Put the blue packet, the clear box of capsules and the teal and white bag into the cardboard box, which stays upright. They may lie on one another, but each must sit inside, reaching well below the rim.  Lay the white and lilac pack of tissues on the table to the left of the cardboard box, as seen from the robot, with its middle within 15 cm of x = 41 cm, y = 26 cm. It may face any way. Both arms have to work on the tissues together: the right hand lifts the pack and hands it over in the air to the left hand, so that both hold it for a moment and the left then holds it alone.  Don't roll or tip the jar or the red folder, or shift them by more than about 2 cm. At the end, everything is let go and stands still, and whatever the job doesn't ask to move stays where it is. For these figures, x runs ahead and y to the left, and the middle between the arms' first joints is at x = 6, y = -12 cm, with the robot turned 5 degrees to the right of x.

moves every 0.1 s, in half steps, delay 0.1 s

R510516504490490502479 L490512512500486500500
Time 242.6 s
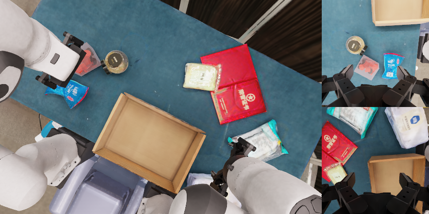C588 R544641220500600502447502415085e482559118 L437643284501600500450500413085e375558183

R522532507480480505479 L483524522500472500500
R534548511468470507480 L473538535500458500500
R544562517458464509495 L467552543498450502500
R551570523452462511500 L465562545496448502500
R553572527450460511500 L465566547496446502500
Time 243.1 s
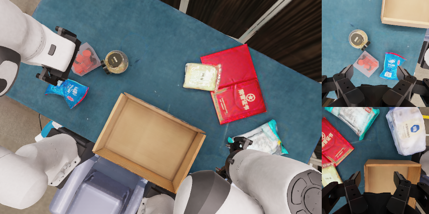C588 R547646220499600492459492409064e487555125 L433645289502600502467502406085e378557183

R555572529450460511500 L467566547496446502500
R553568527452460511500 L467566547496444502500
R553566525452460511500 L467564545496444502500
R551562525452460511500 L469564545496444502500
R551562523452460509500 L469564543496446502500
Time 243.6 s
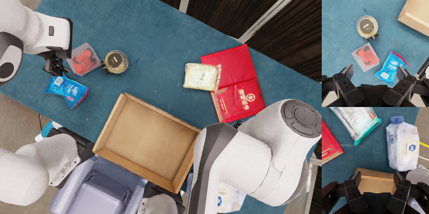C588 R555658223499594466482466408064e501551149 L426654297501600502501502400085e384554190

R551562525454460509500 L469564543496446502500
R549562525454460509500 L469564543494446502500
R549562525454460509500 L469564545494446502500
R549562525454460509500 L471560545496446500500
R549562525454460509500 L475556547496448500500
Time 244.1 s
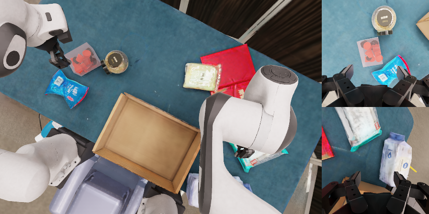C588 R564669226506582444506443418064e512554171 L420663305500600502534502406085e389552198

R551566527454460509500 L485542536496464500500
R551570527452460509500 L495528524496478500500
R549578525456462509500 L502518516496490500500
R545586525458466507500 L506510510496494500500
R533564519470476505500 L506508508
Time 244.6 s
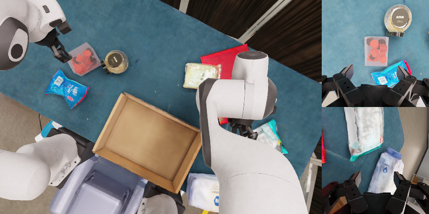C588 R572681229518567428528426438064e520564189 L417668309500600502550501413085e392551205

R524560515476482505500 L506510506
R520552511480486503500 L504510504
R518544510482488502500 L504510504
R516534508486490500500 L502506502
R512532508488492500500
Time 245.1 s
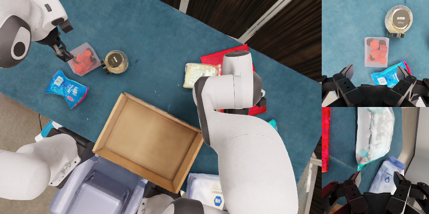C588 R575692231523559423535421450064e524573200 L417669310500600500551501414085e393550207

R510530506490494500500
R508528506492494500500
R508526506494496500500 L500496498
R508526506494496500500 L500496496
R508526506496496500500 L500496496
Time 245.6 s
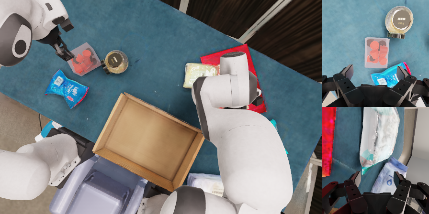C588 R575697231524557421536419453064e526576203 L417669310500600500552500414085e393550208

R508528506496494500500 L500496496
R508526506496494498500 L500498496
R508520506496496498500 L500498496
R508516506 L500496496
R508512506 L500496496
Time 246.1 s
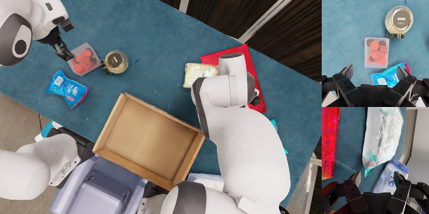C588 R575699231525556421537419454064e526578204 L418669310500600500552500414085e393550208

R508510506 L500496498
R508510506 L500496498
R506510504 L500496498
R504508504 L500496498
R502504502 L500496498
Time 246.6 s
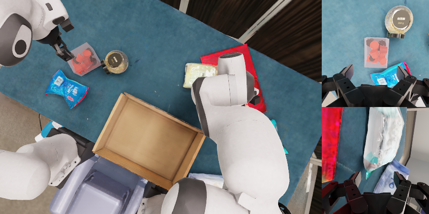C588 R576701232526556421537419455064e527579205 L417669310500600500552500414085e393550208

hold
R500496498
R500494498
R498494496
R498494496
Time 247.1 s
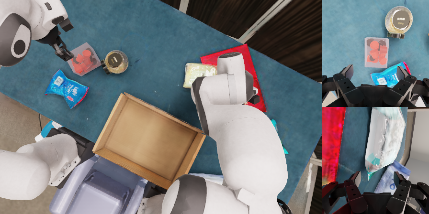C588 R577702232526555421537419456064e527580206 L417669310500600500552500414085e393550207

R498494496 L500504498
R498496498 L500504498
R498496498 L500504498
R498496498 L500504498
R505506480500498500500 L500504498
R513516462500496500500
R517526446500494500500
R518534436502494502500
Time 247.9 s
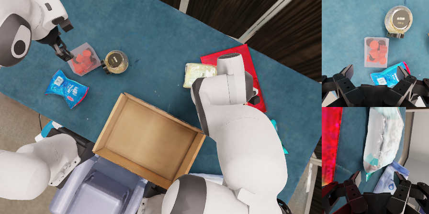C588 R578702230527554420537417457064e527580206 L417669310500600500552500414085e393550207

R516534438504496502500
R513530446504498502500
R511524452506498502500
R511522458506498502500
R507514468506498502500
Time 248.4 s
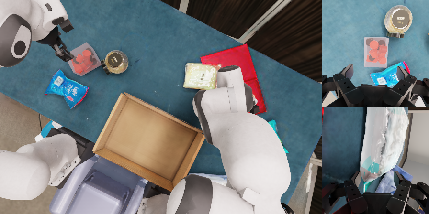C588 R581707222529553420537417459064e529580205 L417669310500600500552500414085e393550207

R503508476
R502504484
R500502488
R498504490506500502492
R496506492504500502492
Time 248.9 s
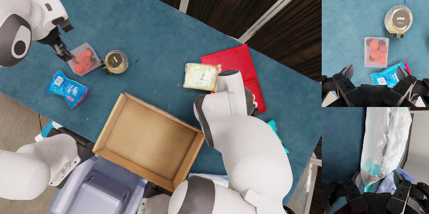C588 R581709219529554421538417458064e529579205 L417669310500600500552500414085e393550207

R496508496502500502484
R496510500502500502491
R496510502502500500483
R494512504500500500491
R496510502500502500460
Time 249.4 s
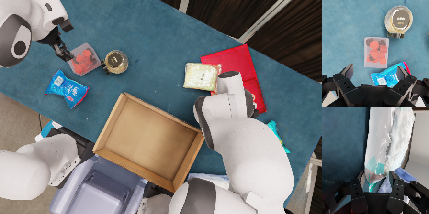C588 R581710219529555422538418457044e529579204 L417669310500600500552500414085e393550207

R496510502500500500460
R496510502500500502462
R496510502500500502464
R496510502500500502464
R496510502500500502464
R496510502
R496510502
R496510502
R496510502
R496510502
R496510502
R496486502
R498462502
R498422500
R500382500
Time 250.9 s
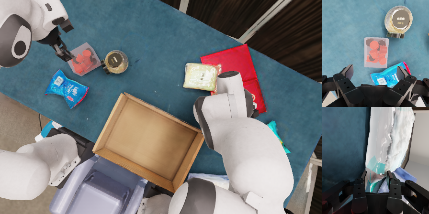C588 R581709219529555422538418457036e529578203 L418669310500600500552500414085e393550207

R500346496
R500322488
R494354484
R489358478
R487360476
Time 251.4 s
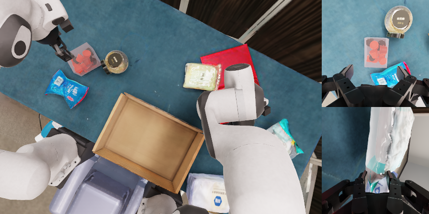C588 R583690221531555423539418457036e525570196 L418669310500600500552500414085e393550207

R487368476
R489372478
R487404480
R485434480
R485458480
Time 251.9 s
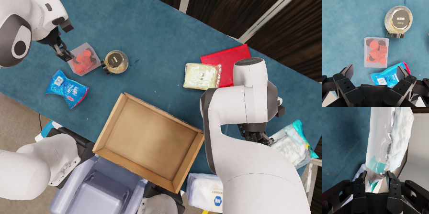C588 R583673221531556423538419457035e521563188 L418669310500600500552500414085e393550207

R485470480496504502490
R488474484
R492478492
R496484498
R498490500
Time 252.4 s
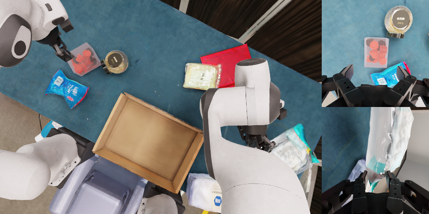C588 R581670218529555421538418457035e519561185 L418669310500600500552500414085e393550207

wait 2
R502504500
R502504500
R504504502
R504504502
R504504502
R504504502
R504504502
R504504502
R480500499500496502490
R456498495500492504490
R428494492498488508490
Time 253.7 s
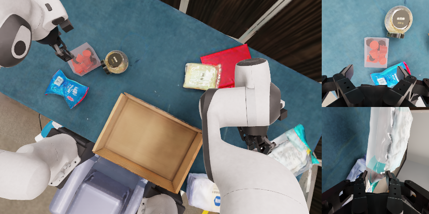C588 R580669218529555422539418457035e518560184 L417669310500600500552500414085e393550207

R408488486500484510490
R400480483500482510490
R397474477500482508490
R399470475500482508490
R401470473500484508490
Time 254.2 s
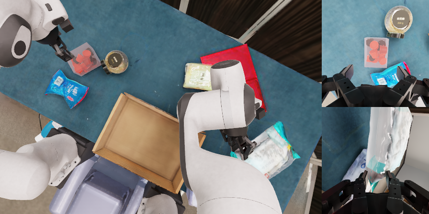C588 R565669218532555423547420462034e513557180 L418669310500600500552500414085e393550207

R403472472500484510490
R405474472500484510490
R407476472500482508490
R407476472500482508490
R405476472500482508490
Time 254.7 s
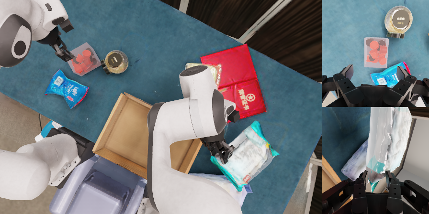C588 R548666215536557426555423467034e506554172 L418669310500600500552500414085e393550207

R405474472500482508490
R407474472500482508490
R409474474500482508490
R411476474498482508490
R411476474498482508490
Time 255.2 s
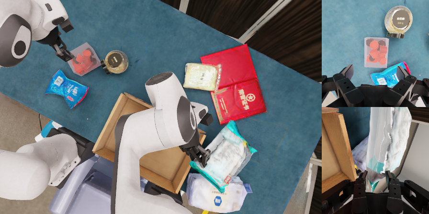C588 R530664212539559429563427474034e500552164 L418669310500600500552500414085e393550207

R411478474498482508490
R411478474500484508490
R411478474500484506490
R413476474500482506490
R413478474500482506490
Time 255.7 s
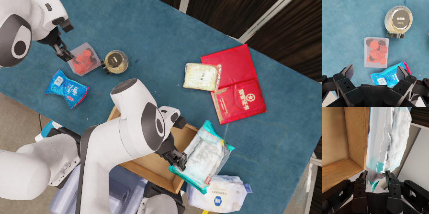C588 R512662209542560432569430481034e496551159 L418669310500600500552500414085e393550207

R413478476500482508490
R415478476500482508490
R415478476500482508490
R415482478500484508490
R413486480500484508490
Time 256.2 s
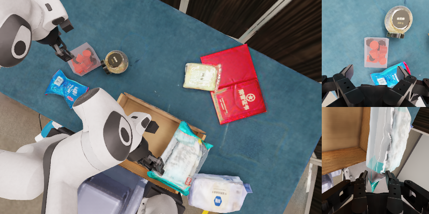C588 R495660206545562436575435489034e493551154 L418669310500600500552500414085e393550207

R428510486500486506490
R442530492500488504490
R464554497500494502490
R480576501
R494590502
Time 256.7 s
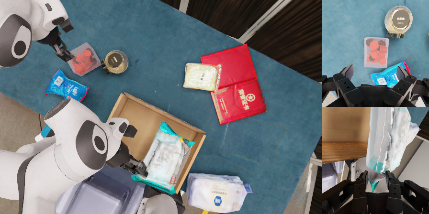C588 R483663204548565441579438496034e492551154 L418669310500600500552500414085e393550207

R500596502
R506592508
R514588514
R520584517504500492490
R521582519506500492490
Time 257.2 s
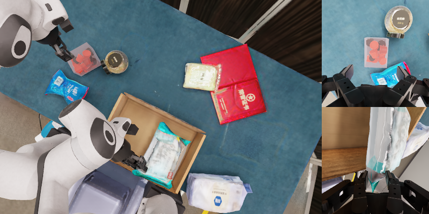C588 R483678204546565439579439495034e491553166 L418669310500600500552500414085e393550207

R518576510516500488490
R514570502524500483490
R510562494530498481490
R506552490533496479490
R504534490528496483490
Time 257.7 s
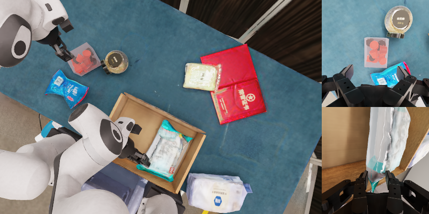C588 R484691204549568445576436488033e491555174 L418669310500600500552500414085e393550207

R502530492526496485490
R504526494524496487490
R506526498524496487490
R506522498520496489490
R506520500514496494490
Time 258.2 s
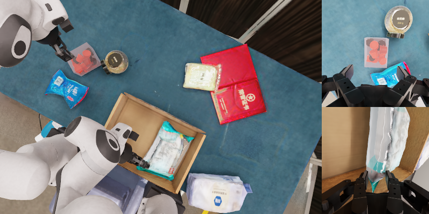C588 R484696202554570453571432480033e490555173 L418669310500600500552500414085e393550207

R504522502510496496490
R504524504508496496490
R504526504506496498490
R502526502504494498518
R500524502504494498518
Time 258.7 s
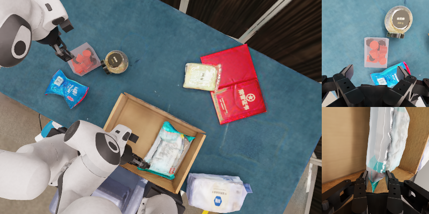C588 R484698202555571456569431477033e490555174 L418669310500600500552500414085e393550207

R500522502504496500519
R500520502504496500512
R502514502
R504512504
R504510502
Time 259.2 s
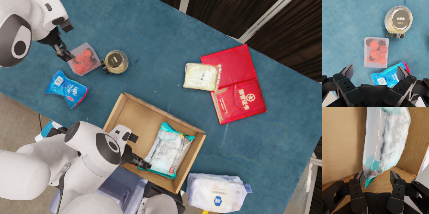C588 R484700202556571457570432478051e490555175 L418669310500600500552500414085e393550207

R502508500
R502504498
hold
hold
hold
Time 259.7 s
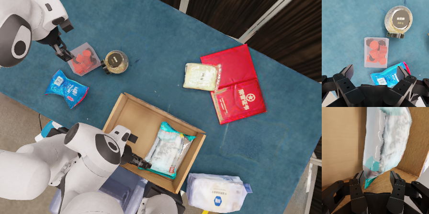C588 R484701202557571458569432478051e490556176 L418669310500600500552500414085e393550207

hold
hold
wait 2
R492490506504500508500 L500524500
R484482512510500516500 L500546500
R478472517517500524500 L500572498
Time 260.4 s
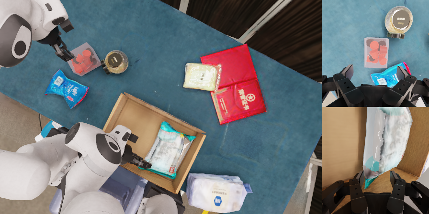C588 R484701203556572459570432477051e490555175 L418670310500600500552500414085e393550209

R476458517521500529500 L500590494
R480444513521498529500 L500590494
R486434508523498529500 L500584494
R490416504527498531500 L500568496
R494402500529498535500 L500554496
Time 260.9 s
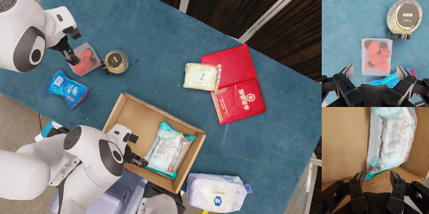C588 R480697206544583465579446470051e491552161 L418684310500600500552500414085e395550218

R496408498527496531500 L500536496
R506406508529496531500 L500534496
R512406512527498533500 L500538496
R525418525523502529500 L500544496
R535428535519504528500 L500550494
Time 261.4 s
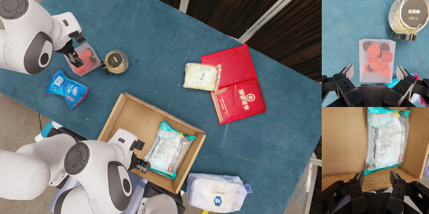C588 R483682209531593479585463463051e494552132 L418692310500600500552500414085e397551226

R543448545513506522500 L500538494
R549464551508508516500 L500524496
R556474559506508512500 L500510496
R558478569504506508500
R560478574504506506500 L500496500
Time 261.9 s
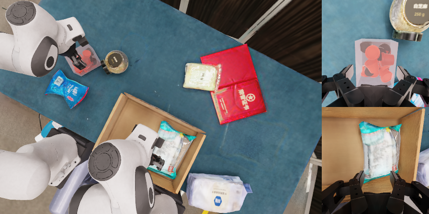C588 R493675217522596486585474454051e495555123 L418698310500600499552499414085e398553232

R560482576502506506500 L500496500
R564484570502508506500 L500496498
R570486564502510506500 L500496498
R577484552502510506534 L500496498
R581482542502512506534 L500496498
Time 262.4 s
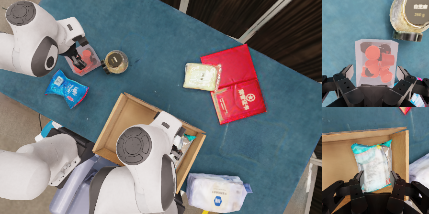C588 R507672227522597487581475447051e494553129 L418698310500600500552499414085e398553232

R585478528504512506533 L500496498
R586478518506512504521 L498496498
R586476508506512504509 L498496498
R586476498508512504500 L498496498
R586474490508512504500 L498496498
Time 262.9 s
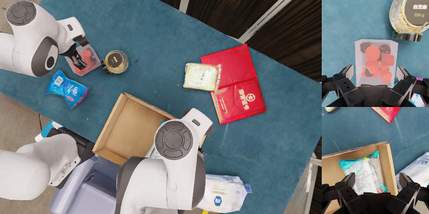C588 R524670228520597487574476437085e494552132 L418698310500600500552499414085e398553232

R586470484510512502500 L498496498
R583466476510510502500 L498496498
R581464470512510502500 L498496498
R579464462512510502500 L498496498
R577466456512510502500 L498498496
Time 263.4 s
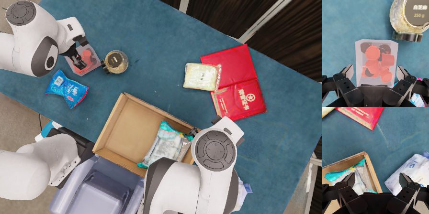C588 R541668224519597487567478429085e494553131 L418698310500600500552500414085e398553232

R575470452512510502500 L498500496
R573472450512510502500
R571474450512510502500
R571474452512510502500
R571474454512510500500
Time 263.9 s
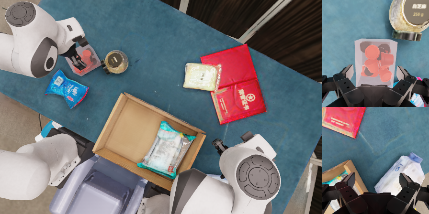C588 R557664215518598489559480421085e492554127 L418698309500600500552500414085e398552231

R573474454512510500500
R573474454512510500500
R575472456512510500500
R577470458512510500500
R581466460512510500500
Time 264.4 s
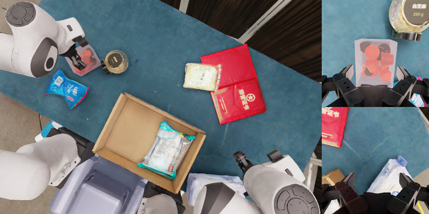C588 R571662205518598491550483415085e490554125 L418698309500600500552500414085e398552231

R583466460512510500500
R583468460510510500500
R561476474508506500500
R557480479506504502500
R554484485506504502500
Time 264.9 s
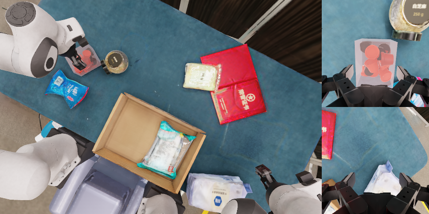C588 R584658196518598494542487410085e489555125 L418698309500600500552500414085e398552231

R556486485506504502500
R550488489
R546490491504500502500
R540492493502500500500
R536492495
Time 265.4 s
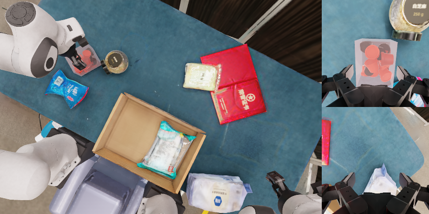C588 R590657192518598496537489408085e491554126 L418698309500600500552500414085e398552231

R534492495502500500500
R534490495
R534490495
R534490495504498502500
R530492497
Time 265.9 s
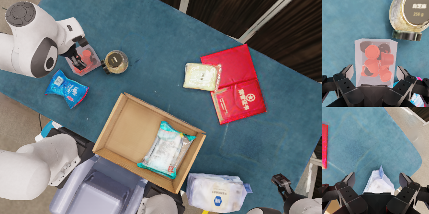C588 R594656190518598496535489407085e492554127 L418698309500600500552500414085e398552231

R526494501
R520494503
R516494508
R514494508
R514494508
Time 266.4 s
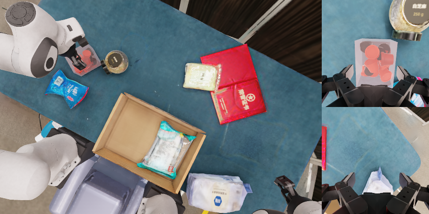C588 R596656189518598496535490407085e493554127 L418698309500600500552500414085e398552231

R512494508
R506496508
R500500510
R496500510
R494502508
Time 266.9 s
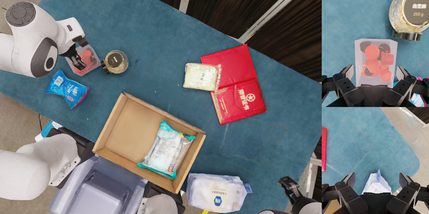C588 R598655189518598497536490407085e494553128 L418698309500600500552500414085e398552231

R496500504
hold
hold
hold
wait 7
L500500500500500500460
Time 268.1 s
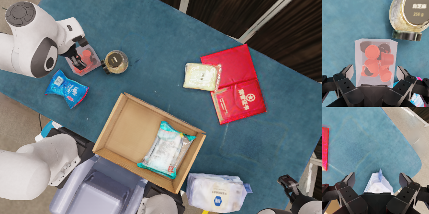C588 R597655190518598498536491407085e494553128 L418698309500600500552500414085e398552231

L500500500500500500460
L500500500500500500460
L500500500500500500460
L500500500500500500460
L500500500500500500460
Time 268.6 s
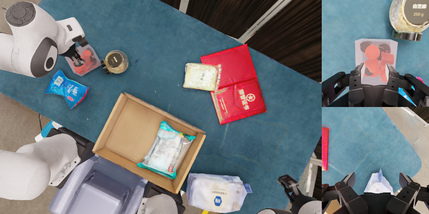C588 R597655190518598498536491407085e494553128 L418698310500600500552500414036e398552231

L500500500500500500471
L500502498500500500486
hold
hold
hold
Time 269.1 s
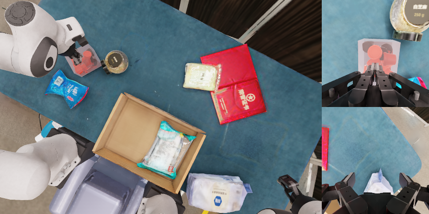C588 R597655190518598498536491407085e494553128 L417697310500600500552500414001e398552230

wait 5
L500474498
L502446498
L502402498
L502362500
L502332502
L502320500
L502336496
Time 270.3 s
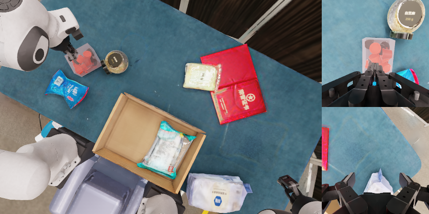C588 R597655190518598498536491407085e494553128 L417683310499600498552499414001e395551220

L500360492
L500408492
L502448492
L502478494
L502490496
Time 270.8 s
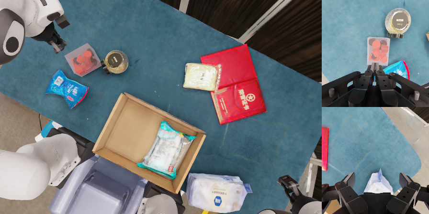C588 R597655190518598498536491407085e494553128 L417663310500600501552501414001e392551204

L502492496
L502490496
L502490498
L504490498
L504490500
L504492500
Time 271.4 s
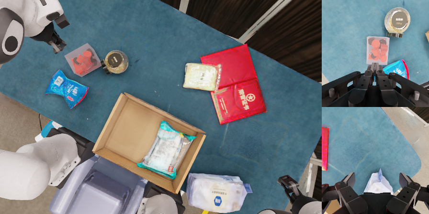C588 R597655190518598498536491407085e494553128 L417663310499600500552500414001e392551204

L504494498
L504496496
L504498496
L504500496
L504502496
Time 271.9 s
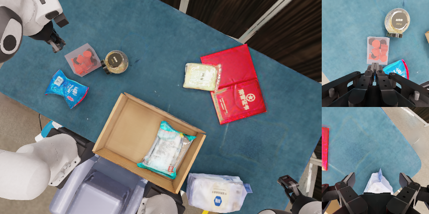C588 R597655190518598498536491407085e494553128 L417662310499600500552500414001e392551203

L502502496
L502504498
L500504498
L500504498
L502504498
L502504498
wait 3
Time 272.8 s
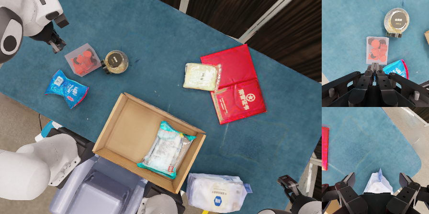C588 R597655190517598498537491407085e494553128 L417662310499600500552500414001e392551203

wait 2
L502524502500500500540
L502546502500500500540
L500572500500500500540
L502592502500500500540
L502604506498502500540
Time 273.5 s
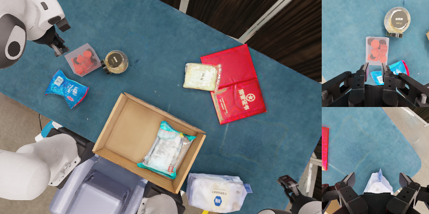C588 R597655190517598498537491407085e494553128 L417666309500600501552501414032e392551204

L502610508496502500540
L504604512496502500536
L504596514496502500524
L504584514496502500512
L504574514
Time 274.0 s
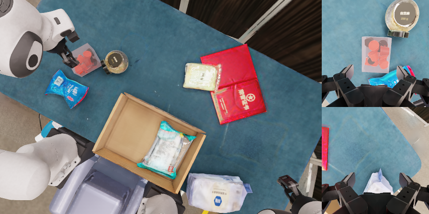C588 R597655190517598498537491407085e494553128 L417682308500600502552502414084e394550214

L504554512
L504548512
L502544512
L502544512
L502538510
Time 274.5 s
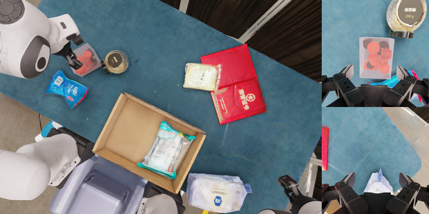C588 R597655190517598498537491407085e494553128 L417690308500600502552501414085e396551221

L502538510
L502538510
L502538510
L502540510
L502540508
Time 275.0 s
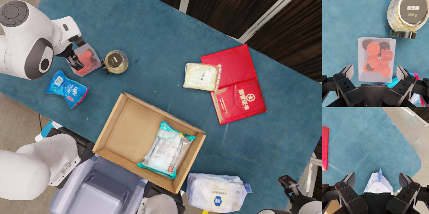C588 R597655190517598498537491407085e494553128 L417693308500600502552501414085e396551225

L502534508
L502530508
L502524510
L502520510
L502518510
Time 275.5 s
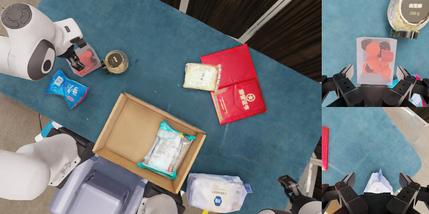C588 R597655190517598498537491407085e494553128 L417695308500600501552501414085e397552228

L502518510
L502518510
L502514510
L502508510
L502502510
L502498508
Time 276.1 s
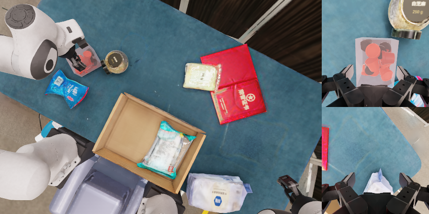C588 R597655190517598498537491407085e494553128 L417698309500600500551500414085e398552231

L502494502
L500494498
L500496496
L498496494
L498496494
L498496494
L500496494
L500496494
L500496494
L500496496
L500496496
L500496498
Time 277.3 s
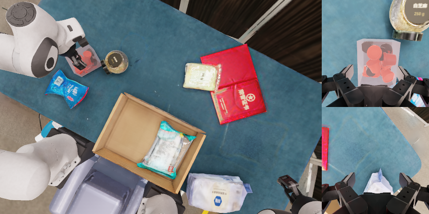C588 R597655190518598498537491407085e494553128 L418698310500600500551500414085e398553232

L502498494
L504500490500502500500
L504502490
L504502492
L502504494
L500504494
L500506496
L500508496
L500510496
L500512496
L500514498
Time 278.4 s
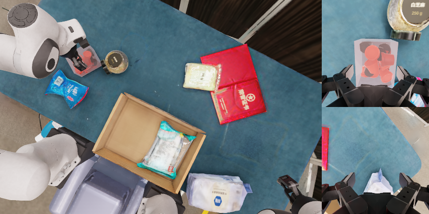C588 R597655190518598498537491407085e494553128 L418699309500600499550500414085e398553232

L500516500
L500518502
L500520502
L502524502
L502526504
L502530504
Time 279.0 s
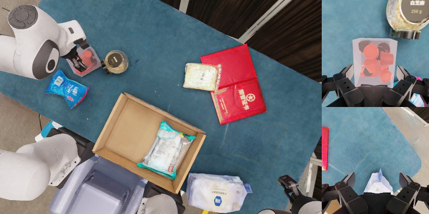C588 R597655190518598498537491407085e494553128 L418699308500600499550499414085e398553232

L502534506
L502538506
L502540506
L502542506
L502542506
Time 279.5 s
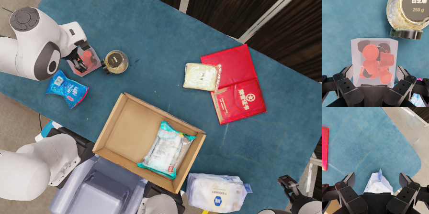C588 R597655190518598498537491407085e494553128 L418701308500600500550500414085e399553233

L502536506
L502532506
L502526508
L502522508
L502520508
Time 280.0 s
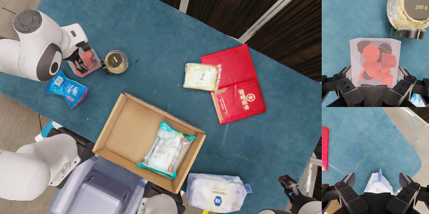C588 R597655190518598498537491407085e494553128 L418704308500600499550500414085e399554236

L502520508
L502520506
L502516506
L502510506
L502502506
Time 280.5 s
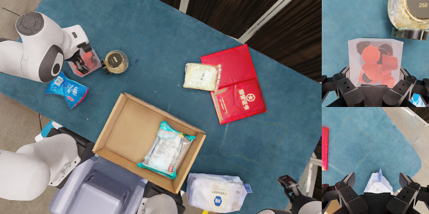C588 R597655190518598498537491407085e494553128 L418706308500600500550500414085e400555238

L502496508
L502492506
L500494502
L500496498
L500496496
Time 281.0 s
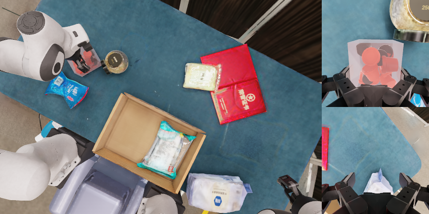C588 R597655190518598498537491407085e494553128 L418707309500600500550500414085e400555240

L500496496
L500496496
L500496496
L500496496
L500496498
L500496498
L500496500
L500496500
L500496500500500500460
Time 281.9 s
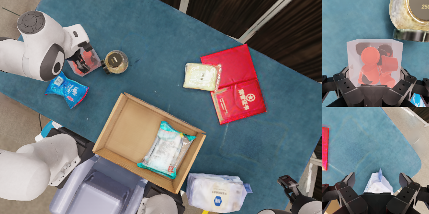C588 R597655190518598498537491407085e494553128 L418707309500600500550500414085e400555239

L500496498500500500460
L500496498500500500460
L500502496500500500460
L498506496500500500460
L500506496500500500460
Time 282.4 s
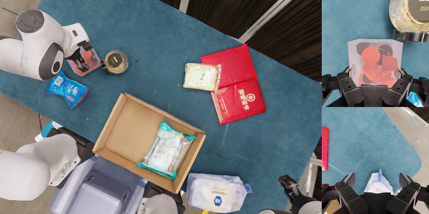C588 R597655190518598498537491407085e494553128 L418706309500600500550500414076e400555239

L500506496
L500506496
L498504498
L498504500
L500476502
L500448502
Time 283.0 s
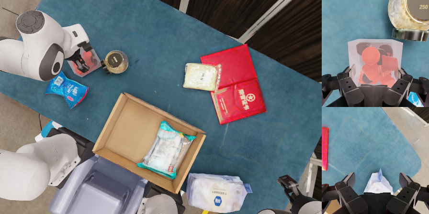C588 R597655190518598498537491407085e494553128 L418706308500600499550499413076e400554238

L500404502
L500364502
L500332504
L500318502
L498336498
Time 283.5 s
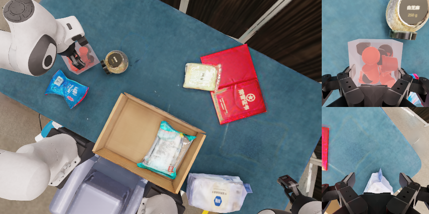C588 R597655190518598498537491407085e494553128 L418692309500600498550499413076e397552226

L498358496
L498408494
L498448496
L498478498
L500490498
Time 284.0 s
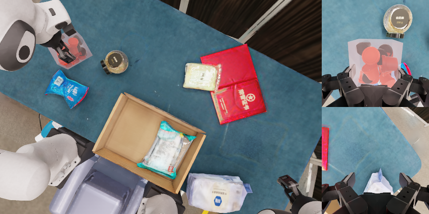C588 R597655190518598498537491407085e494553128 L418672309500600501550501413076e393550208

L500492498
L500492500
L500492500
L500492502
L500492502
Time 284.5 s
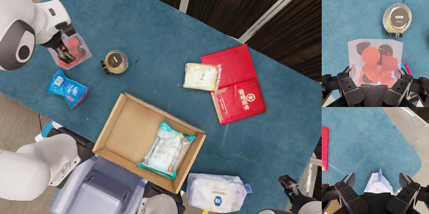C588 R597655190518598498537491407085e494553128 L418672308500600500550500413076e393550208

L500494502
L500496500
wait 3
L515498480500494500490
L533500461500490500490
L550500441502484500490
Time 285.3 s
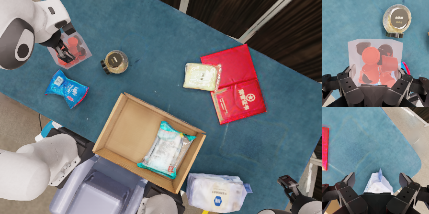C588 R597655190518598498537491407085e494553128 L419671308500600499551499414076e392550207

L560502426502482500490
L564502416502480502490
L560502414502478502490
L558502414504478502490
L554504417504478502490
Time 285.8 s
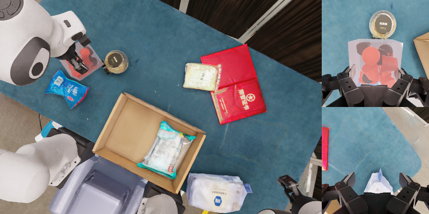C588 R597655190518598498536491407085e494553128 L430671297500600498559499419076e392551201

L554504419504478502490
L552504419504478502490
L552504421504478500490
L552506421504478500490
L550506423504478502490
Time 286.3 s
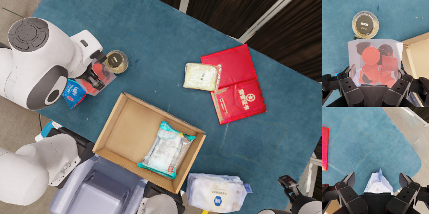C588 R597655190518598498536491407085e494553128 L443670283500600498568499427076e390553192

L550506423504476502490
L550506425504476502490
L550506425504476502490
L548506427504478502490
L548508427504478502490
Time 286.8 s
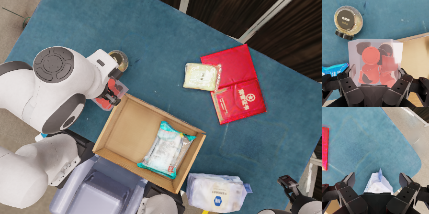C588 R597655190518598498536491407085e494553128 L454670270501600498576498436076e388555186

L548508427504478502490
L548508429504478502490
L548506429504476502490
L550506431504476502490
L554508433504476502490
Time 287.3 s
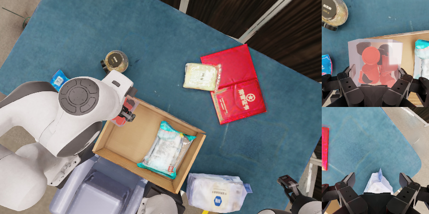C588 R597655190518598498536491407085e494553128 L465671256500600498584499445076e386556183

L556510435504478502490
L549530447502482502490
L539552459502484500490
L527574477500488500490e557482539
L518594492498492500490
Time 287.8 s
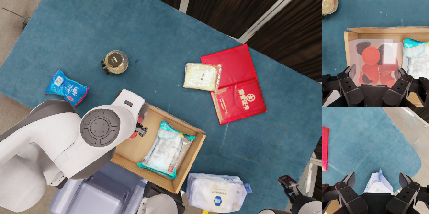C588 R597655190518598498536491407085e494553128 L473673245500600501589500454076e388557182

L510608504496494502490
L506614512496494502490
L508610514494494502490
L510602512494496502490
L510586510
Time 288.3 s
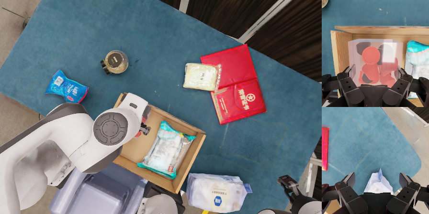C588 R597655190518598498536491407085e494553128 L475687245500600501589500455076e397553191

L510574506
L510562504
L512552502
L512544500
L514536500
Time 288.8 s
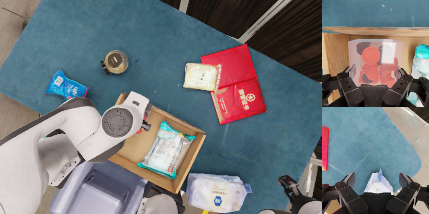C588 R597655190518598498536491407085e494553128 L474697247499600501590501456076e406552203

L514534498
L514532496
L514534496
L516534494
L516530492496498496514
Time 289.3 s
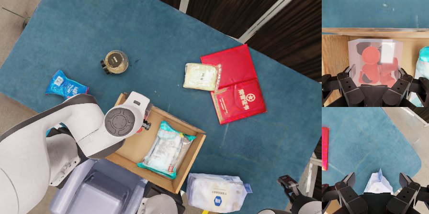C588 R597655190518598498536491407085e494553128 L474701248498600502590503456076e409552209

L516526490496498496509
L516520490496498496509
L516516490496500496506
L514514492
L516514492
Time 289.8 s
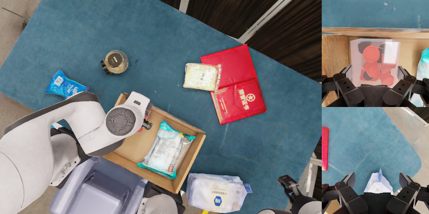C588 R597655190518598498536491407085e494553128 L475702248498600501590502456084e410552213

L512514492
L510512492
L506508494
L504502498
hold
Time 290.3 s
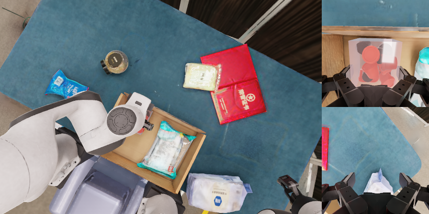C588 R597655190518598498536491407085e494553128 L476704247500600499590500456084e412552217

L500496502
L498496502
L496496502
L496496502
L496496502
L496496502
L496496502
L496496502
L496496502
L496496502
L496496502
L496496502
L496496502
L496498502
L496498500
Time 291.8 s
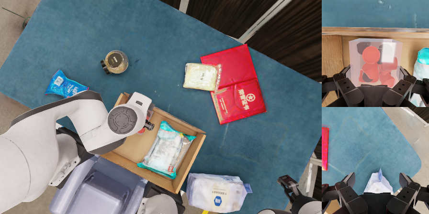C588 R597655190518598498536491407085e494553128 L477704247500600499590500456084e412552217

hold
L496502498
L496502498
L496502498
L496502500
L498490500
L498476500
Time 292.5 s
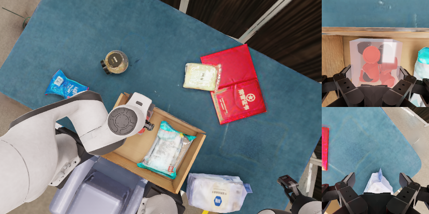C588 R597655190518598498536491407085e494553128 L476704247500600500590500456084e411552215

L498462500
L500450504
L502424506
L502404508
L496388510504500502500
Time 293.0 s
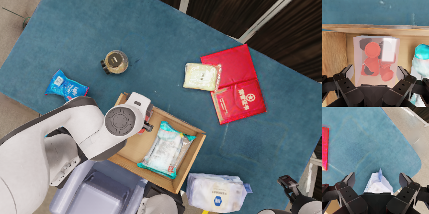C588 R597655190518598498536491407085e494553128 L475698246499600499590501457084e407552205

L490380514506500504500
L467400521508498512500
L447424525509496520500
L427458530509494528500
L415482538509494534500
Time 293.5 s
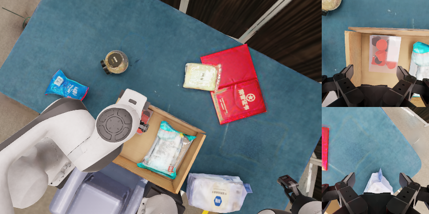C588 R597655190518598498536491407085e494553128 L470680247492600503590509458084e396555184

L409496546511492538500
L407504548511490538500
L407508546511490540500
L405506544513490540500
L405506544513492540500
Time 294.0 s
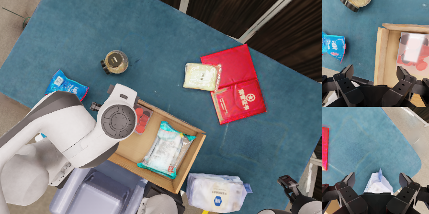C588 R597655190518598498536491407085e494553128 L454679253470595507588530463084e396557179

L405504542515492540500
L405504542515492540500
L407504542513492540500
L407502544513494540500
L407504542513494538500e552502515
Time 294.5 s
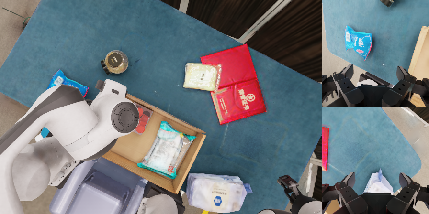C588 R597655190518598498536491407085e494553128 L436679259448584512579553471084e402558179

L411512540511494538500e557498529
L413518538511494536500
L423538534509494534500
L435554530505494528500
L462554517498496516500
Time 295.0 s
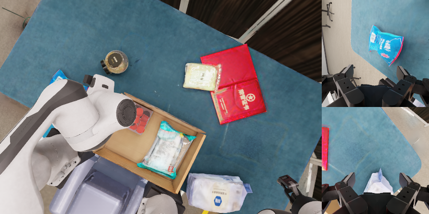C588 R597655190518598498536491407085e494553128 L418680266428568517565573481084e411559180

L488570508494498506500
L504576502492498498500
L510578500492500496500
L516568496490500494500
L522562493490498490500
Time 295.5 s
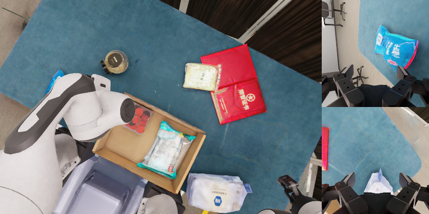C588 R597655190518598498536491407085e494553128 L411687269422559518557580484084e420558191

L526554495490498488500
L530548499492500488500e483480618
L534544501492500488500e483482608
L536542499494500486500
L538540499494498484500
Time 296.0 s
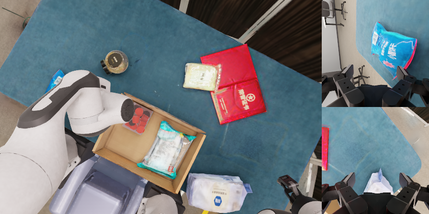C588 R597655190518598498536491407085e494553128 L409694268420558517556581483084e423556202

L538538501494500486500
L536530503494500486500
L536522503496500486500
L536514505498500486500
L538510507498500486500
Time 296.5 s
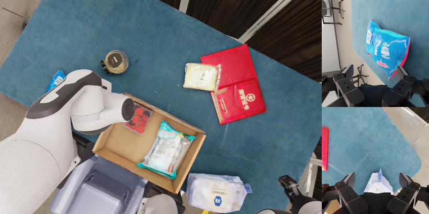C588 R597655190518598498536491407085e494553128 L409698268421559515556580482084e425557207

L538510505498500488500
L536510505498500488500
L532510503498500488500
L522508499496500490500
L512506496496500494500
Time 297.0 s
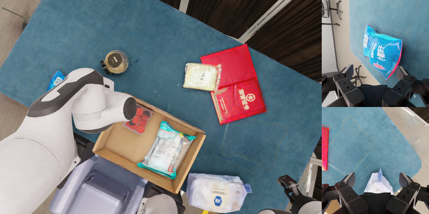C588 R597655190518598498536491407085e494553128 L412698269423562516559579482084e425557208

L504504492
L500502494
L496500498
L494498500
L494496502
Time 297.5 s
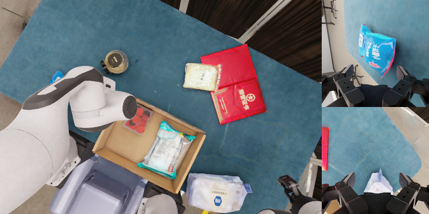C588 R597655190518598498536491407085e494553128 L414700268425565514562576480084e422556212

L494496502
L494496502
L494498502
L496498502
L496498502
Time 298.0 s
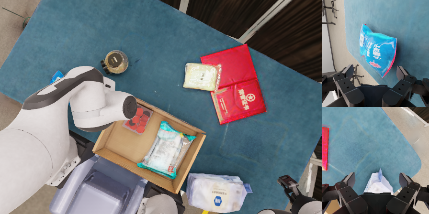C588 R597655190518598498536491407085e494553128 L414699268425564514561576480084e423556212

L496498502
L496500502
L482512506502498502500
L468524509502496502500
L454534513502492502500
L446540515502490502500
L448540515500492502500
L456536513500494502500
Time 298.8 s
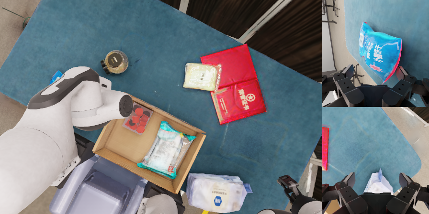C588 R597655190518598498536491407085e494553128 L408703269423563513561577482084e428558211

L462532511
L468532511
L478524507
L486518506
L494510504
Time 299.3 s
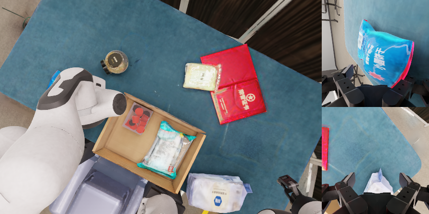C588 R597655190518598498536491407085e494553128 L402707270422562513560579484084e436562211

L500508504
L502508502496498496460
L502508502496498496460
L500508502498498498460
L498504504500498500460
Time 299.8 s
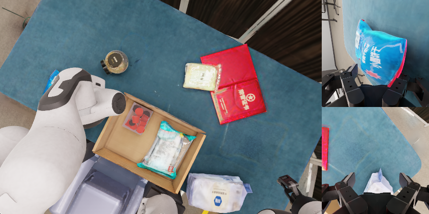C588 R597655190518598498536491407085e494553128 L402708270423562512560578483061e438563210

L498502504500498500460
L502504502500500500460
L504504502500500498460
L504502502500500498460
L504502502
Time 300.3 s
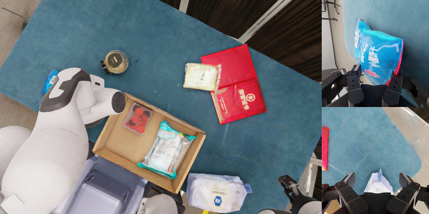C588 R597655190518598498536491407085e494553128 L401708270422562511560578484051e439564209

L504502502
L504502502
L504502502
L506480502
L506458502
L512424504
L518396498498502498460
L530384485492502498460e360442432
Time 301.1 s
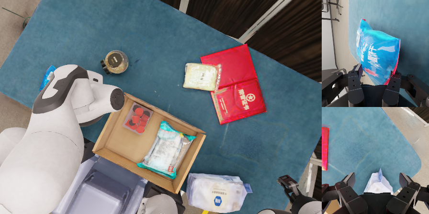C588 R597655190518598498536491407085e494553128 L401702275422561513560579487048e435562206

L537382477488502496460e378462407
L537380477488502498460e403486392
L540374485492500500490e425504388
L534382499
L522394505500502506490
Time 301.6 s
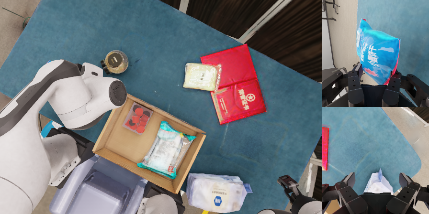C588 R597655190518598498536491407085e494553128 L409682274425565511563576484048e418557192

L504430500500500506490
L492462492498498506490
L484484484496496506490
L481496480492494506490
L481498478492494506490
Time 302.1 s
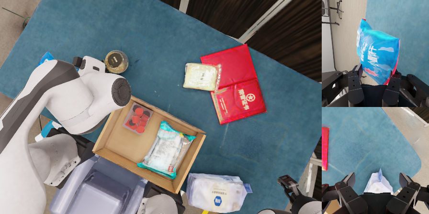C588 R597655190518598498536491407085e494553128 L413672277425564515562577484048e416560181

L483498480492494506490
L488500484494496504490
L494504488
L498506492
L500508494
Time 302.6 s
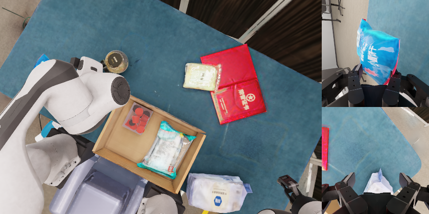C588 R597655190518598498536491407085e494553128 L410670275423562512560578484048e415560181

L500508496
L500508498
L500506500
L500504502
L500502504
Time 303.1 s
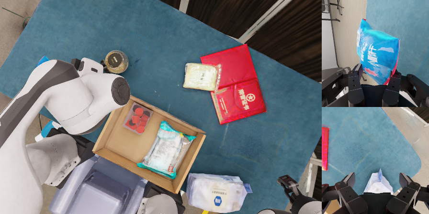C588 R597655190518598498536491407085e494553128 L410671274423563511560578483048e414559182

L500498506
L500498506
L500496506
L500496506
L500498506
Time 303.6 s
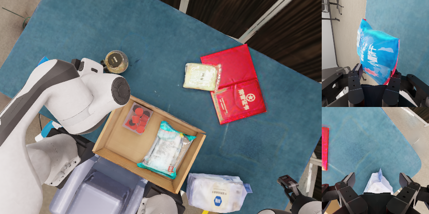C588 R597655190518598498536491407085e494553128 L410672274423563510561578483048e414559183

L500498506
L500498504
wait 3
L520496483502498494490
L537494467504496490490
L559490446506494486490
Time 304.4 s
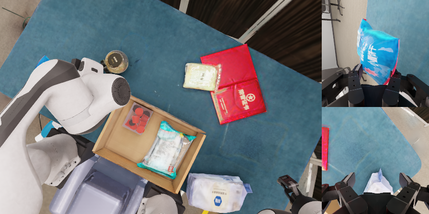C588 R597655190518598498536491407085e494553128 L411672274423563511561578484047e414559182

L572488430506490484490
L576480422508490484490
L574476422508490482490
L572474422510490482490
L570472424510488482490
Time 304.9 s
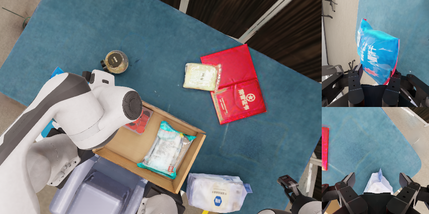C588 R597655190518598498536491407085e494553128 L424672264428569510568572488047e409559179

L568472424510488482490
L570474424510488482490
L570476422509490480490
L572478420509490480490
L570480418508490482490
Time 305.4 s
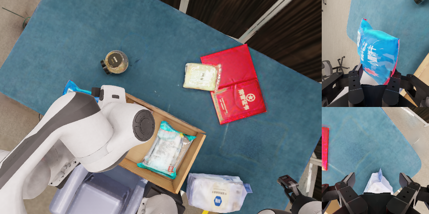C588 R597655190518598498536491407085e494553128 L437669252435576509576565496047e403561173

L570480418508490482490
L570480418508490482490
L572482418510492482490
L572482418510492482490
L572482418510492482490
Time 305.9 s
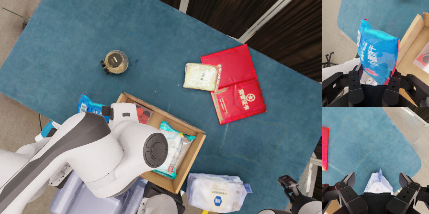C588 R597655190518598498536491407085e494553128 L450667240443582509582557504047e399563169

L570482416508492482490
L570482416508490482490
L570484416508490482490e485542442
L570484416508492482490e488542442
L570490418510492482490
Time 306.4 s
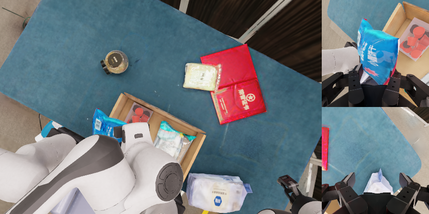C588 R597655190518598498536491407085e494553128 L464664227452587510588547511047e397564167

L568494418510492482490
L554518431508494486490
L543542443506494488490
L525568463504496492490
L511584480502498494490
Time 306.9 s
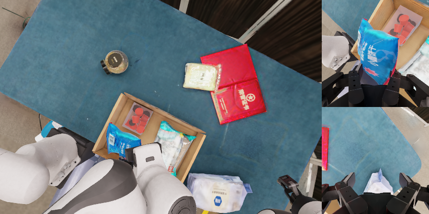C588 R597655190518598498536491407085e494553128 L475665215459590512591539516047e397567163

L496592490
L486594494
L482592492
L482586490
L486572488
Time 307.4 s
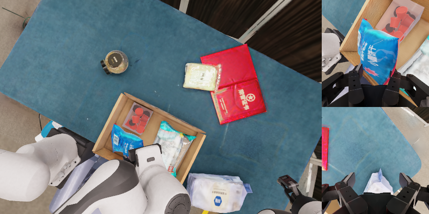C588 R597655190518598498536491407085e494553128 L475679214460591514591537517047e401569161

L488562488
L490554488
L492550490494498498490e518514488
L492546490494496498490e518512490
L494540490494498498490
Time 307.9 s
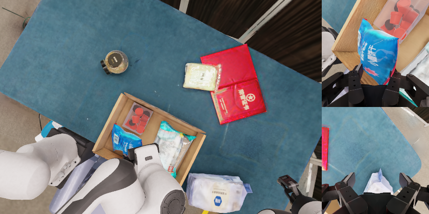C588 R597655190518598498536491407085e494553128 L473687214460591515591537517047e403570160

L494536492494498498490
L494536492
L494538494494498498490
L494540494494498498490
L494534494494498498490
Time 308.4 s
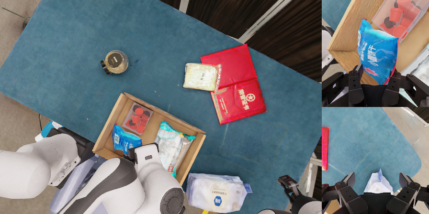C588 R597655190518598498536491407085e494553128 L473690214460591515591537518046e405571160

L494528494494498498523
L494524492494498498523
L494522492494500498523
L494522492494500498517
L494518494494500500505
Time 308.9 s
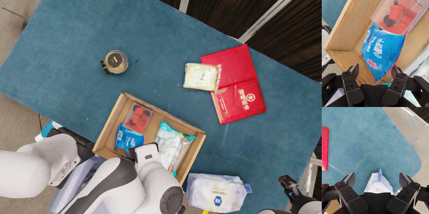C588 R597655190518598498536491407085e494553128 L473693213461591514591537518067e406571159

L494512498
L498506502
hold
hold
hold
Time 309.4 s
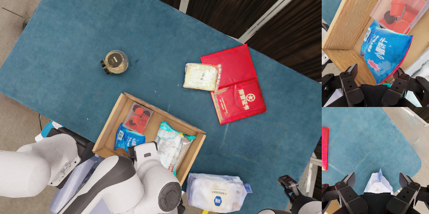C588 R597655190518598498536491407085e494553128 L472695213461591512591537518069e407572159

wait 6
L508480496
L516462494
L522444491
L524430491
L522420495
L520414503506502504500
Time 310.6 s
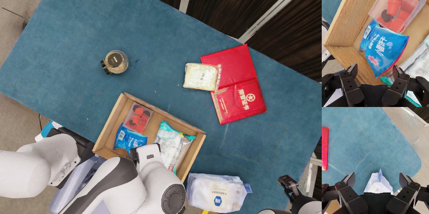C588 R597655190518598498536491407085e494553128 L476690211462592509592536517069e406571160

L522410507504510502460
L524408511502518500460
L524424509498532498460
L520440507494542496460
L518460504490548496461
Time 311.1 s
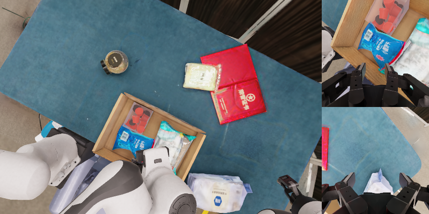C588 R597655190518598498536491407085e494553128 L482677211466594509594533507033e403569161

L516470504488550494473
L518480504486552492487
L518484502484552492500
L514492500482552494500
L512496500480552495500
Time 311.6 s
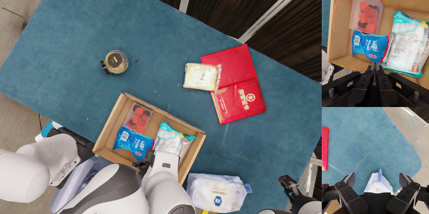C588 R597655190518598498536491407085e494553128 L488673210476596511593526475001e399567163

L512500498480552495499
L512502498478552495499
L514502498480552495499
L514504496480554495499e504462566
L516504494480554495499
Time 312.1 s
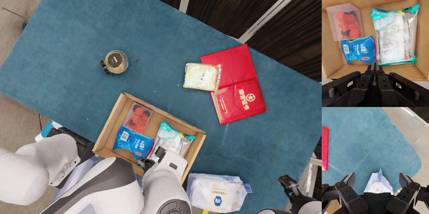C588 R597655190518598498536491407085e494553128 L493672209485599505581515443001e397562170

L518504492480554495499
L522504487480552495499
L524506485478552495499
L528506481478552495499
L531504477478552495499
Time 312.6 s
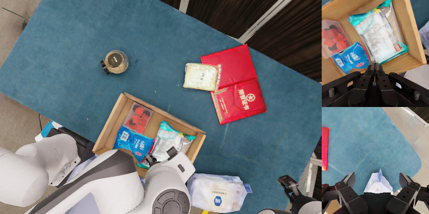C588 R597655190518598498536491407085e494553128 L497672208491600498558503419001e399558178

L537502471478552493499
L543500467478554493499
L551500459478554493499
L557500453476554495499
L564500440478550495499
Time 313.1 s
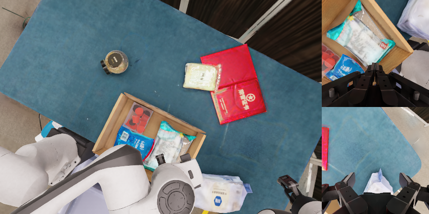C588 R597655190518598498536491407085e494553128 L504673202496599488530490405001e403555189

L570502430478546495499
L576504422478540497499
L576502422480536497499
L578506422478530497499
L578512422478526499499
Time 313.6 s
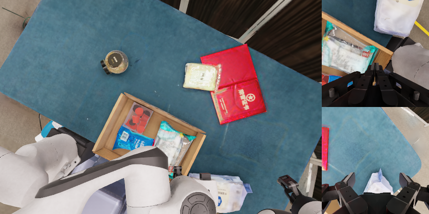C588 R597655190518598498536491407085e494553128 L514673191496598482502482402001e413553208

L566536424480520501499
L554556429486514502499
L538576441490508504499
L529584451494504504499
L519580467
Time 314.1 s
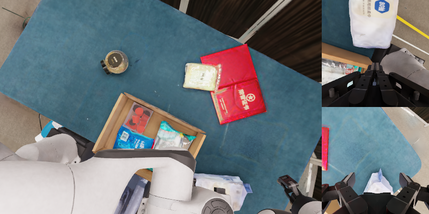C588 R597655190518598498536491407085e494553128 L523679178495596474490473404001e428560228

L515572478
L514564486
L512560490
L512556492
L512554492
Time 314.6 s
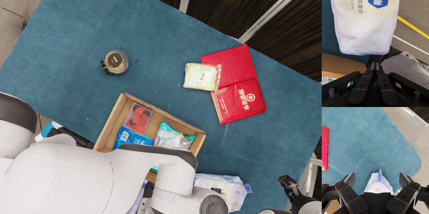C588 R597655190518598498536491407085e494553128 L524690173494596471490471405001e437566232

L514550494
L514548494e538528497
L522538495e536526497
L530532497502498500499
R496522490 L542522499496498498499
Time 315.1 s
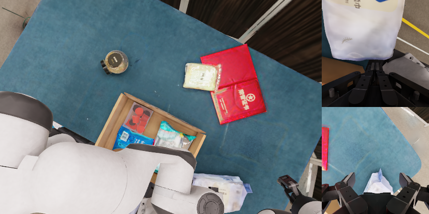C588 R597655190518598498536491407085e494553128 L524697171493596471490471405001e442569232

R494542482500500498500 L552518501490496496499
R489564472500500496500 L552516503482496494499
R487580464502502496500 L548518503476496495499
R487588460502502496500 L544516503472496493499
R489588460 L540514501468496495499
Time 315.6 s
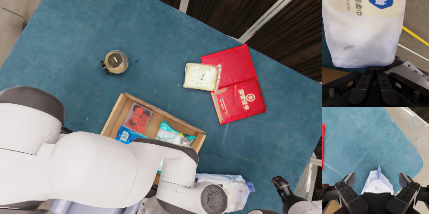C588 R595663187519598498537491407085e494553127 L530699171497594465491465407001e445573236

R495566470 L532508497476498497499
R499562474500502498500 L530506495476498497499
R505556478 L528504491478498497499
R507556476498502496500 L526502489480498495499
R507550478 L524502491482498496499
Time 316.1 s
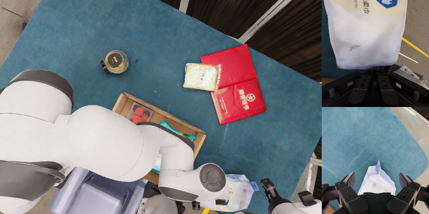C588 R593673183521598500537492407085e494553128 L533700172500588453492453412001e447579244

R505546478 L522502493484498496499
R508540482 L520502495484500498499
R508536482 L520502495486500496499
R508534482 L520500495486500496499
R508534482498502498500 L520502495486498498499
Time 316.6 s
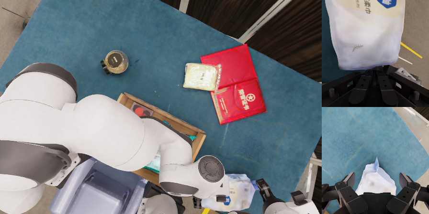C588 R592678181522598500537492407085e497552131 L535700172502585448492448415001e447582248

R508534482 L520502495486498498499
R508534482 L520502495486498498499
R508530484 L518502496490500498499
R510524486 L516500496492500498499
R510518490 L514500496494500498499
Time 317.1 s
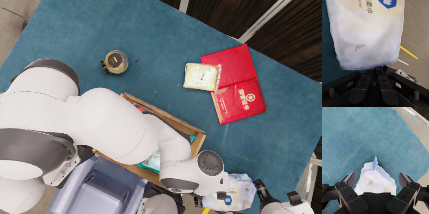C588 R591681179523597500537492407085e498552133 L536701171503583444492444417001e447585251

R510516490 L514500496494500498499
R510514490 L512500496494500498499
R510514490 L510502498
R510514490 L508502498
R508512494 L504502500
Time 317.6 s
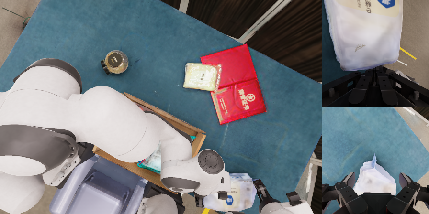C588 R592682178523597500536491407085e499552134 L537700171504582442492443418001e448586252

R508506496
R508500500
R508496502
R506494502
R502494502e500502488
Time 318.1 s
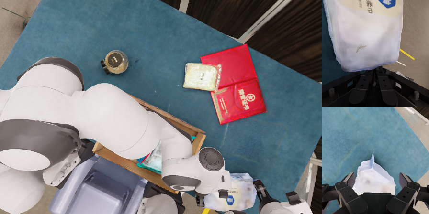C588 R593684178523597499536491407085e501551136 L538701171504581441492441419001e448587253

hold
R496498502
R496498504
R496498504
R496498502
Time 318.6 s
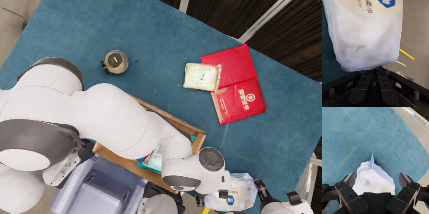C588 R593684178523597499536491407085e502551135 L538701171504580441492441419001e448587253

R496496500
R498496498
R498496498
R498496500
R498496500
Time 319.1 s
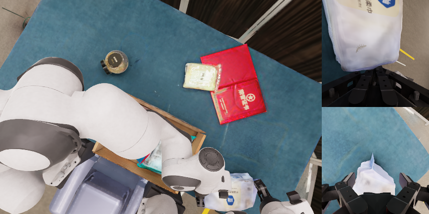C588 R593684178523597499536490407085e502551135 L538701171504580441492441419001e448588253

R498496500
R502508514502490498500 L498500500492498506499
R509522528502482498500 L498498500482496514499
R515538538502476498500 L498498498473494521499
R519554540500472498500 L502498496463492523499
R523572525498480500500 L508502494466494517499
R526582513496486500500 L512504490472496509499
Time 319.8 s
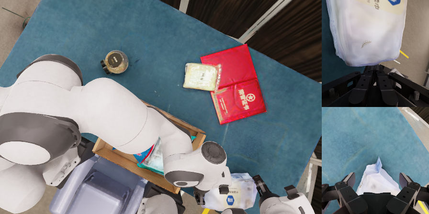C588 R593685183525597503544492411085e505551137 L536700172500577436499436423001e448589256

R530582503496492502500 L512504486480498505499
R530578499496494500500 L512502484484498502499
R526566497 L512498484488500502499
R522556495 L512498488490500502499
R514544492 L512500492492500502499
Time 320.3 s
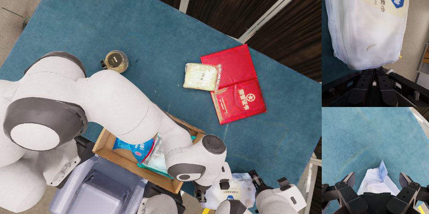C588 R595696185524597503548491413085e517552149 L537700171499572431502431428001e448594259

R508536490 L512502494492500502499
R502528488 L510504494492500502499
R496524488 L510504494494500502499
R490522488 L508504492494500502499
R486522488 L508504492494500502499
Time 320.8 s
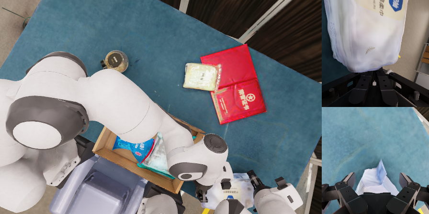C588 R596699183524597502548490413085e520553153 L538700171499572430502430428001e448595260

R482524488 L508504492494500502499
R478524491 L508504492494500502499
R482522492 L508506492
R482522494 L508504494
R482520494 L506504496
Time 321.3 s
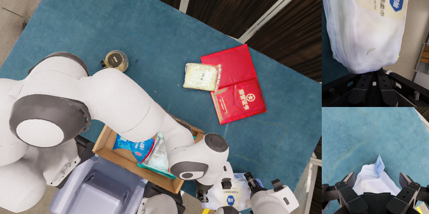C588 R594700181525597502548489413085e520553152 L538700171498570429503429430001e449596260

R482520494 L504502498
R486520496
R486520498
R486520498
R486520500
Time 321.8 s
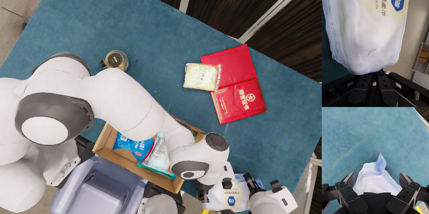C588 R593700180526597502548489413085e521553151 L539701170498569428503428431001e449597261

R486520500502500504460
R488518498502500504460
R488518498500500504460 L500500504
R486518496498500504460 L498500504
R486518496498500504460 L498502504
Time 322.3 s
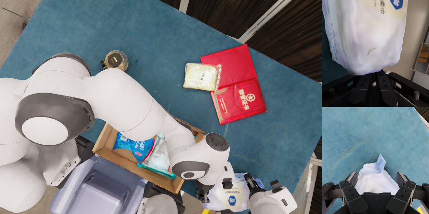C588 R593700181526596504548490413075e521553152 L539700170498569428503428431001e450597261

R486518496498500504460 L496502504
R486518496 L496502504
R486518496 L496502504
R486518496 L496502504
R486518496 L496502504
R486518496 L496502504
R484518496 L496500502
R484518496 L496500502
R484518496
R484518496
R484518496
R484518494
R484518494
R484518494
R484518494
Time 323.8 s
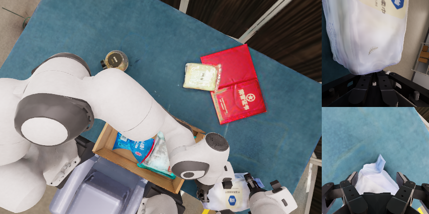C588 R593700181526596504548490413074e521553152 L539701170498569428503428431001e449597260

R484518494
R484518494
R484518494
R484516494
R484516494
R484516494
R486502496498502510490 L506486502
R486486496498504514490 L510472506
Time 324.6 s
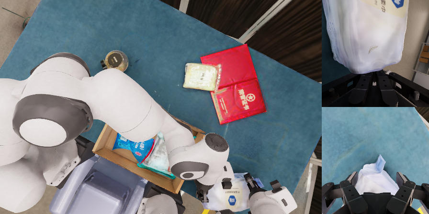C588 R593700181526596504548491413074e521553152 L539701171498570428503429430001e449596260

R486476498499504522490 L514450510500498500499
R484464504501502526490 L514430514498496500499
R486452512505502526490 L516416518498492500499
R488444518509504526490 L523408525498486498499
R489444520509504528490 L523408527500482498499
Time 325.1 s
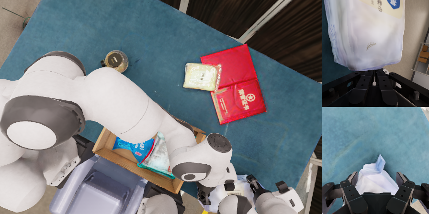C588 R593699179515599500545493411073e518552151 L539694171499570428503428430001e447592260

R485446520511504528490 L521408527500480498499
R483448524511504532490 L521404529500480498499
R481446529511506536490 L521400533500480498499
R477446535513508540490 L525394539498480498499
R475444541513508542490 L525392543498480498499e444442489
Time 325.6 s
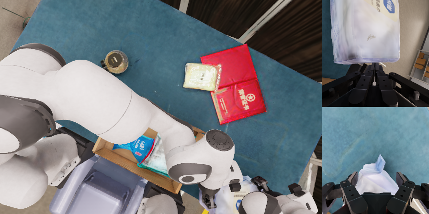C588 R594693180499600500540501408073e516552146 L540679175505569428509428431001e439584260

R477452539513504534490 L523414537500484498499e458454489
R473456543513506536490 L523416539500484498499
R467458547513506540490 L525412541502484498499
R469464543511504536490 L523422537500486498499
R465466551511506540490 L529416545500484496499
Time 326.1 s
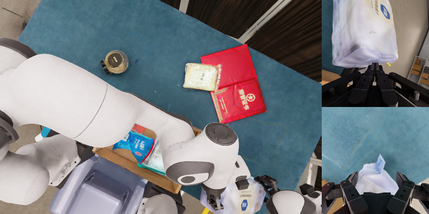C588 R592687183481598505533511406072e517552148 L542665180511569429515428432001e431576258

R462466559511506544490 L531412553498482496499
R463470553511506538490 L529426543498484496499
R460468561513506542490 L531422551498484496499e468476493
R454466569515506546490 L533418555498484498499
R450462577517510552490 L538410563498482498499
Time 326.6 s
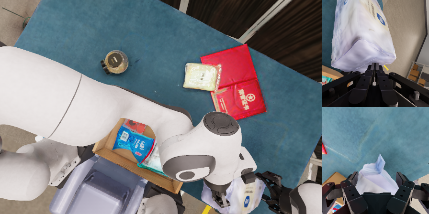C588 R589685187464593507524517404072e521553157 L543655187516569429519428434001e424571257

R448456583517510556490 L544404569500480496499
R448454587517510556490 L550404569500480496499
R446452587517510558490 L552408567500480496499
R446450589519512558490 L556412565500480496499
R446446591521512557490 L558416563498480496499
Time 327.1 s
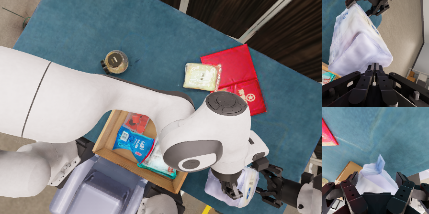C588 R583684195441580513509522403072e528558171 L548642198523569431525428436001e419567255

R448444595523512555490 L560422562498480496499
R450440595523512555490 L560428560498480498499e510496488
R457438597523512553490 L562436562498482500499e516500490
R462436595523514553490 L562444564498482500499
R468434593523514551490 L566450562500482502499
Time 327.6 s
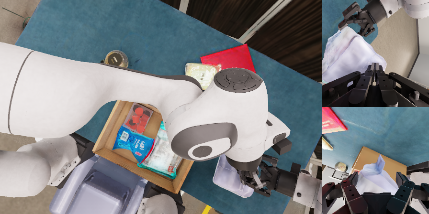C588 R574682205422558522492526404072e536566181 L557630209532568434530426440001e419566254

R472434589523514551490 L566456560498482502499
R476434587523516549490 L564462560498484502499
R480434587521516549490 L562466560498484504499
R482436584521516547490 L560472560498486504499
R486436584521516547490 L560478560498486504499
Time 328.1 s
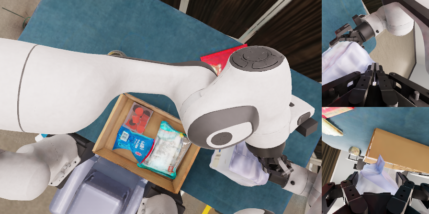C588 R566679216411532532475523406072e543574187 L568623218540567438536426443001e424567252

R488438582523516547490 L558484559498488504499
R490440580523518547490 L558492559498490504499
R492440576523518547490 L555500557496494504499
R494440574523518545490 L557508557494498504499
R500440568523516539490 L553514551494500504499
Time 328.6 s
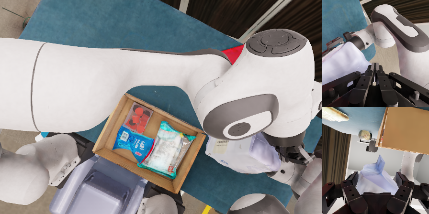C588 R559676226409504542459515410072e549580191 L576619226545568442540427445001e428569251

R504440562523516533490 L549520547492500506499e555560533
R511442548523512521490 L539494541492500506499
R519442536520510513490 L531466539494500506499
R523444527520508507490 L509446546488496506499
R527442527520508503490 L489442556486492508499
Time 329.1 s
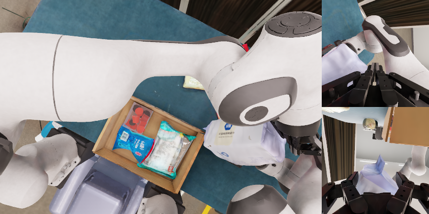C588 R556675231412490546453509412072e552585193 L581616230545567441540426446001e433573252

R525444527522508503490 L462466569478488513499
R525444527522506501490 L436486572472484515499
R521452521518504502490 L418502572468482515499
R514466514512502498490 L406514570468480517499
R506478506508502498490 L400522563470480517499e414460504
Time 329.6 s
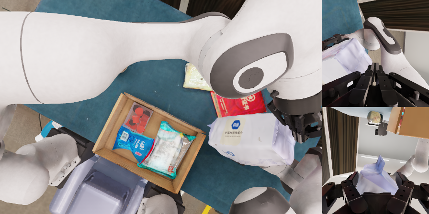C588 R559670234413484547451514414071e553585191 L576608240548560436546421460001e428572255

R498490502 L397522557472480517499e416458492
R494498500 L397522553476482515499
R492504498 L397522551478484515499
R492506498 L397520549478484513540
R494506496 L399520549478484513540
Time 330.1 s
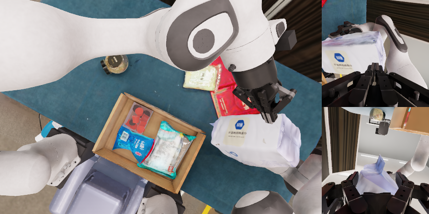C588 R560668235413484547450517415071e552584190 L560611250552551432556419482002e414566255

R494506496 L399522547478486513540
R496504498 L399522545478486511540
R488502504 L401520543478486511540e449468457
R482498512 L403520543478486509540e455470453
R465492523 L403522541480488509535
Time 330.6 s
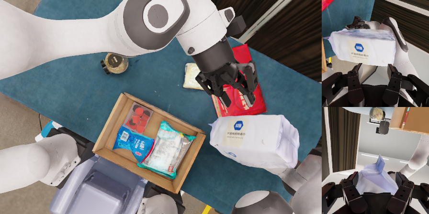C588 R559668235414483548450516415071e552584190 L544615258556543430562421501055e403561252

R447486535 L405522538484488508524
R429478544 L407522534484488508512
R417472550 L407520534482490508500
R413468550 L409520532482490508500
R413468550 L409518532482490506500e475486465
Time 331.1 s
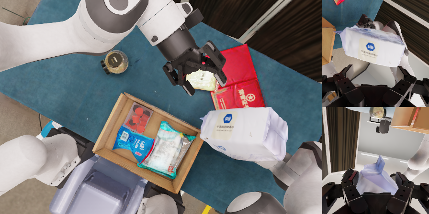C588 R549666241414482547450518415071e547580191 L528620266561538430565426516085e396557245

R415468548 L411514532482490504500e475488469
R419468548494502498490 L411514532482490504500
R421468548494502498490 L413516532482490504500
R421468548494502500490 L415514530482490504500
R421468548494500500490 L415510530480490505500
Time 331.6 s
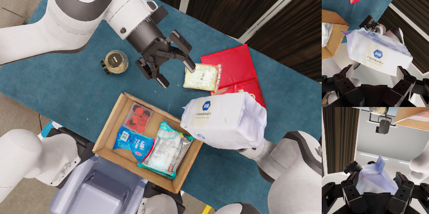C588 R534662250413483547450519415071e538572190 L512626273565533432567432531085e390556241

R419470548494500500490 L415506530480492503500
R419470548494500498490 L415504530478492503500
R419470548494500498490 L415502530478492505500
R421470548494500498490 L413506528476490505500
R421468548494502500490 L411508528474490505500
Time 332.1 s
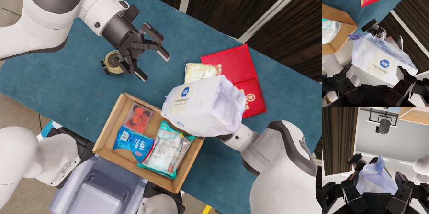C588 R519658258413483547450519415071e530567189 L497632280571528435566439545085e386555240

R421468548 L411516524468488507500
R425470546 L416520520466488507500
R445476533 L436510510472492505500
R455478529 L450510503472492505500e466510511
R465480527 L462508499472492503500
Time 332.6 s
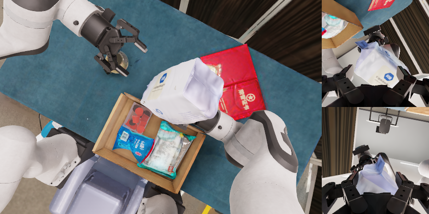C588 R505653266414483547450518415071e524563187 L483639286577523440562451561085e382556240

R471482527 L466508497472492503500
R475484523 L474502497476492501500
R480486519 L484498496476492499500
R484488514 L492494496478494497500
R488488514 L494494496480494497500
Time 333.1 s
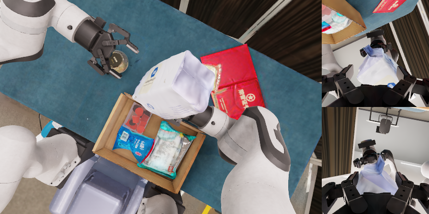C588 R500652269414483548450518415071e521562186 L477645286580520443560463571085e381556241

R488490512 L496496496480494497500
R488490514 L500496496480494497500
R488488514 L502498496480494497500
R488488512 L504494498484496496500
R492488510 L506488498486498494500e472512517
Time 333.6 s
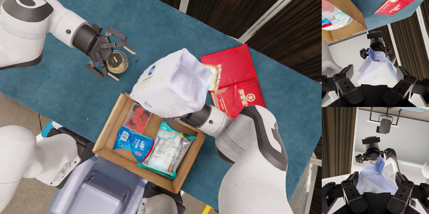C588 R498651270414483548450518415070e520562185 L475648286583518447556471577085e380557241

R494490510 L508482498490500492500
R496490508 L508480500492502492500
R498492508 L508478498494504492500
R496492508 L508478500494504492500
R498494504 L508478500494504492500
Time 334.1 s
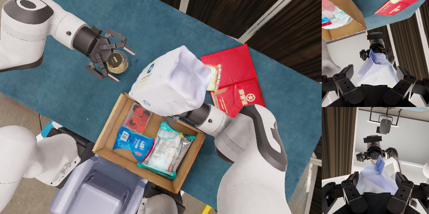C588 R498651271414484548450517415070e520561185 L476649286584517448555473579085e380557242

R498496502 L504478502494502492500
L502482504496502494500
L498488504
R502504500 L496494502
R502502500 L496500498
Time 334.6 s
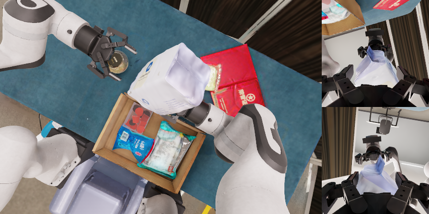C588 R497650271414484548450516415070e519560184 L477646286584511447554473580085e377558243

L494504496
L494506494
L496506496
L496504498
L498504498
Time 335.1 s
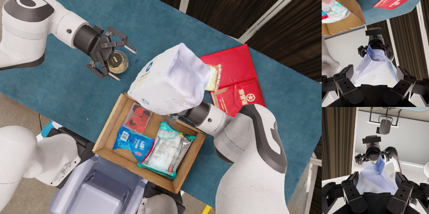C588 R497650271414484548450516415070e519560184 L477646286584511446555473579085e376559244

hold
hold
L514510490498496506500
L527518479494492512500
L543526469492490516500
L553534463492486518500
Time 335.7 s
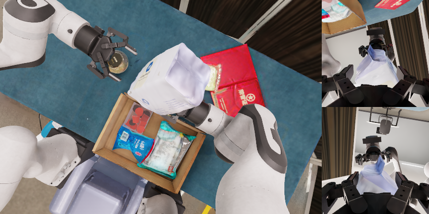C588 R497650271414484548450516415070e519560184 L478646285583512445556475579085e377558244

L557538461494486516500
L555540463498488514500
L551538467500488510500
L551532473500490508500e556486481
L540528481502490506500e548488483
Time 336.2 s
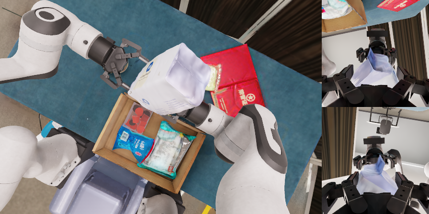C588 R497650271414484548449516415070e519560184 L487648278584514447555482581085e382556241

L530522485504492506500
L522518491504492504500
L514512496504490504500
L510508498504490504500e537484465
L506508500504490504500
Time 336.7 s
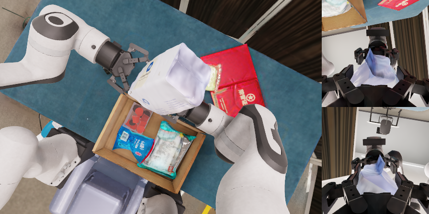C588 R498650271414484548449516415070e519560184 L492648275583514446555482581085e385556241

L504508500502490504500
R498500502496498492490 L504510502498490498495
R498498502494498486490 L502508502492490490495
R496494502487498478490 L500506502488492482493
R494486502483498470490 L502504500485492474500
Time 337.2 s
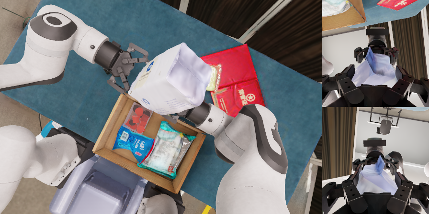C588 R498650272414485549450516415069e519560183 L491647275584513448554482582080e385555239

R496480500481498468490 L504498500485494472500
R498472496483500470490 L508490496483494468500
R498470494483500472490 L510484492483496466500
R496476490487502480490 L510488490487498472490
R496482490492502488490 L508490490491498480490
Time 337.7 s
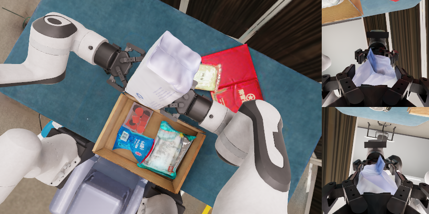C588 R497649273412504548453517413069e514556175 L490648276586500449550482585077e381559247

R496488490496502494490 L508494490496500488491
R494492492 L510498490498500492495
R494494492 L510500490500498494495
R494494494 L510500492500498494495
R494494494 L510500492
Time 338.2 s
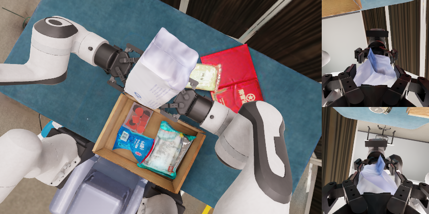C588 R497647273413507548453517413068e513554172 L490647276586495449549483585073e377562251

R494494494 L510500492
R492496494 L508502492
R492496496 L508502494
R490498496 L506504496
R490498498 L506504496
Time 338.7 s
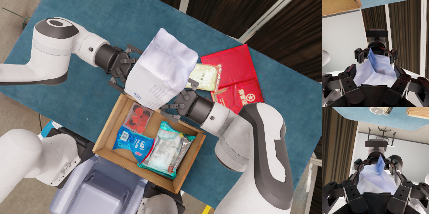C588 R498647272413508549453518414067e512554170 L491646275586493449549482585073e376562252

R490498498 L506504496
R490498498 L506504496
R490498498 L506502496
R492498498 L508502496
R492498498 L508502498
R492498500 L508502498
R492498500 L508502498
R492498500 L508502498
R492498500 L508502498
R492498500 L508502496
R492498498 L508502496
R490494500494498496490 L506500498498498494490
R490492500492498490490 L506500498496498488490
R486484502485498478490 L502496498487498476490
R484478502479498469490 L500490500483498464490
R480470505477498461514 L498484502477500457490
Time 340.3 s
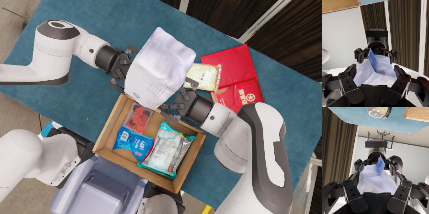C588 R498647272414515548454516413067e511553167 L490647275586487450547482586073e374566256

R480464507475498457500 L498480502477500451490
R480466507481500464500 L500480502481502456490
R482472504485500472495 L502484504485502464490
R488484502492500484504 L500492508493502478490
R496496502496498492505 L498494506500502488500
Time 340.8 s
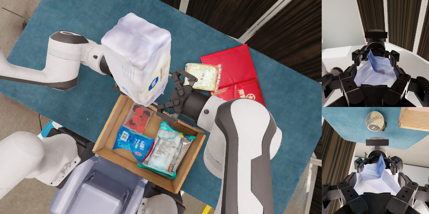C588 R495642272420540545457515411076e505550154 L490644275580460455542485589071e365581269

R494502502498498496513 L498494506e506500504
R498506502498498498505 L496496508506502500500e512488496
R500506504 L494496512508502502490
R500504504 L494496512508500502490
R500504504 L492496512508500502490
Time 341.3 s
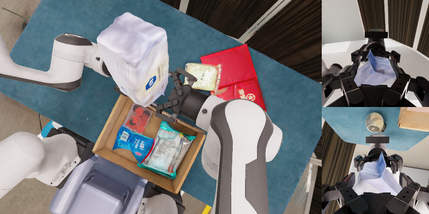C588 R495641272421542545458515411085e504550152 L491644274578456456542485589070e364585273

R500504502 L492496510
R502504502 L494496508
R504506500 L494498506
R504506500 L496498504
R526502487 L480504511
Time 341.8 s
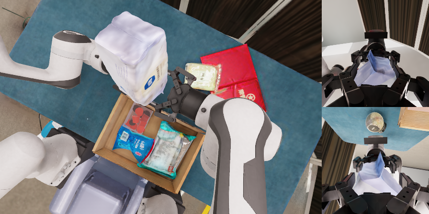C588 R494641273421542544458515411085e504550152 L490644275578457454542482589070e364584272

R547496479 L466510517
R569486468 L445518529
R583474462 L427520534
R583454462 L415520536494502498490
R575440462 L411520536492502498490
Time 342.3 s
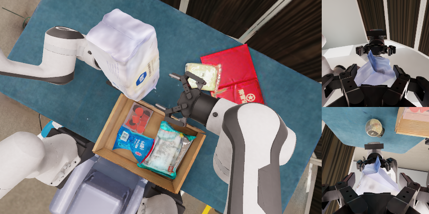C588 R503641269421544543459514410085e504550151 L483647280579460453542480588070e364582270

R561424466 L413520534492502498490
R549412469 L417520532492502498490e464520497
R541410471 L421520532494502498490e466522499
R537412471 L423520532494502496490
R525436477 L423522532496502496490
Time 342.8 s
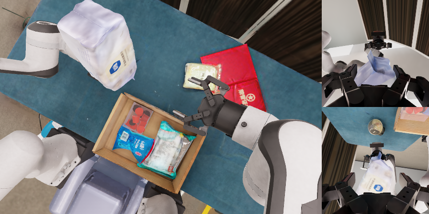C588 R513629264421544543459514410085e504550146 L466651287579460454542481589070e358584269

R516460484 L423524532498502494490
R508482488 L423530532504500492490
R504492490 L423534534506500490490e458552513
R504494490 L425538536512498486490e456562517
R504494492 L429542536516496482490
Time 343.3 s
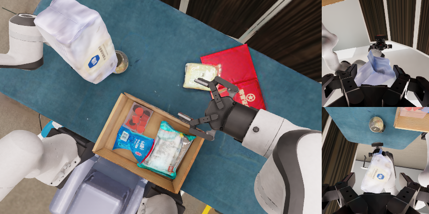C588 R516623263421544543458514410085e503550143 L451656294580464451543476587070e355585268

R504496494 L433550534521496477490
R502496496 L435554534525496473490
L435558536529494469490
L433562538531494469490
L433564538533492467490
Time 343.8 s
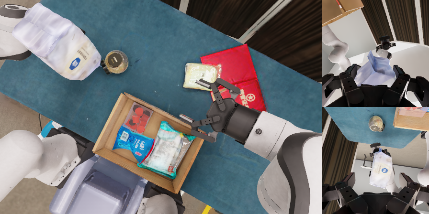C588 R516623262421543544458514410085e503551143 L437663300578470445540457581070e351591269

L433564538535492467490e455598523
L435564538535492467490e461596521
L437564538537492469490
L441566536537494471490
L443568535539494471490
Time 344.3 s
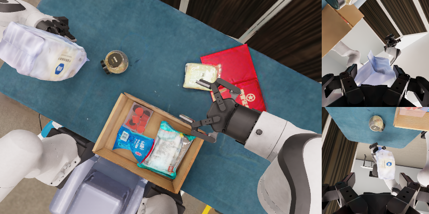C588 R516622262421543544458514410085e503551142 L423672306577476440531433567070e346600271

L451564531539492469490
L459562527541492467490
L469556521543490467490
L478550517543490467490
L488544512545490467490
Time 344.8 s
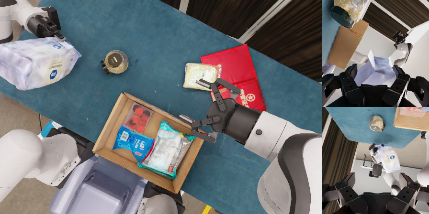C588 R516622262421543544458515410085e503551142 L412680312576486436521413544070e344607272

L496542512545490467490e472546493
L502540510545488469490e474540491
L506540510545488469490
L510540506547488471490
L510538504547488471490
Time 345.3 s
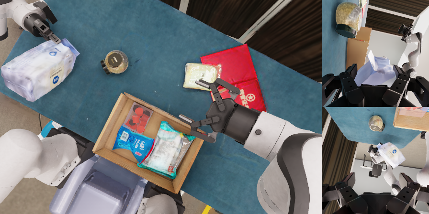C588 R516623262421543543459514410085e503551142 L408685313576495435506401515070e342608271

L512536502547488471490
L514534498547488469490
L518532494547488469490
L520532491545488469490
L520532491545488469490e461518469
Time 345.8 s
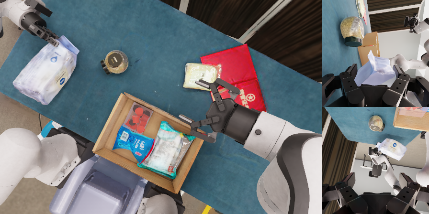C588 R516623261421543543459514410085e503551142 L406689315578506438494402483069e339608268

L520530493545488471490e463518469
L522530491535490475490
L524528489527492479490
L524524489518494484490
L526520489510494488490
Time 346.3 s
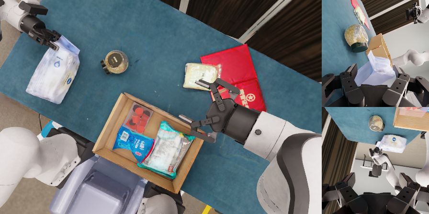C588 R516623261421543543459514410085e503551142 L405693316581511443484410459069e336607265

L526516491506494490490
L528512491502494490516
L526510491502494490516
L526510491502496490516
L526510491502494490507
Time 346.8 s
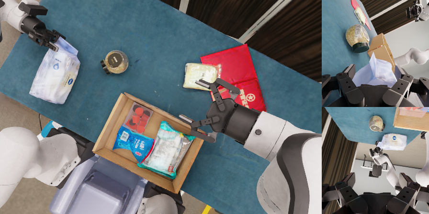C588 R516623262421543544458515410085e503551142 L405693316582512443483412456081e335607265

L522512491500496490500
L516514494500496492500
L508512498500498494500
L504508502
L500502504
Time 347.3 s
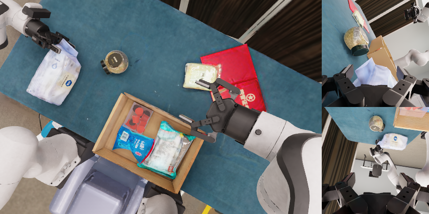C588 R516623262421543544458515410085e503551142 L408695314583508445480413456084e333610263

L498500504
L496498504
L494498504
L494500504
L494500504
L496500502
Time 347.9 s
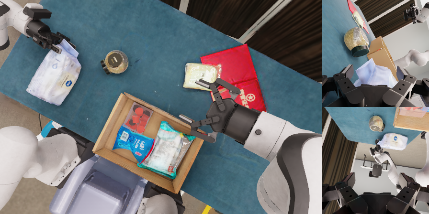C588 R516623262421543544458515410085e503551142 L408695315584508446479413455084e332612263

hold
hold
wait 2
L494492512
L487486528
L481478543
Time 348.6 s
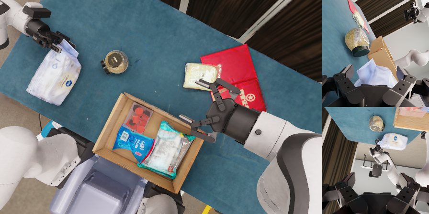C588 R516623262421543544458515410085e503551142 L408695316583509445480413455084e333611263

L479474553
L481462553
L483452550
L485438544
L485426540496496496500
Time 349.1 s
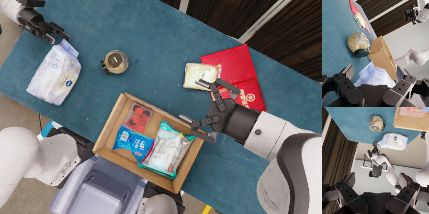C588 R516623262421543544458515410085e503551142 L404690323582512444481413455084e335611266

L485418536496494494500
L485412534496494494500
L485412530496494494500e512466498
L485416528496494494500e512468498
L491440522496494494500
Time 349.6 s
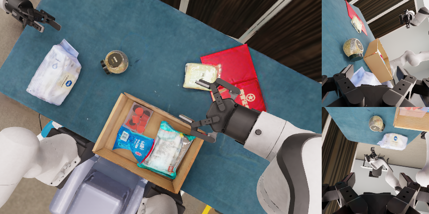C588 R516623262421543544458515410085e503551142 L401677329582512443481413455084e337608266

L496462514496494496500
L502480510496494494500
L506488506496494492500
L506490506496494492500
L504490506496494492500
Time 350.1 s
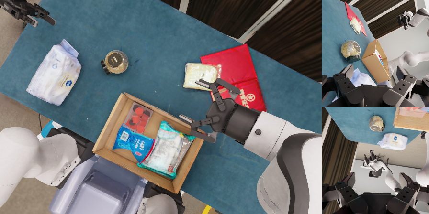C588 R516623262421543544458515410085e503551142 L399672330581513443482413454084e338605266

L502494504496494494500
L502498502496496496500
hold
hold
hold
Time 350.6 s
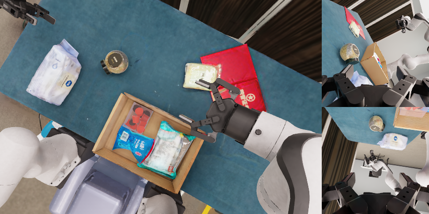C588 R516623262421543544458515410085e503551142 L399671331583509445481412456084e338605266

hold
hold
hold
hold
hold
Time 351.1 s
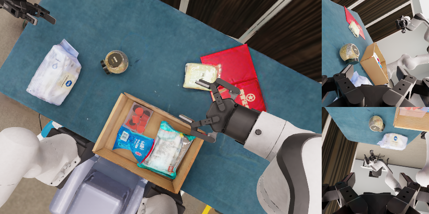C588 R516623262421543544458515410085e503551142 L400671331583509445481412456084e338605266

hold
hold
hold
hold
hold
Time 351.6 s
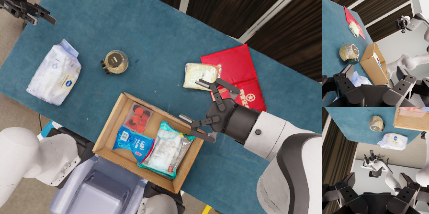C588 R516623262421543544458515410085e503551142 L400671331583509445481412456084e338605266

hold
hold
hold
hold
hold
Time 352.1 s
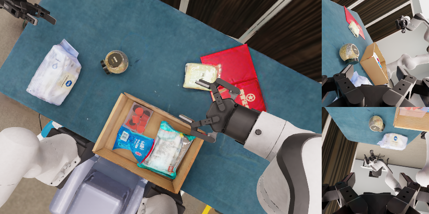C588 R516623262421543544458515410085e503551142 L400671331583509445481412456084e338605266

done
